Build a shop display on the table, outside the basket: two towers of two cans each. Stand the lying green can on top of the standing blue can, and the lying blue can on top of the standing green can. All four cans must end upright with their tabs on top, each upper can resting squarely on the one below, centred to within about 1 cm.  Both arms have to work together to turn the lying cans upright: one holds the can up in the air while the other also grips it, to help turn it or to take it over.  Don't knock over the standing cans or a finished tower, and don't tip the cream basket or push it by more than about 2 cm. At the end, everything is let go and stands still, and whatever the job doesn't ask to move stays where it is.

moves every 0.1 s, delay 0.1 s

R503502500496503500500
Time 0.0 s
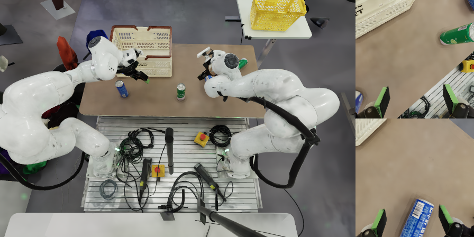C566 R543737434482586547576482563087e594626314 L452724407544589506580463453088e376630299

R506505500493506501500
R509506501489509500500
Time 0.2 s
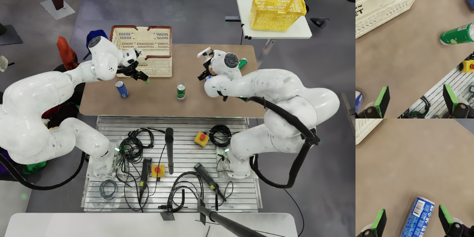C566 R545738433483589543579486560087e594626314 L452724407544589506580463453088e376630299

R510508501487511500500
R510508500486512500500
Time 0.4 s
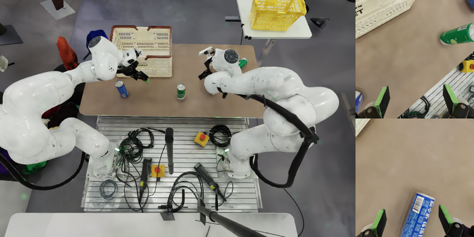C566 R547740433486593535584492554087e594626316 L452724407544589506580463453088e376630299

R510507499487513500500
R510507497487513498500
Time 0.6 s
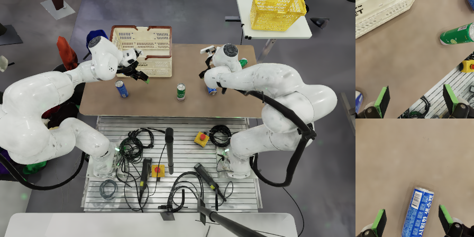C566 R550742433489596527589497546087e593626318 L452724407544589506580463453088e376630299

R509506497487512497500
R505503499492507498500
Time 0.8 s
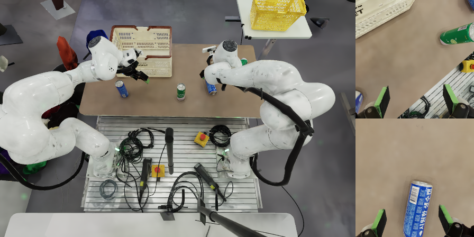C566 R552743431493598518593500538087e592626321 L452724407544589506580463453088e376630299

R504503499494506499500
R505503496493508498500
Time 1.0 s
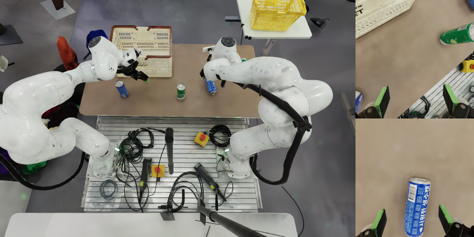C566 R552744431494599515594501534087e591626323 L452724407544589506580463453088e376630299

R506503496492508498500
R503501500495505498500
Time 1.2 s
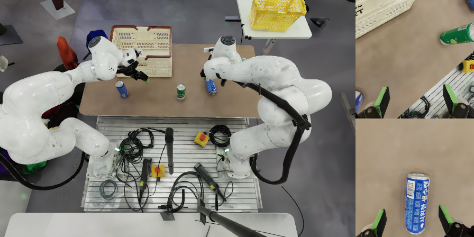C566 R554745430496600509596501528087e591626324 L452724407544589506580463453088e376630299

R504502498495505498500
R504502496494507497500
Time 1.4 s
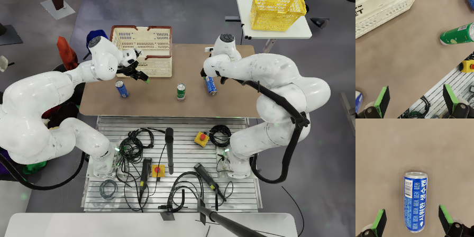C566 R554745429498600506597501525087e591626326 L452724407544589506580463453088e376630299

R505502497493507497500
R502501500497504499500
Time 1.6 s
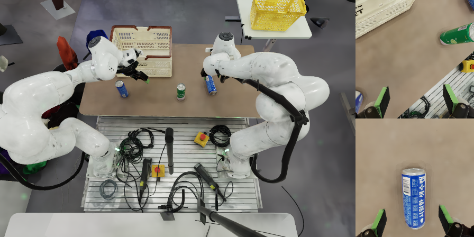C566 R555746428500600500598500519087e590626327 L452724407544589506580463453088e376630299

hold
hold
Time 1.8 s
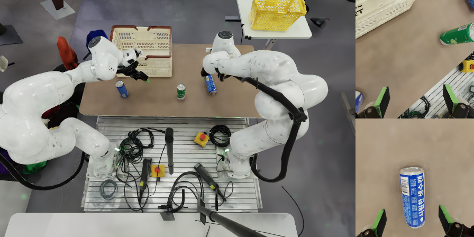C566 R555746429500600500598500518087e590626328 L452724407544589506580463453088e376630299

hold
hold
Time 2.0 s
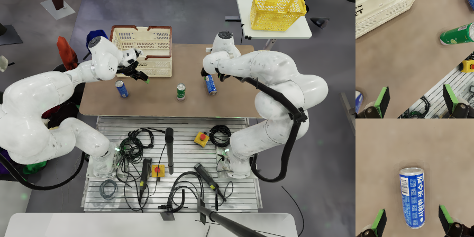C566 R555746429500600500598500518087e590626328 L452724407544589506580463453088e376630299

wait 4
R500506500
R501512501
R500521502
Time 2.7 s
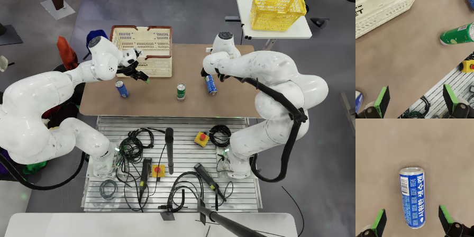C566 R556748428500600500598500518087e590626329 L452724407544589506580463453088e376630299

R500525503
R500525502
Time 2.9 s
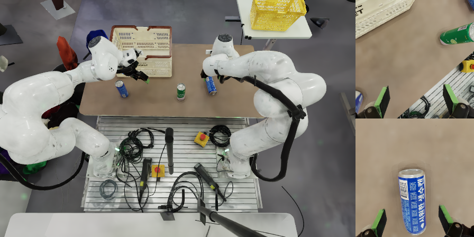C566 R555753429500600500598501518087e589627332 L452724407544589506580463453088e376630299

R500524501
R500518501
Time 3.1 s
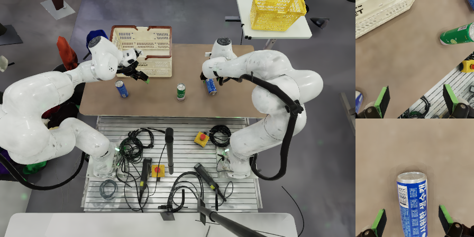C566 R556758429499600500598501518087e588628335 L452724407544589506580463453088e376630299

R500515501
R500510501500500499460
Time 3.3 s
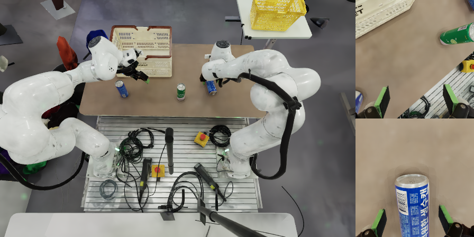C566 R555761429499600500598501518087e588628337 L452724407544589506580463453088e376630299

R501508501500500499460
R500505501500500499460 L506498501502499500500
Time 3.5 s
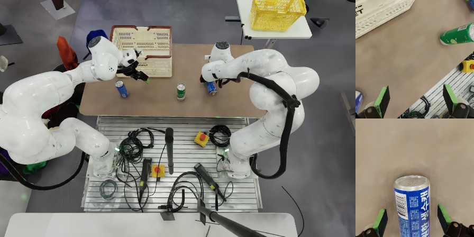C566 R556763429500600500598500518074e588628338 L452724407544589506580463453088e376630299

R500502501500500500460 L512497503504498499500
R500501501500500500460 L521495504506498498500
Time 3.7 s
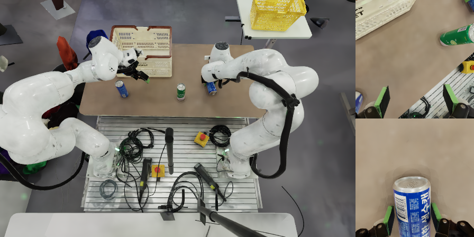C566 R556763429500600500598500518054e588629338 L454723408545589509581464453088e376630299

R500501501500500500460 L524495504506497498500
R500501501500499500460 L526494505507496498500
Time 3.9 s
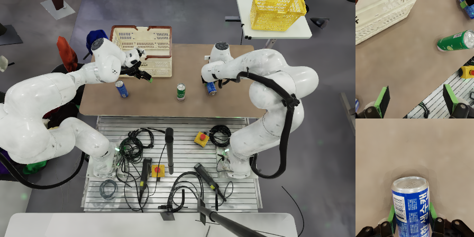C566 R556763429500600500598500518053e588629338 L459722409546588513581465453088e377630299

R500502501500499500460 L528494506508496498500
R500488501 L528494506508496498500
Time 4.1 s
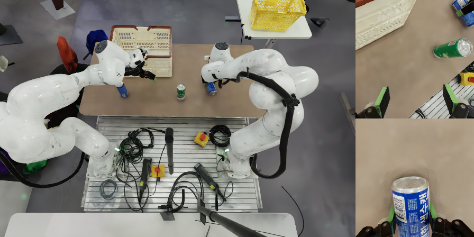C566 R556763429500600500598500518053e588629338 L465720410547586520582467453088e378630300

R500474501 L528495506508497498500
R492463501496505501490 L527495507508497498500
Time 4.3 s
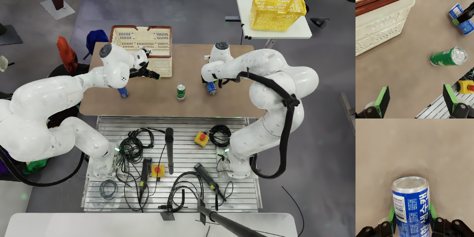C566 R555759429500600500598500518053e588628336 L470719411547584526582468453088e379629301

R485464501491510502490 L527495507508496498500
R487482502493506501490 L517496504504497499500
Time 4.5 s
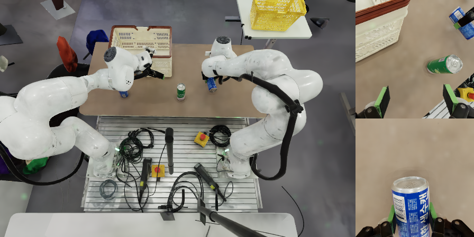C566 R553751429498600495599502511053e588628335 L476718412548582532583470453088e381629302

R485489504492507501490 L517496505505497499500
R480490502490512501490 L520494509507497499500
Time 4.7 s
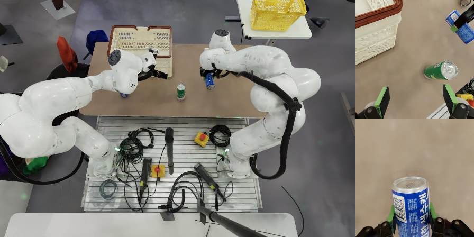C566 R551750430497599490600503505053e588628337 L479717413548580535584470454088e384628303

R472482506486513502490 L530495508509496498500
R473481507486513501490 L529496508508496498500
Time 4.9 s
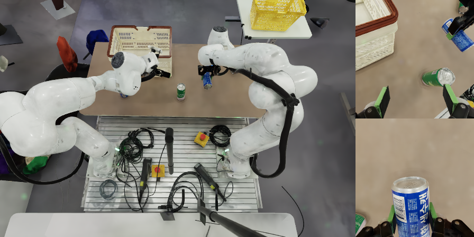C566 R544747431494598481600505495053e586630342 L485716414548577541584472454088e387628305

R476483505486513500490 L526495509509496498500
R475481505487513499490 L527495509509496498500
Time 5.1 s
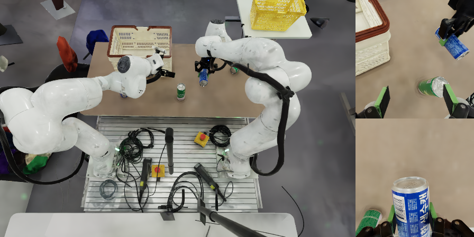C566 R540744432492596472599504484053e585632347 L491714416548574547585473455088e392627306

R474479505486513498490 L527496509509495498500
R475478505486513498490 L527496510509495498500
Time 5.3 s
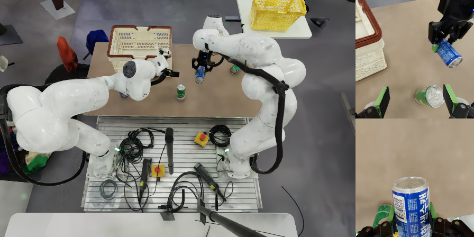C566 R534740432489593464596501473053e583635353 L496713417548569554586475456088e397628307

R485486504492507499490 L516497506506497499500
R488487503493505499490 L514499505504498499500
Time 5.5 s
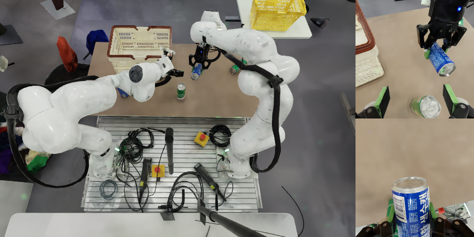C566 R530737434487590458594498467053e582637357 L501713419547566558587476457088e402628307

R487487500492507498490 L514497505505498499500
R484484503491507499490 L517497505506498499500
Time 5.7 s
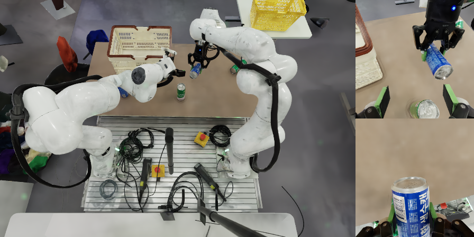C566 R528735434486587453592494462053e581639360 L504712420547564561587477457088e407629306

R489490504494504499490 L510499504504498500500
R493491501495503499490 L508498503503498500500
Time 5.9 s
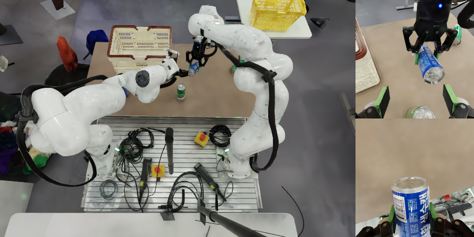C566 R525733435485585450591492459053e580641363 L506712421547561564588478457088e411630305

R493491500496503498490 L508498503503498499500
R493490500496503499490 L507499503
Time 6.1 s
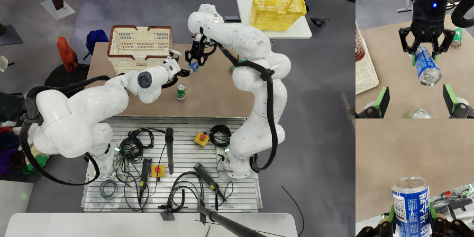C566 R524732435485584448590490457053e579642365 L508711421546560565588478458088e413631304

R493492501497502499490 L506500502502499500500
R494493501497502499490 L506498502
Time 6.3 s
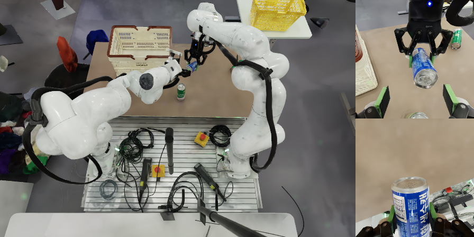C566 R523731435484583446589488456053e579643366 L509712422546559566588478458088e415632304

R494492500496502499490 L506498502503499499500
R494492500496502500490 L505499502
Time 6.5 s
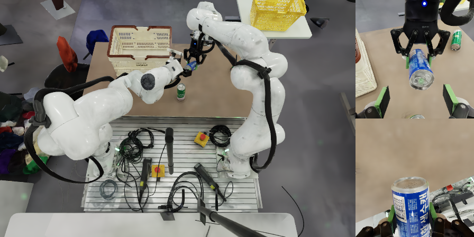C566 R521730435484582445588486455053e578645367 L510711422546558567588479458088e417632303

R497494501 L503500502
R499496500
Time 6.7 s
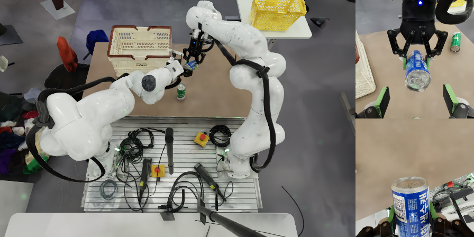C566 R521729436483581443588486454053e578646368 L511711422546557568588479458088e418633303

R500497498
R500497498
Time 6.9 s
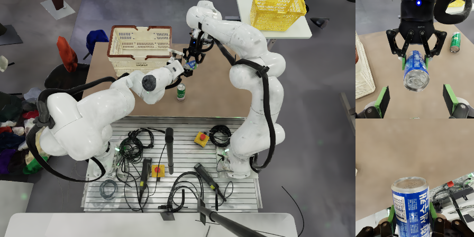C566 R521729436483581443588486454053e578646368 L511711422546557568588479458088e418633303

R500497498
R500497499
hold
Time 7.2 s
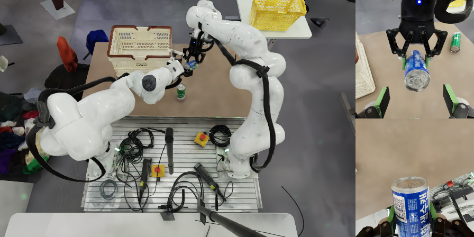C566 R521728436483581443588486454053e578646368 L511711422546557568588479458088e418633303

hold
hold
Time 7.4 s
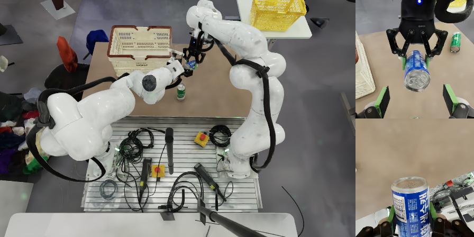C566 R521728435483581443588486454053e578645368 L511711422546557568588479458088e419633303

L503504504500499501500
L506509508
L508511512
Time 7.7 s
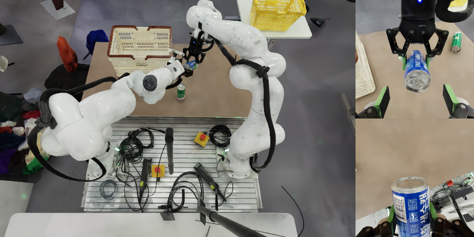C566 R521728435483581443588486454053e578645368 L512713424544558568589480459088e421634304

L508510512501499500500
L508508510
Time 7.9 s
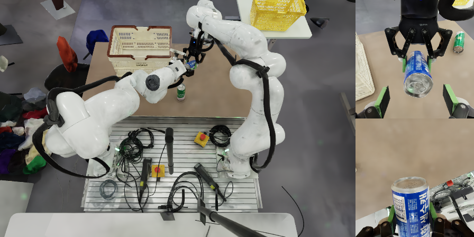C566 R521728435483581443588486454053e578645368 L513715426544558569589480460088e424635306

L506504505
L504503505
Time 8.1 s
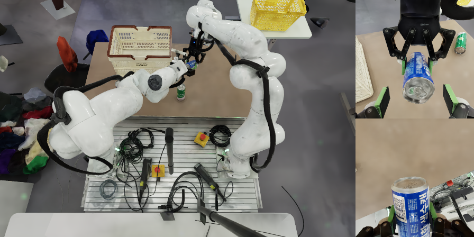C566 R521728435483581443588486454053e578645368 L514717427543557569590480460088e426636307

L503503505
L504504506
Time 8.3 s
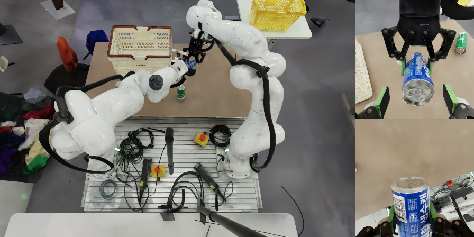C566 R521728435483581443588486454053e578645368 L515718429543557569590480460088e427636308

L504502504
L504502504500501500460
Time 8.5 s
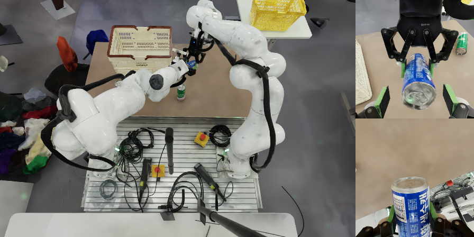C566 R521728435483581443588486454053e578645368 L516718430543558569590480460088e428636309

L504502504500501500460
L503501503500500499460
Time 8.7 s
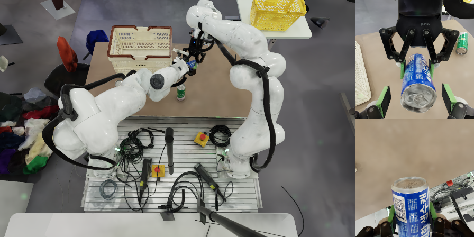C566 R521728435483581443588486454053e578645368 L516719430543558569590481460075e429637310

L502500501500500499460
L501499500500500500460
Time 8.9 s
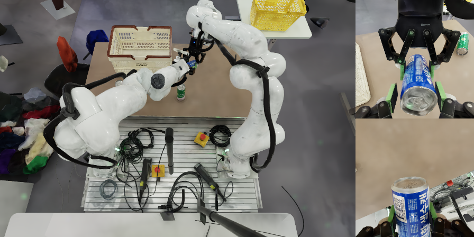C566 R521728436483581443588486454053e578645368 L517719431544558569590480460056e429637311

L500500501500500500460
L500500501500500500460
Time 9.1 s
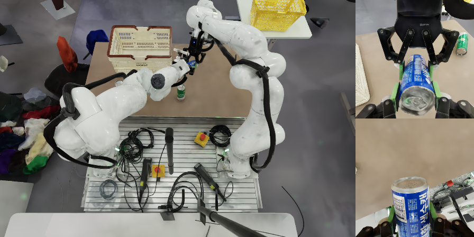C566 R521728436483581443588486454053e578645368 L517719431544558569590480460054e430637311

L500500501500500500460
L500500501500500500460
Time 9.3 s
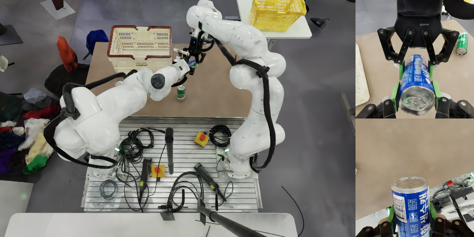C566 R521728436483581443588486454053e578646368 L517719431544558569590480460054e430637311

hold
R500500500500500499534
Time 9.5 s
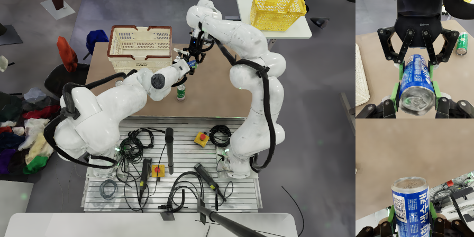C566 R521728436483581443588486454053e578646368 L517719431544558569590480460054e430637311

R500500500500500499534
R500499500500500500534
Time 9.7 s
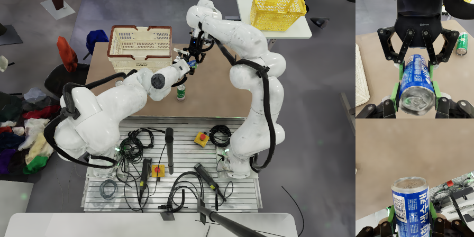C566 R521728435484580443588485454062e578646368 L516720431543558569590480461054e430637311

R501501503501501500526 L502497499
R504491510501501500516 L502498499
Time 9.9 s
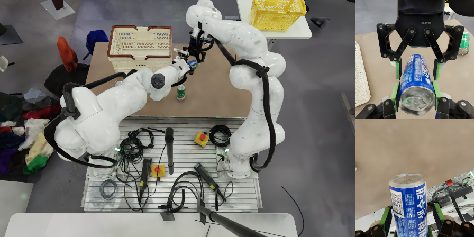C566 R521728436483581443588486454081e578646368 L517720431543558569590480460054e430637311

R504479515500500500507
R511473521501500499500 L497502494
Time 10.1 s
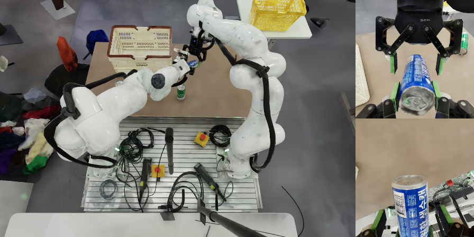C566 R522724438483581444587486454088e578646369 L517719431543558569590480460054e430637311

R517478523 L494505488
R512489515501501499500 L495505489
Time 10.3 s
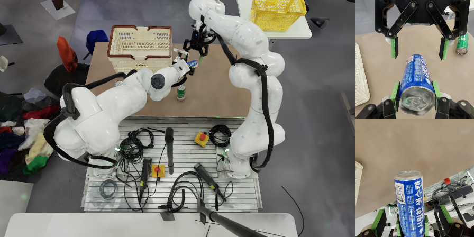C566 R525719443483582445587486453088e579648372 L516721429544558569589480460054e429637310

R517499510503501498500 L494499488495500503490
R525508508505502496500 L492493486490500506490
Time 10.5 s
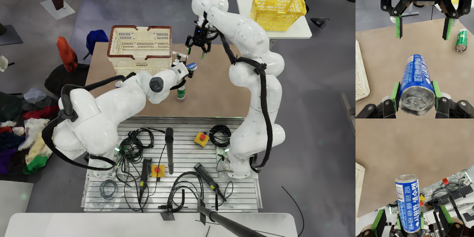C566 R528718445484583446587485452088e580648372 L515721427543559568590481461054e426636308

R533511508506502497500 L493487481485500508490
R533512507506502498500 L494485484484500509490
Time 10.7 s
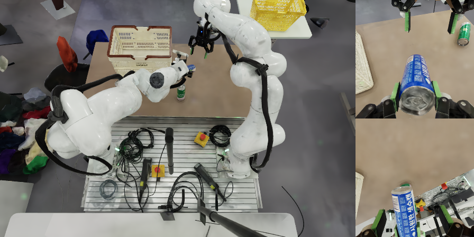C566 R535720447485585450585485450088e581646370 L513719423539569561591482463054e421634306

R531514506506502497500 L494483487484499510490
R530513506506502496500 L495483486484500509490
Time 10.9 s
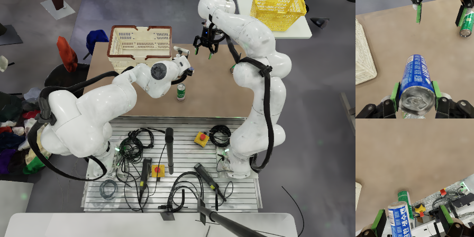C566 R542723448486587453584485448088e583644367 L512716420533578553593484465054e417632305

R530512507507503497500 L494483486484500509490
R531512508507503497500 L495483485483500509490
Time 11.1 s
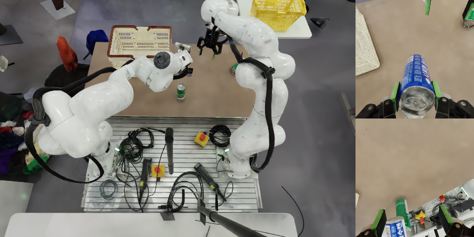C566 R548725450488590458583486445088e585641365 L510712417527586544594487467054e415631305

R532512507506502497500 L496482485483500509490
R531512508506502497500 L496482486484500509490
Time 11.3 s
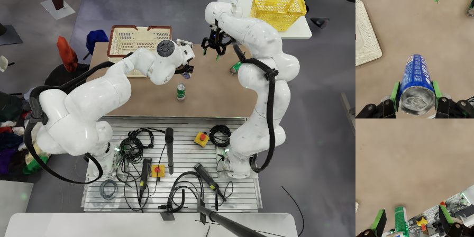C566 R555727451489592462581486443088e586640363 L509709414521592533594489469054e414631308

R530512508506502498500 L495483486484499510490
R532512507506502498500 L496482485484499510490
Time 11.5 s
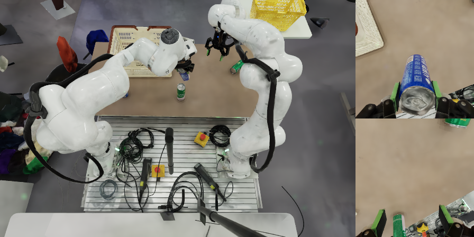C566 R561730453490594466580487441088e587639361 L508705411515596522595493470054e413630313

R531511508506503497500 L496481485484499510490
R531511509506503497500 L497482485486500509490
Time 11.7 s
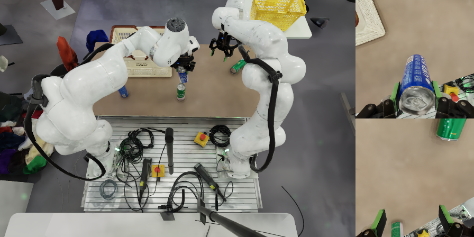C566 R568732455491595470578488439088e589638360 L507702408507599511596496472054e409630324

R517507505504501498500 L499488491491500505490
R518507505504501499500 L499503495494499503490
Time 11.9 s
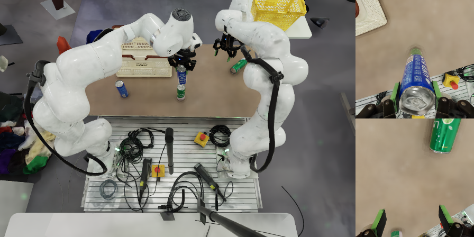C566 R573734456492596473577489438088e590637359 L506699407504600503596497472054e404630337

R524508508505502498500 L498514493496500504490
R534511509507503497500 L501509493498501503490
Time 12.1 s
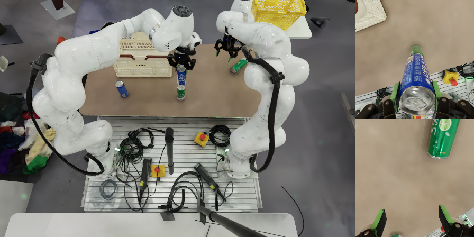C566 R577735458493597477576490436088e591636358 L506701405501600500596500472054e402632343

R532511509507502498500 L501503499
R528510509506502498500 L499498502
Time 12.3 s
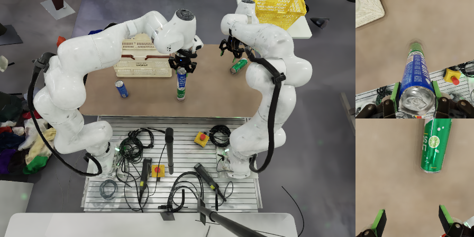C566 R584738460495598482575492434088e592636357 L506703406500600500596500472054e403632344

R531511509506503498500 L500498497
R532511510506503497500 L500500497
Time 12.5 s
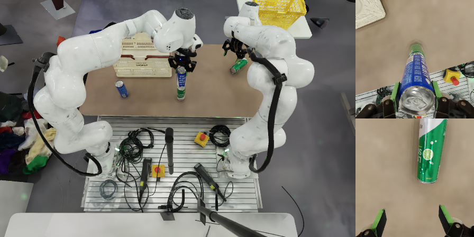C566 R591740462496599486573494432088e593636357 L506702405500600499596500472054e403632344

R530511509506502497500
R517505506504501499500
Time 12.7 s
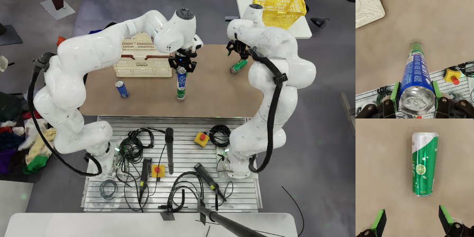C566 R597742463498599490572495431088e594635357 L506702405500600500596500472054e403632344

R515505505503501499500
R515505506503502499500
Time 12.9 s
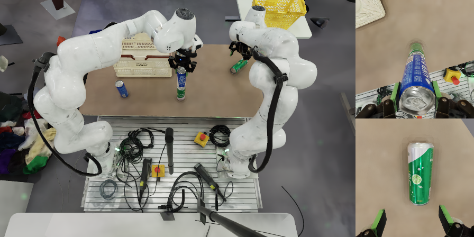C566 R600743464498600492571496430088e595635357 L506702405500600499596500472054e403632344

R518506506504502499500
R513505505503501499500
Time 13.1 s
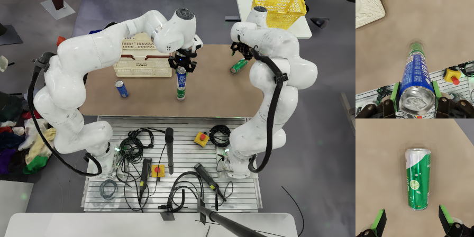C566 R604744465499600495570497429088e595636357 L506702405500600499596500472054e403632344

R508503504
R508503504502500499500
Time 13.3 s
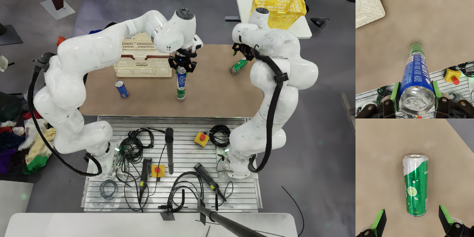C566 R605745466499600496570498428088e595636357 L506702405500600499596500472054e403632344

R510503504
R508503503502501500500
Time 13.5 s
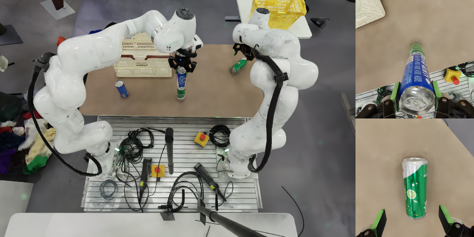C566 R607745467499600497570498428088e596636357 L506702405500600499596500472054e403632344

R507502503
R507503503502501499500
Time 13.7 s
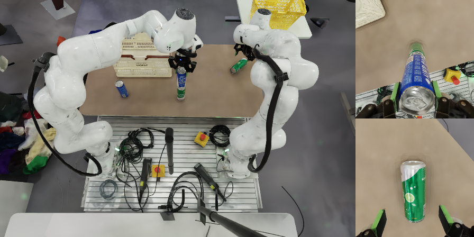C566 R609745467499600498569499428088e596636357 L506702405500600499596500472054e403632344

R507504503
R504502502
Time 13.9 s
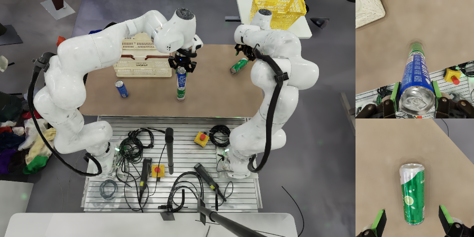C566 R610746467500600499569499427088e596636357 L506702405500600499596500472054e403632344

R502500502
R500500502
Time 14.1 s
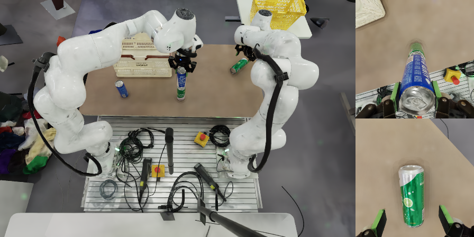C566 R610746468500600499569499427088e596636357 L506702405500600499596500472054e403632344

hold
hold
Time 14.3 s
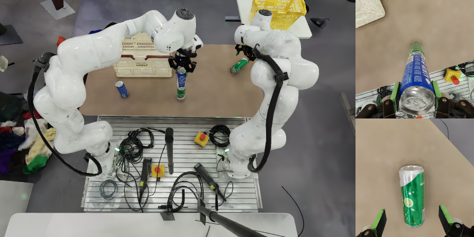C566 R610746468500600499569499427088e596636357 L506702405500600499596500472054e403632344

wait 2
L500503500
L500506500
L500506500
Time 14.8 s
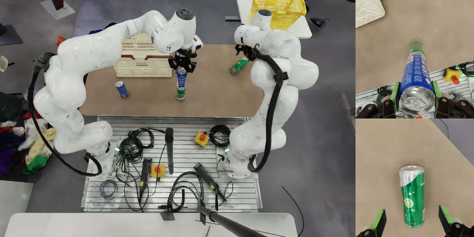C566 R610746468500600499569499427088e596636358 L506703404500600499596500472054e403632344

L501506501500499499490
L501506501
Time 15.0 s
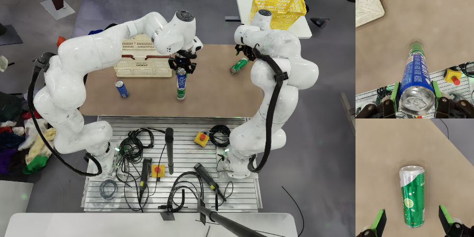C566 R610746468500600499569499427088e596636358 L506704404500600499596500472054e403632344

L500506501
L500506501
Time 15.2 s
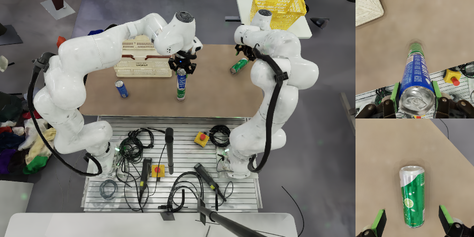C566 R610746468500600499569499427088e596636358 L506706404500600499596499472054e403632344

L500506501
L500505501
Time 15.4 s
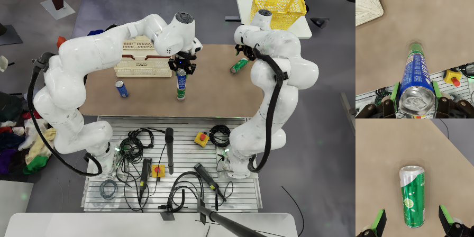C566 R610746468500600499569499427088e596636358 L506707405500600499596499472054e403632344

L501505501
L501506501
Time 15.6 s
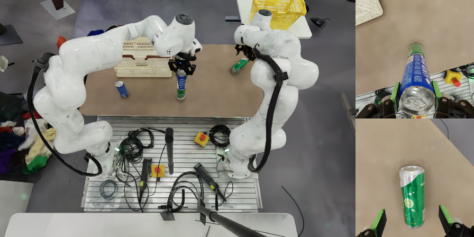C566 R610746468500600499569499427088e596636358 L506708405500600499596499472054e403632344

L500505501e500499497
L500500500
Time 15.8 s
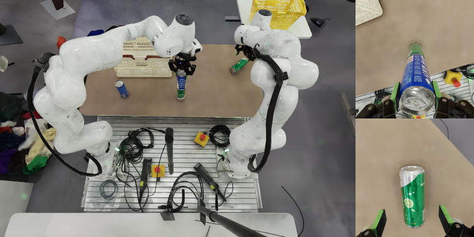C566 R610746468500600499569499427088e596636358 L506708405500600499596499473054e403632344

hold
hold
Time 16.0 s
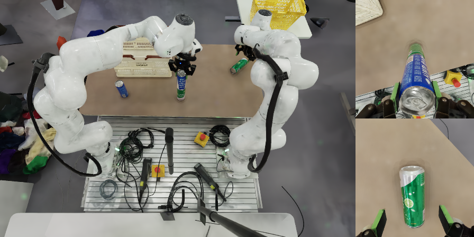C566 R610746468500600499569499427088e596636358 L506708404500600499596499473054e403632343

hold
hold
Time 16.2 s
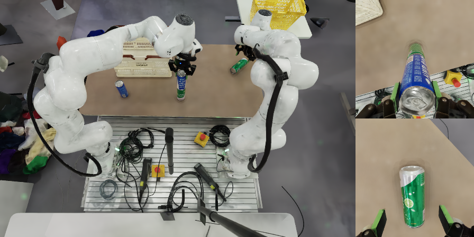C566 R610746468500600499569499427088e596636358 L506708404500600499596499473054e403632343

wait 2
R501506500 L500500500500500500534
R502512500 L500500500500500500534
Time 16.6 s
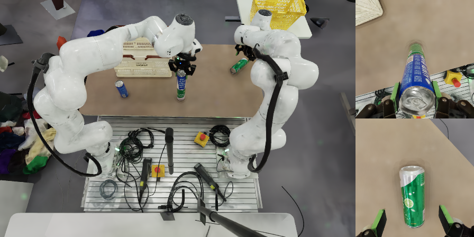C566 R610747468500600499569499427088e596636358 L506708404500600499596499472054e403632343

R502520500 L500499500500500500534
R502523500 L500499500500500500525
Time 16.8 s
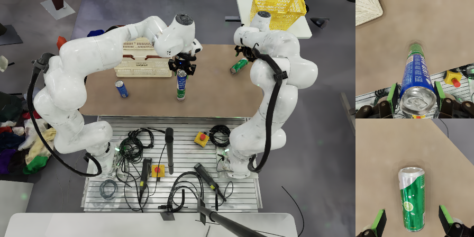C566 R611751468501600499569499427088e596637360 L506708405501600499596499472072e403632343

R501523500 L500493500500500500517
R500522500 L499487500500500500507
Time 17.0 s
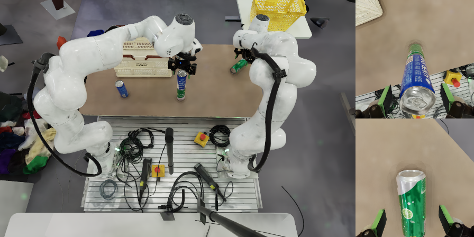C566 R611756468501600499569499427088e596638361 L506707405501600499596499472088e403632343

R499518500 L499479500
R499514500 L499477499
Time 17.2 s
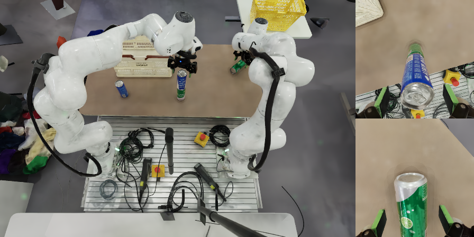C566 R611760468501600499569499427088e596640363 L506703405501600500596499472088e403632343

R499509500501501501460 L502474503500500498500
R499506500500501501460 L504473507501500496500
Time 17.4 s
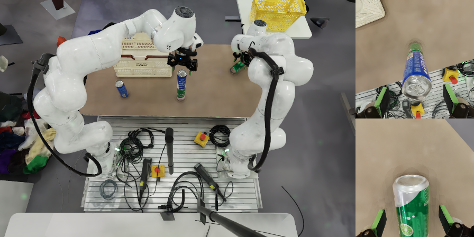C566 R611763468501600500568499427084e596640364 L507698405502600500596498472088e403632342

R500504499500500501460 L506478512502500493500
R500502500500500500460 L508484514503500491500
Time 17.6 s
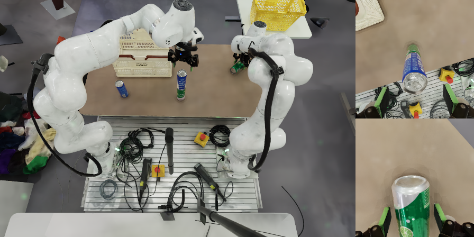C566 R611764468500600499568499427064e596640364 L508692408507600501596493472088e403631341

R499500500500500500460 L510488515503499490500
R499500500500500500460 L509489515503499490500
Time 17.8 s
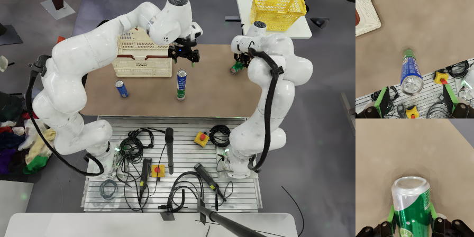C566 R611764468501600500568499427054e596640365 L510689411515599503595487473088e403631339

R499500500500500501460 L510488515503500490500e506497484
R499501500500500501460 L509488515503500490500
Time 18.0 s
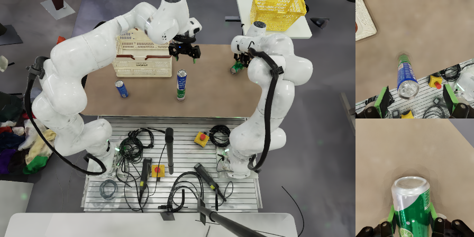C566 R611764468500600500568499427054e596640365 L512686415522597506594480473088e404630336

R499487500 L511487514503500490500
R499473499 L510488516503500490500
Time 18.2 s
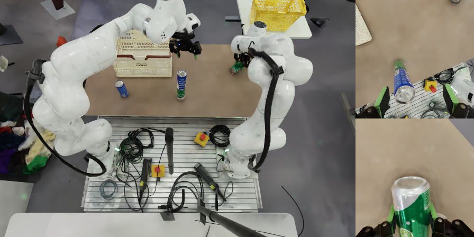C566 R611763468500600500568500427054e596640364 L515683417530595508592473472088e405630334

R493462496499501502490 L508491514502500491500
R486464493498503504490 L507492511502500493500
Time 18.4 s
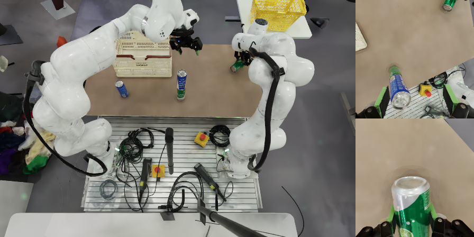C566 R610755467499600499568500426054e596638361 L517681421537593509590467472088e405630333

R482470493498503505490 L507492509502500494500
R479473493498503506490 L507492510502500494500
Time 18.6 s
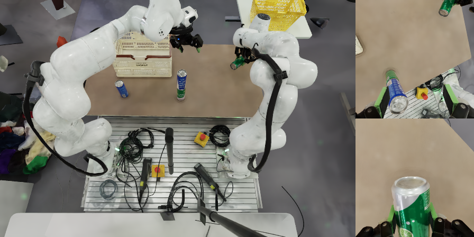C566 R606749466495600498566502425054e596636358 L519679423541591511589464471088e405630333

R477473490497504507490 L506492511502500493500
R475474490497505507490 L507492511502500493500
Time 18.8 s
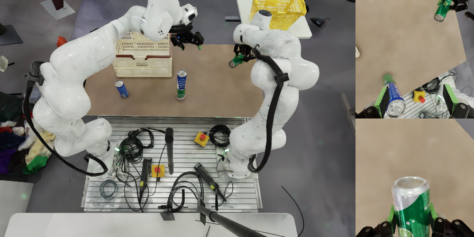C566 R601744464490599496564503423054e596635355 L520677425545588512587460470088e405630333

R475474491497505507490 L507493510502500493500
R475474490497505507490 L507492509502500493500
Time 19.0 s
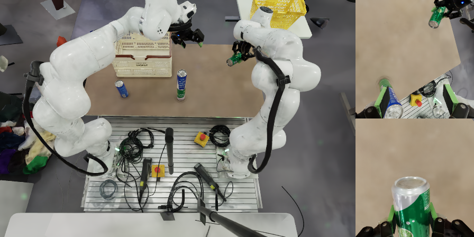C566 R596739462485599494560504420054e596633353 L522675427549586514585456470088e405630334

R475474490497504507490 L507492510501500493500
R486484494498502504490 L503496506501500496500
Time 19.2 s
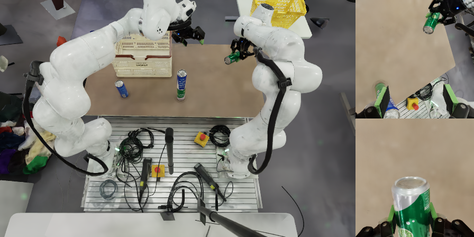C566 R591733460480598493557506418054e595632351 L523673429554583515582452470088e404630334

R486484494498503504490 L505496506501500496500
R481480493497504506490 L507493508502500495500
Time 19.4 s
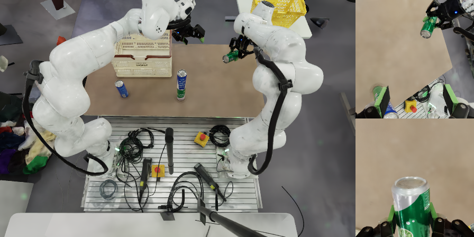C566 R589732459478597492556506417054e595632349 L524672430556581515581450469088e404630335

R474471490497504508490 L508492510502500493500
R484480494498503505490 L504496506500500496500
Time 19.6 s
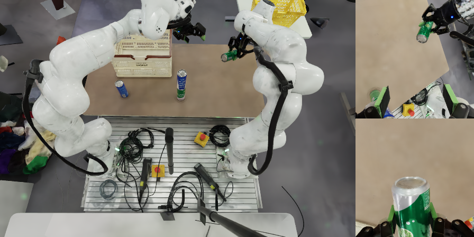C566 R583725457472596490553507415054e595631348 L525670433560578517578447468088e403630337

R486484493498503504490 L504496505501500496500
R480481492496504506490 L507493507501500495500
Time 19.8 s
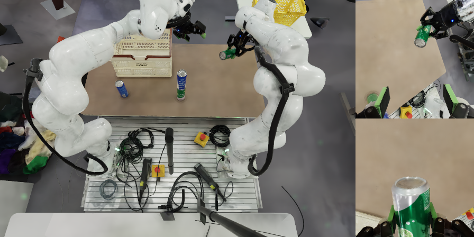C566 R581723456470595490551507414054e595631346 L526669433562577517577445468088e402630338

R474471490496504507490 L508491510502500493500
R485480494498503504490 L504496506501501496500
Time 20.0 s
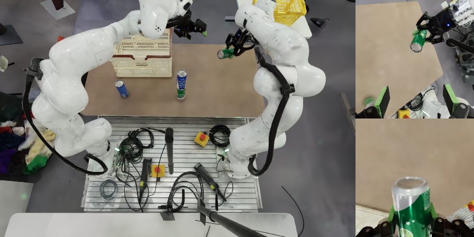C566 R575718454464593488548507412054e595630345 L528667436566573518574441468088e402630339

R486484494497503505490 L503496504501500497500
R480481492496504507490 L505495504501500496500
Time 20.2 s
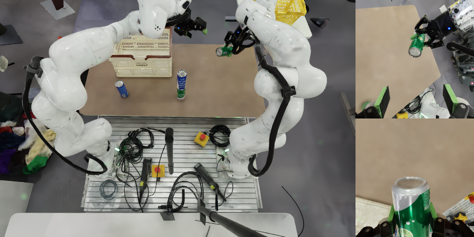C566 R572715453462592487546506411054e595630344 L528667436567572518573441467088e401631341

R474471490496504508490 L506494508501500495500
R484479493498503504490 L504498504500501497500
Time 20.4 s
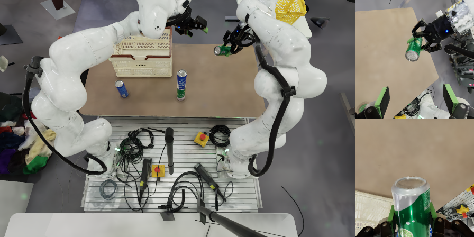C566 R567710451456589485543506410054e595629343 L529665438569569519571438467088e400631342

R485483492497503504490 L502499502
R481480492496504506490
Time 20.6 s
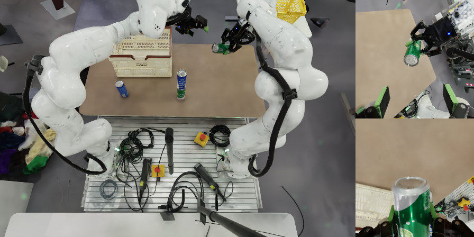C566 R564707450454588485540505409054e595629341 L530665438570569519570438466088e400631343

R474471490495504508490 Le503499497
R484479493497502505490 Le502499497
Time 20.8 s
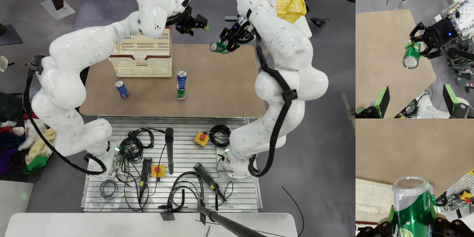C566 R559701448449584483537504407054e594629340 L530665439570569519571438466088e400631343

R485482493497502504490
R481480492495504506490
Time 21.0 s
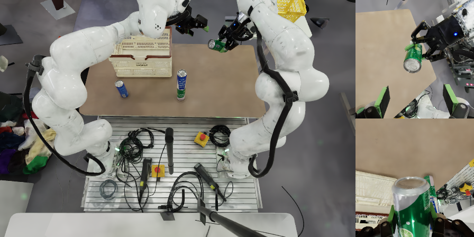C566 R556699447447583482536503407054e594629340 L530665438570569519570438466088e401631343

R477473491495504507490
R484479493497502505490
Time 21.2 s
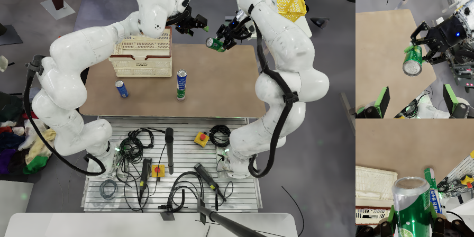C566 R551693445442579480533501406054e594628339 L530665438570569519571438466088e401631343

R488485495497502504490
R488487495497502503490
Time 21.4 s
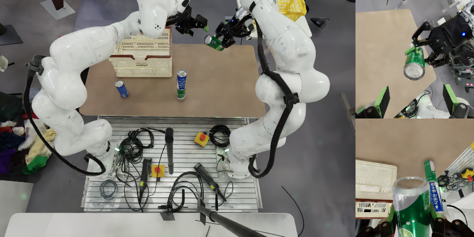C566 R549691444440577479532500405054e594628338 L530665438570569519571438466088e401631343

R490487496498502503490
R492488496499501503490
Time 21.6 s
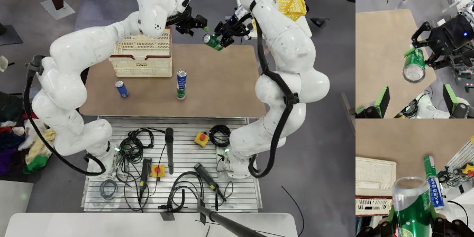C566 R547689443438576479530499405054e594628338 L530665438570569519571438466088e401631343

R494491497499501503490
R495492497
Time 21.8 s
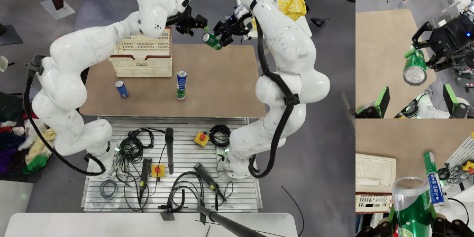C566 R545687442437575479530498405054e594628338 L530665438570569519571438466088e401631343

R495492497499501502490
R494492497
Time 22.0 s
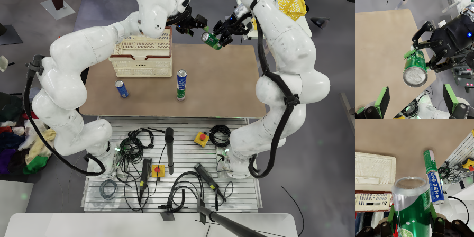C566 R544686442436574479529498404054e594628337 L530665438570569519571438466088e401631343

R494492497498501502490
R496494498
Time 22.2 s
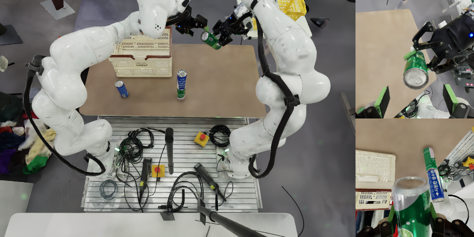C566 R543685441435573478529497404054e594628337 L530665438570569519571438466088e401631343

R498495499
R500497500
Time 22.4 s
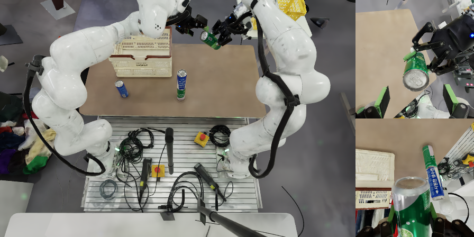C566 R543685441435573478529497404054e594628337 L530665438570569519571438466088e401631343

R500497500
R500498500
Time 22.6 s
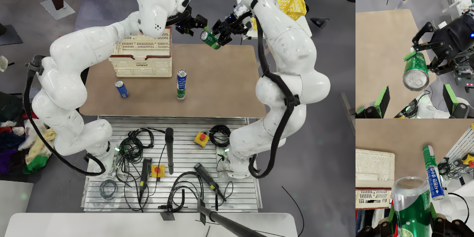C566 R543684441435573478529497404054e594628337 L530665438570569519571438466088e401631343

hold
hold
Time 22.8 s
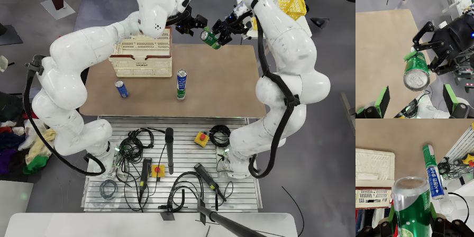C566 R543684441435572478529497404054e594628337 L530665438570569519571438466088e401631343

hold
L504505501
L509509503
L514513504
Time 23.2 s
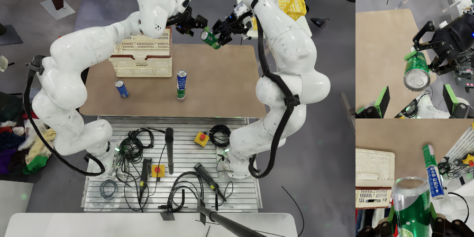C566 R543684441435572478529497404054e594628337 L531667438570569519571438466088e401632345

L513512506
L510509505
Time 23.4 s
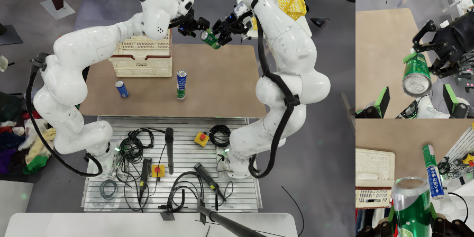C566 R543684441435572478529497404054e594628337 L534670439570569518571438466088e401633348

L506504503
L505504502
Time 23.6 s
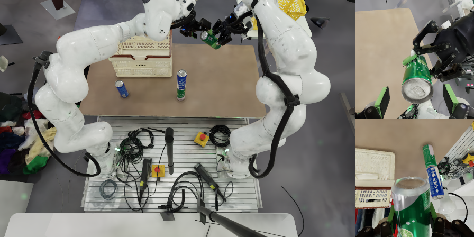C566 R543684441435572478529497404054e594628337 L535671440570569518571438466088e401634350

L505504502
L507506502
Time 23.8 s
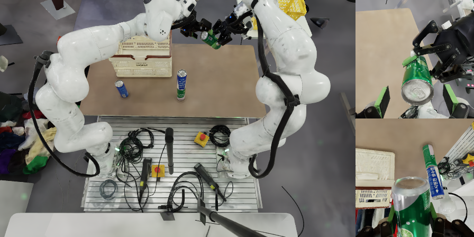C566 R543684441435572478529497404054e594628337 L536672440570569519571438466088e401635351

L506505503
L505504503500499500460
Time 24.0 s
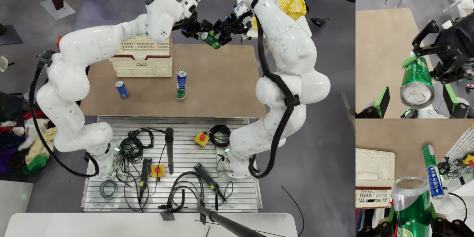C566 R543684441435572478529497404054e594628337 L537673440570569519571438466088e402635352

L505504502500499500460
L504503501500500500460
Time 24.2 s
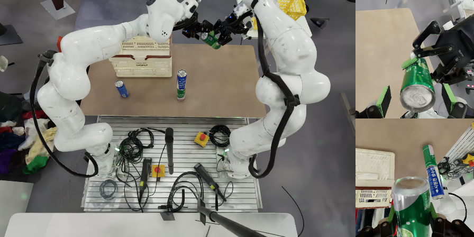C566 R543684441435572478529497404054e594628337 L538673441569569519571438467075e402636353

L503502502500500499460
L501501502500500499460
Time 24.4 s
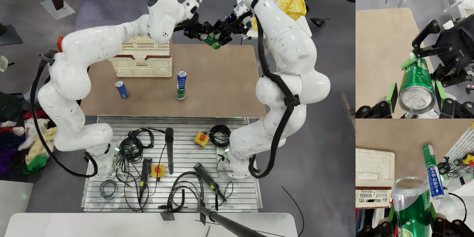C566 R543684441435572478529497404054e594628337 L539674441570569519571437467055e402636353

L501501501501500500460
L501501501500500500460
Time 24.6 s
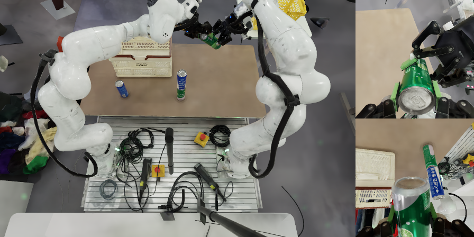C566 R543684441435572478528497404054e594628337 L539674441570569519571437467054e402636354

L501501501500500500460
L501501501500501500460
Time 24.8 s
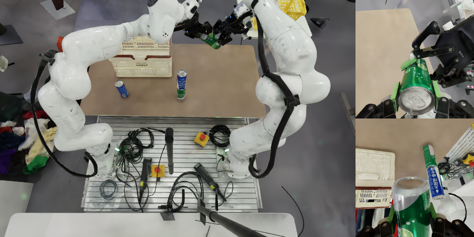C566 R543684441435572478528497404054e594628337 L539674441570569519571437467054e402636354

hold
R498499499
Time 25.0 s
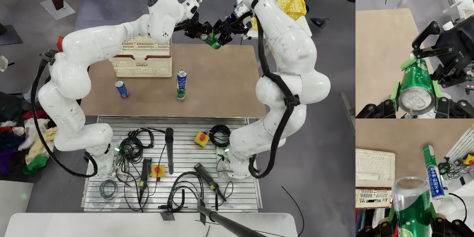C566 R543684442435573479528497404054e594628337 L539674441570569519571437467054e402636354

R498499499
R498499498
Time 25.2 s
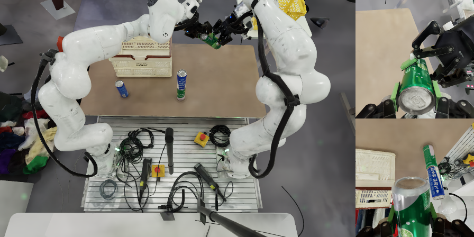C566 R543684442435573479528497404054e594628337 L539674441570569519571437467054e402636354

R498499498
R499499499500499500534
R499499499500499500534
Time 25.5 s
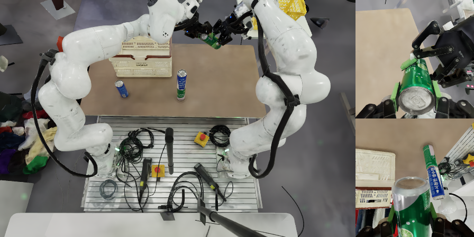C566 R543684442435573479528497404054e594628337 L539674441570569519571437467054e402636354

R499498499500499500534
R503501503500501500525 L500498500
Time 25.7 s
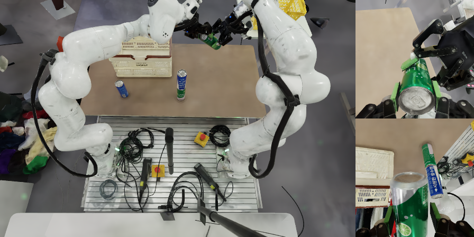C566 R542683441434572478529497404072e594628337 L539675441570569518571438467054e402636354

R509496504500501500516 L500497499
R514490505500500500506
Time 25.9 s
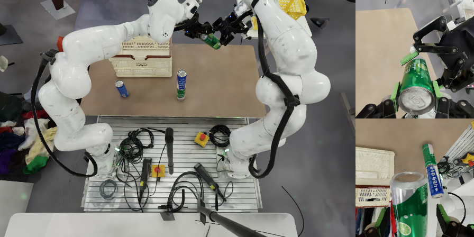C566 R543683441434572478529497404088e594628337 L539674441570569518570438466054e402636355

R520481508 L492502497
R523479510 L484505495
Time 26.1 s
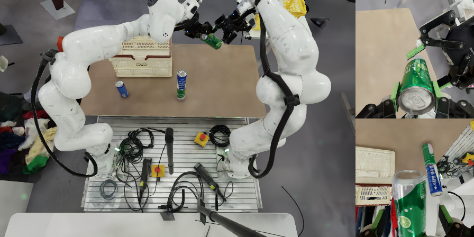C566 R547678442434572478529497404088e595628338 L538674441570569518570437466054e401636353

R524479510 L474507493500499502490
R523480509 L470507490500500504490
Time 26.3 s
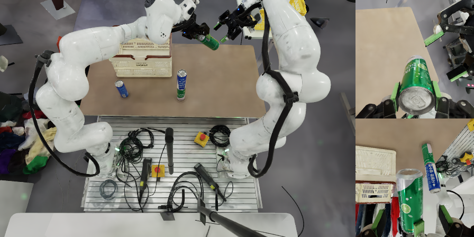C566 R552673444434572478529497404088e596629340 L533676440569570519571438467054e400634349

R513490506 L467506489499501505490
R504499503 L466506490498500505490
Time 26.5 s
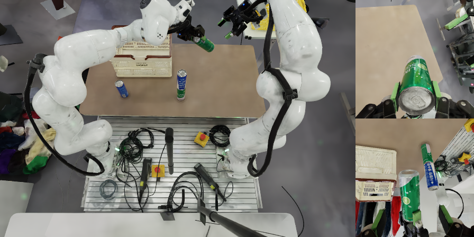C566 R555669445434572478529497404088e596629342 L526677438567572518573441467054e402631340

R499505502 L466506491498500506490
R501504503 L469505489499501507490e531499451
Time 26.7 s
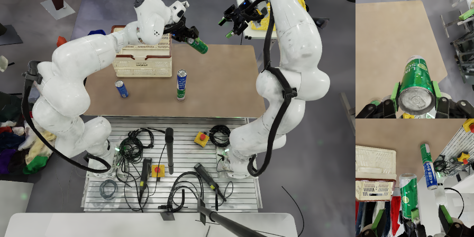C566 R554670445434572477529497404088e596629342 L518679436563576517577444468054e408630329

R503503502 L469502489499501505490
R502503502 L464505493498501505490
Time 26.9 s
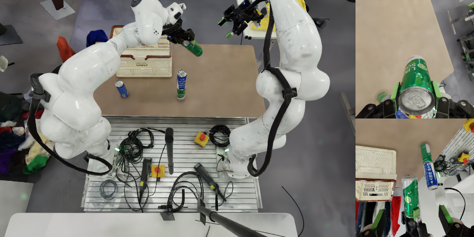C566 R555670445434572478529497404088e596629342 L513679434559579517579448467054e412630321

R501502501 L464507492498500506490
L468504489498500506490
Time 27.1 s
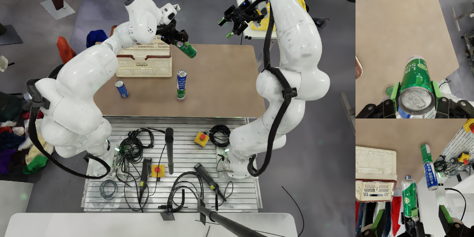C566 R555670445434572478529497404088e596629342 L505681433555582515581451468054e413630316

L468505489498501506490
L465506491498501505490
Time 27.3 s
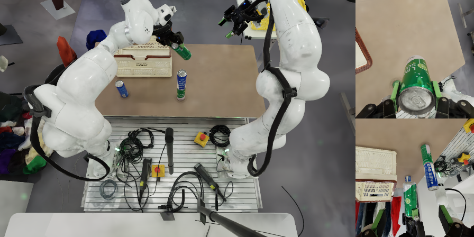C566 R555670445434572478529497404088e596629342 L498683431552584514583454468054e414630312

L466505491499500506490
L466505490499500506490
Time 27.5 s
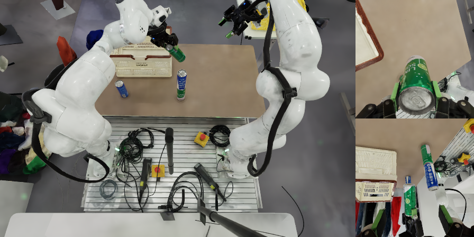C566 R555670445434572478529497404088e596629342 L491684429548587513585457469054e415631309

L466505490498501506490e497501487
L465505491498501506490e495500490
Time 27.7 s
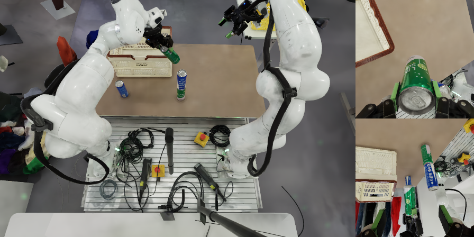C566 R555670445434572478529497404088e596629342 L484685427544589512587461469054e415631306

L465505491498500506490
L467505489498500506490
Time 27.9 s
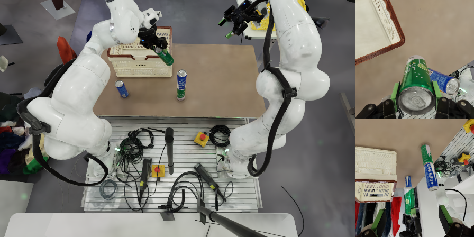C566 R555670445434572478529497404088e596629342 L476686426540591511588465469054e415632304

L466505489498501506490
L465505491499501506490
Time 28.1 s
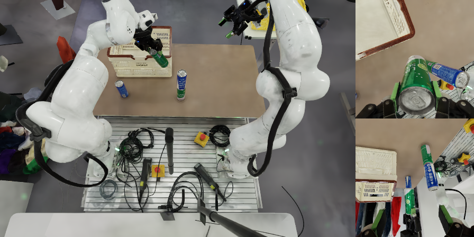C566 R555670445434572478529497404088e596629342 L469688424536593509590468469054e415632302

L466505491499500506490
L466506489498500507490
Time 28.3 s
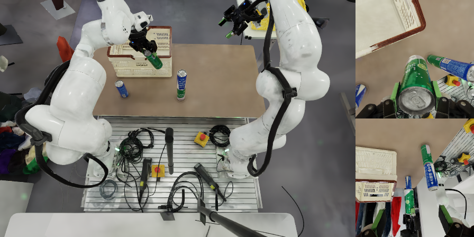C566 R555670445434572478529497404088e596629342 L462689423532594509591472469054e415633300

L466505489498501507490
L465505491498501506490
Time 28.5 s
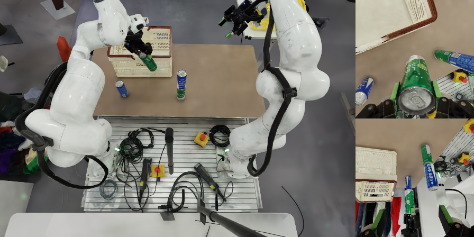C566 R555670445434572478529497404088e596629342 L455690420527596507592477469054e416633298

L465505491498500506490e496501492
L466506490498500506490e496501492
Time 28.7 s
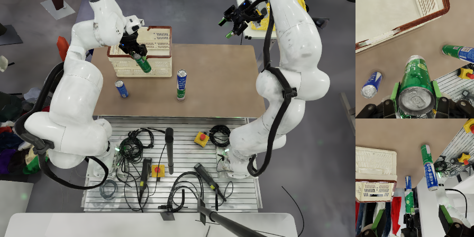C566 R555670445434572478529497404088e596629342 L448691419522597506593480469054e416634296

L467505490499501506490
L466505490498501506490
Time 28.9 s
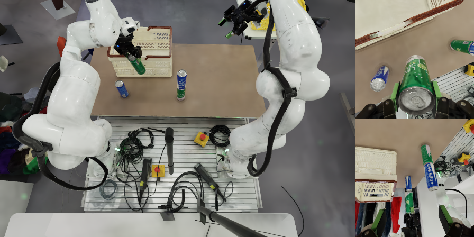C566 R555670445434572478529497404088e596629342 L441693417518598505594484469054e415634295

L466505490498500506490
L465505491498500506490
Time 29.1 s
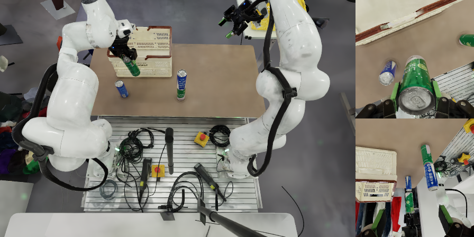C566 R555670445434572478529497404088e596629342 L434694415514599503594488469054e416634294

L465505490499501506490
L467505489498501506490
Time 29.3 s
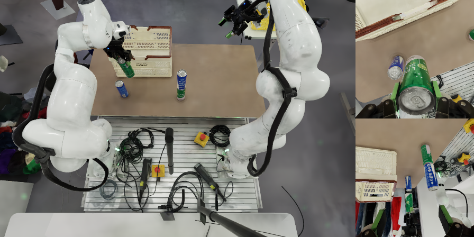C566 R555670445434572478529497404088e596629342 L426695414509600502595492468054e416635293

L480503493499500504490
L483503495499500503490
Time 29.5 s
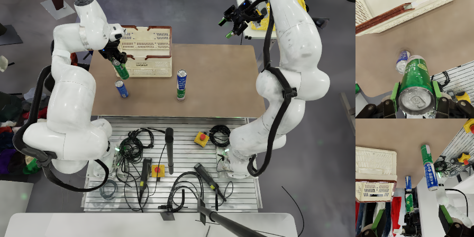C566 R555670445434572478529497404088e596629342 L421696412506600501595495468054e417635292

L483503495499500503490e497500497
L480504494499500503490
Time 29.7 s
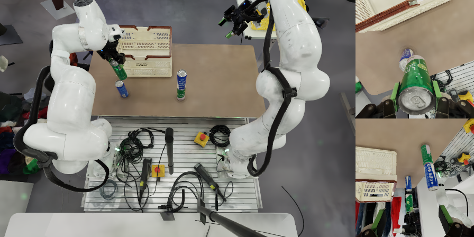C566 R555670445434572478529497404088e596629342 L418697412504600501595497469054e417636291

L486503496499501502490
L492505497
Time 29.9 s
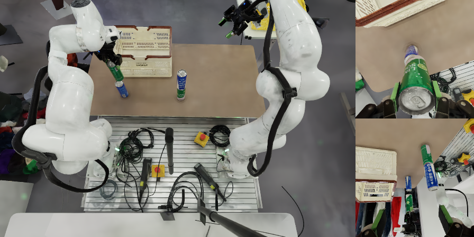C566 R555670445434572478529497404088e596629342 L415697411502600500595498468054e416636291

L494507498
L495508498500500501490
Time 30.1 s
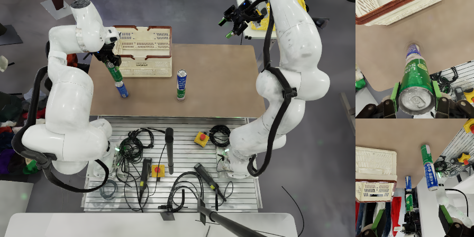C566 R555670445434572478529497404088e596629342 L414699411502600500595498468054e416636291

L496506498
L497505498
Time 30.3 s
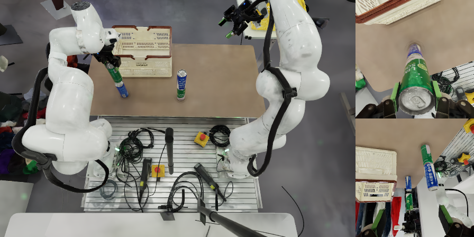C566 R555670445434572478529497404088e596629342 L413700410501600500595499468054e416636291

L496506499
L496506499500500501490
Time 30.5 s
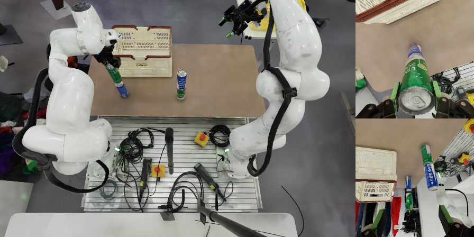C566 R555670445434572478529497404088e596629342 L413702410501600500595499468054e416636290

L498503499
hold
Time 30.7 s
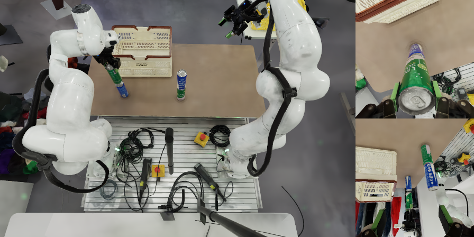C566 R555670445434572478529497404088e596629342 L412703410501600500595499468054e416636290

hold
hold
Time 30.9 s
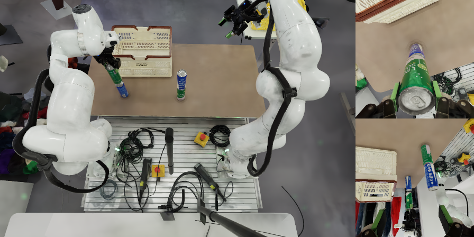C566 R555670445434572478529497404088e596629342 L412703410500600500595500468054e417636290

hold
L500502499
L500505499
L501508499
L502508500
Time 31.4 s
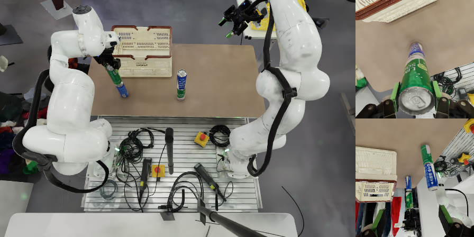C566 R555670445434572478529497404088e596629342 L412704410500600499595500468054e417636290

L502507500
L501507500
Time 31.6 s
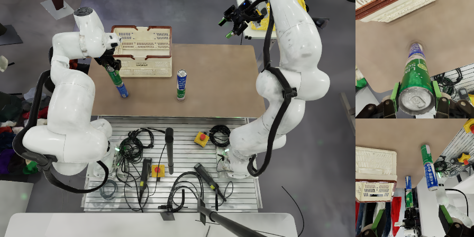C566 R555670445434572478529497404088e596629342 L412706410500600499595500468054e417636290

L501506500
L502506501
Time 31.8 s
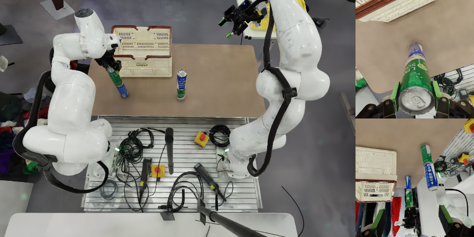C566 R555670445434572478529497404088e596629342 L412707409500600499595500468054e417636290

L502506501
L501507501
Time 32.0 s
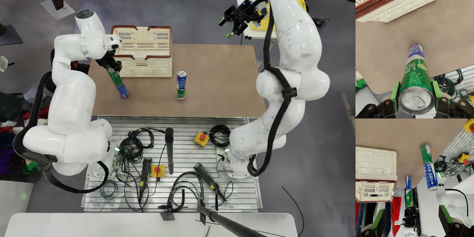C566 R555670445434572478529497404088e596629342 L413708410500600500595500468054e417636290

L501508500
L500500500
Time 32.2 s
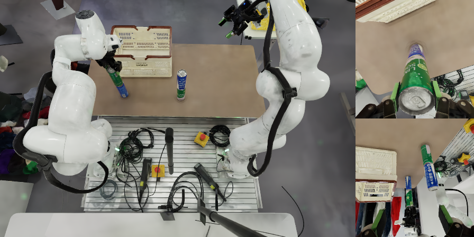C566 R555670445434572478529497404088e596629342 L412708410500600500595500468054e417636290

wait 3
L500500500500500500534
L500500500500500500534
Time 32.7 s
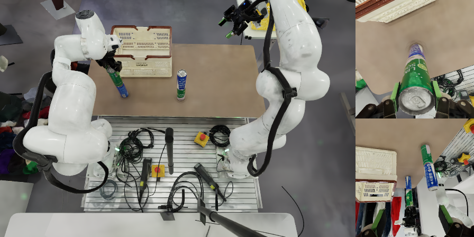C566 R555670445434572478529497404088e596629342 L412708410500600500595500468054e417636290

L500499500500500500534
L500499500500500500526
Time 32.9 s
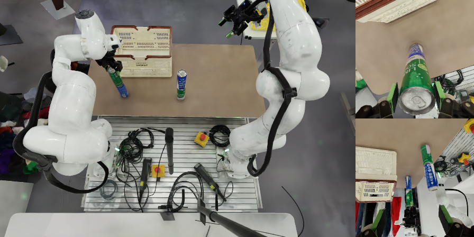C566 R555670445434572478529497404088e596629342 L412707410500600500595500468072e417636290

L500486500500500500517
L500473500500500500508
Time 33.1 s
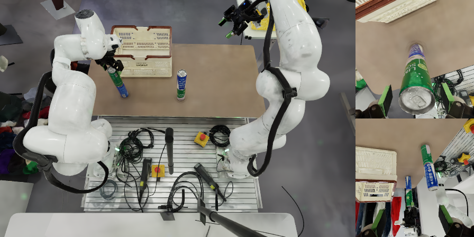C566 R555670445434572478529497404088e596629342 L413706410500600500595500468088e417636290

L500460499
L499458499
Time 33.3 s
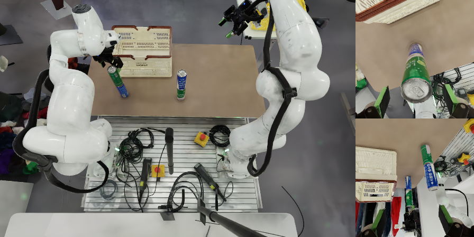C566 R555670445434572478529497404088e596629342 L413697410500600501595500468088e417636290

L499476499
L499495500
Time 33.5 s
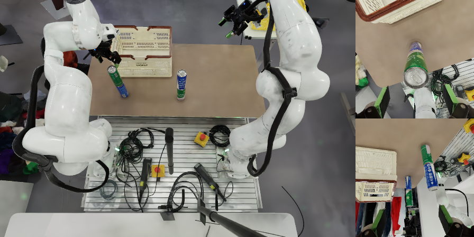C566 R555670445434572478529497404088e596629342 L413690409500600501595500468088e416636290

L500506501
L501502502
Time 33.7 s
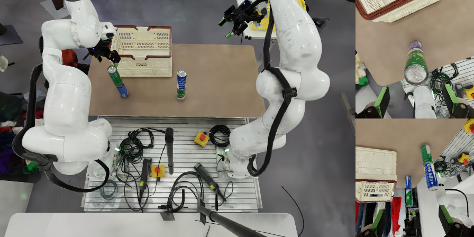C566 R555670445434572478529497404088e596629342 L412691409500600500595500468088e416636290

hold
hold
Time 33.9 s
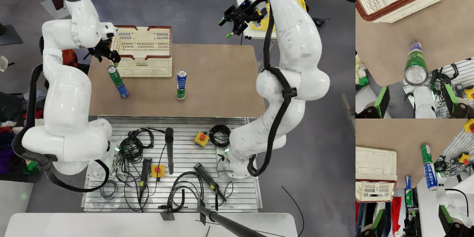C566 R555670445434572478529497404088e596629342 L413691409500600500595500468088e416636291

hold
hold
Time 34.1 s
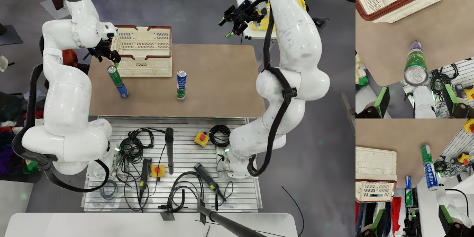C566 R555670445434572478529497404088e596629342 L413691410500600500595500468088e416636291

hold
hold
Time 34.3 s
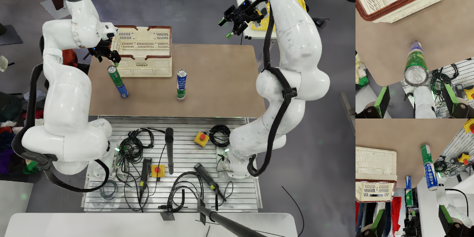C566 R555670445434572478529497404088e596629342 L413691410500600500595500468088e416636291

hold
hold
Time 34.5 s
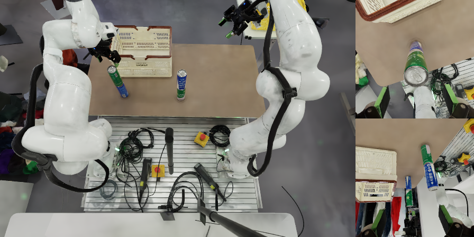C566 R555670445434572478529497404088e596629342 L413691410500600500595500468088e416636291

hold
hold
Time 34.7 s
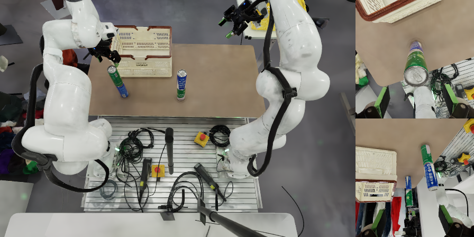C566 R555670445434572478529497404088e596629342 L413691410500600500595500468088e416636291

hold
hold
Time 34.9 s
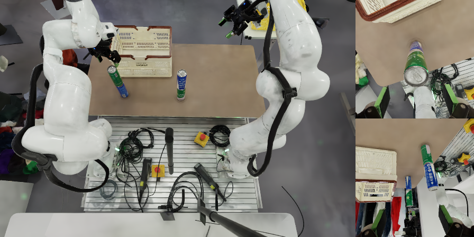C566 R555670445434572478529497404088e596629342 L413691410500600500595500468088e416636291

hold
hold
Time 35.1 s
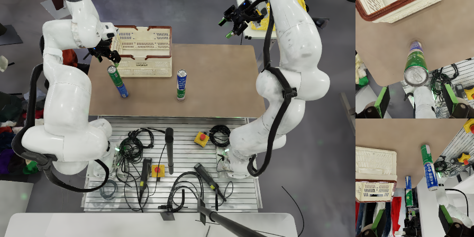C566 R555670445434572478529497404088e596629342 L413691410500600500595500468088e416636291

done
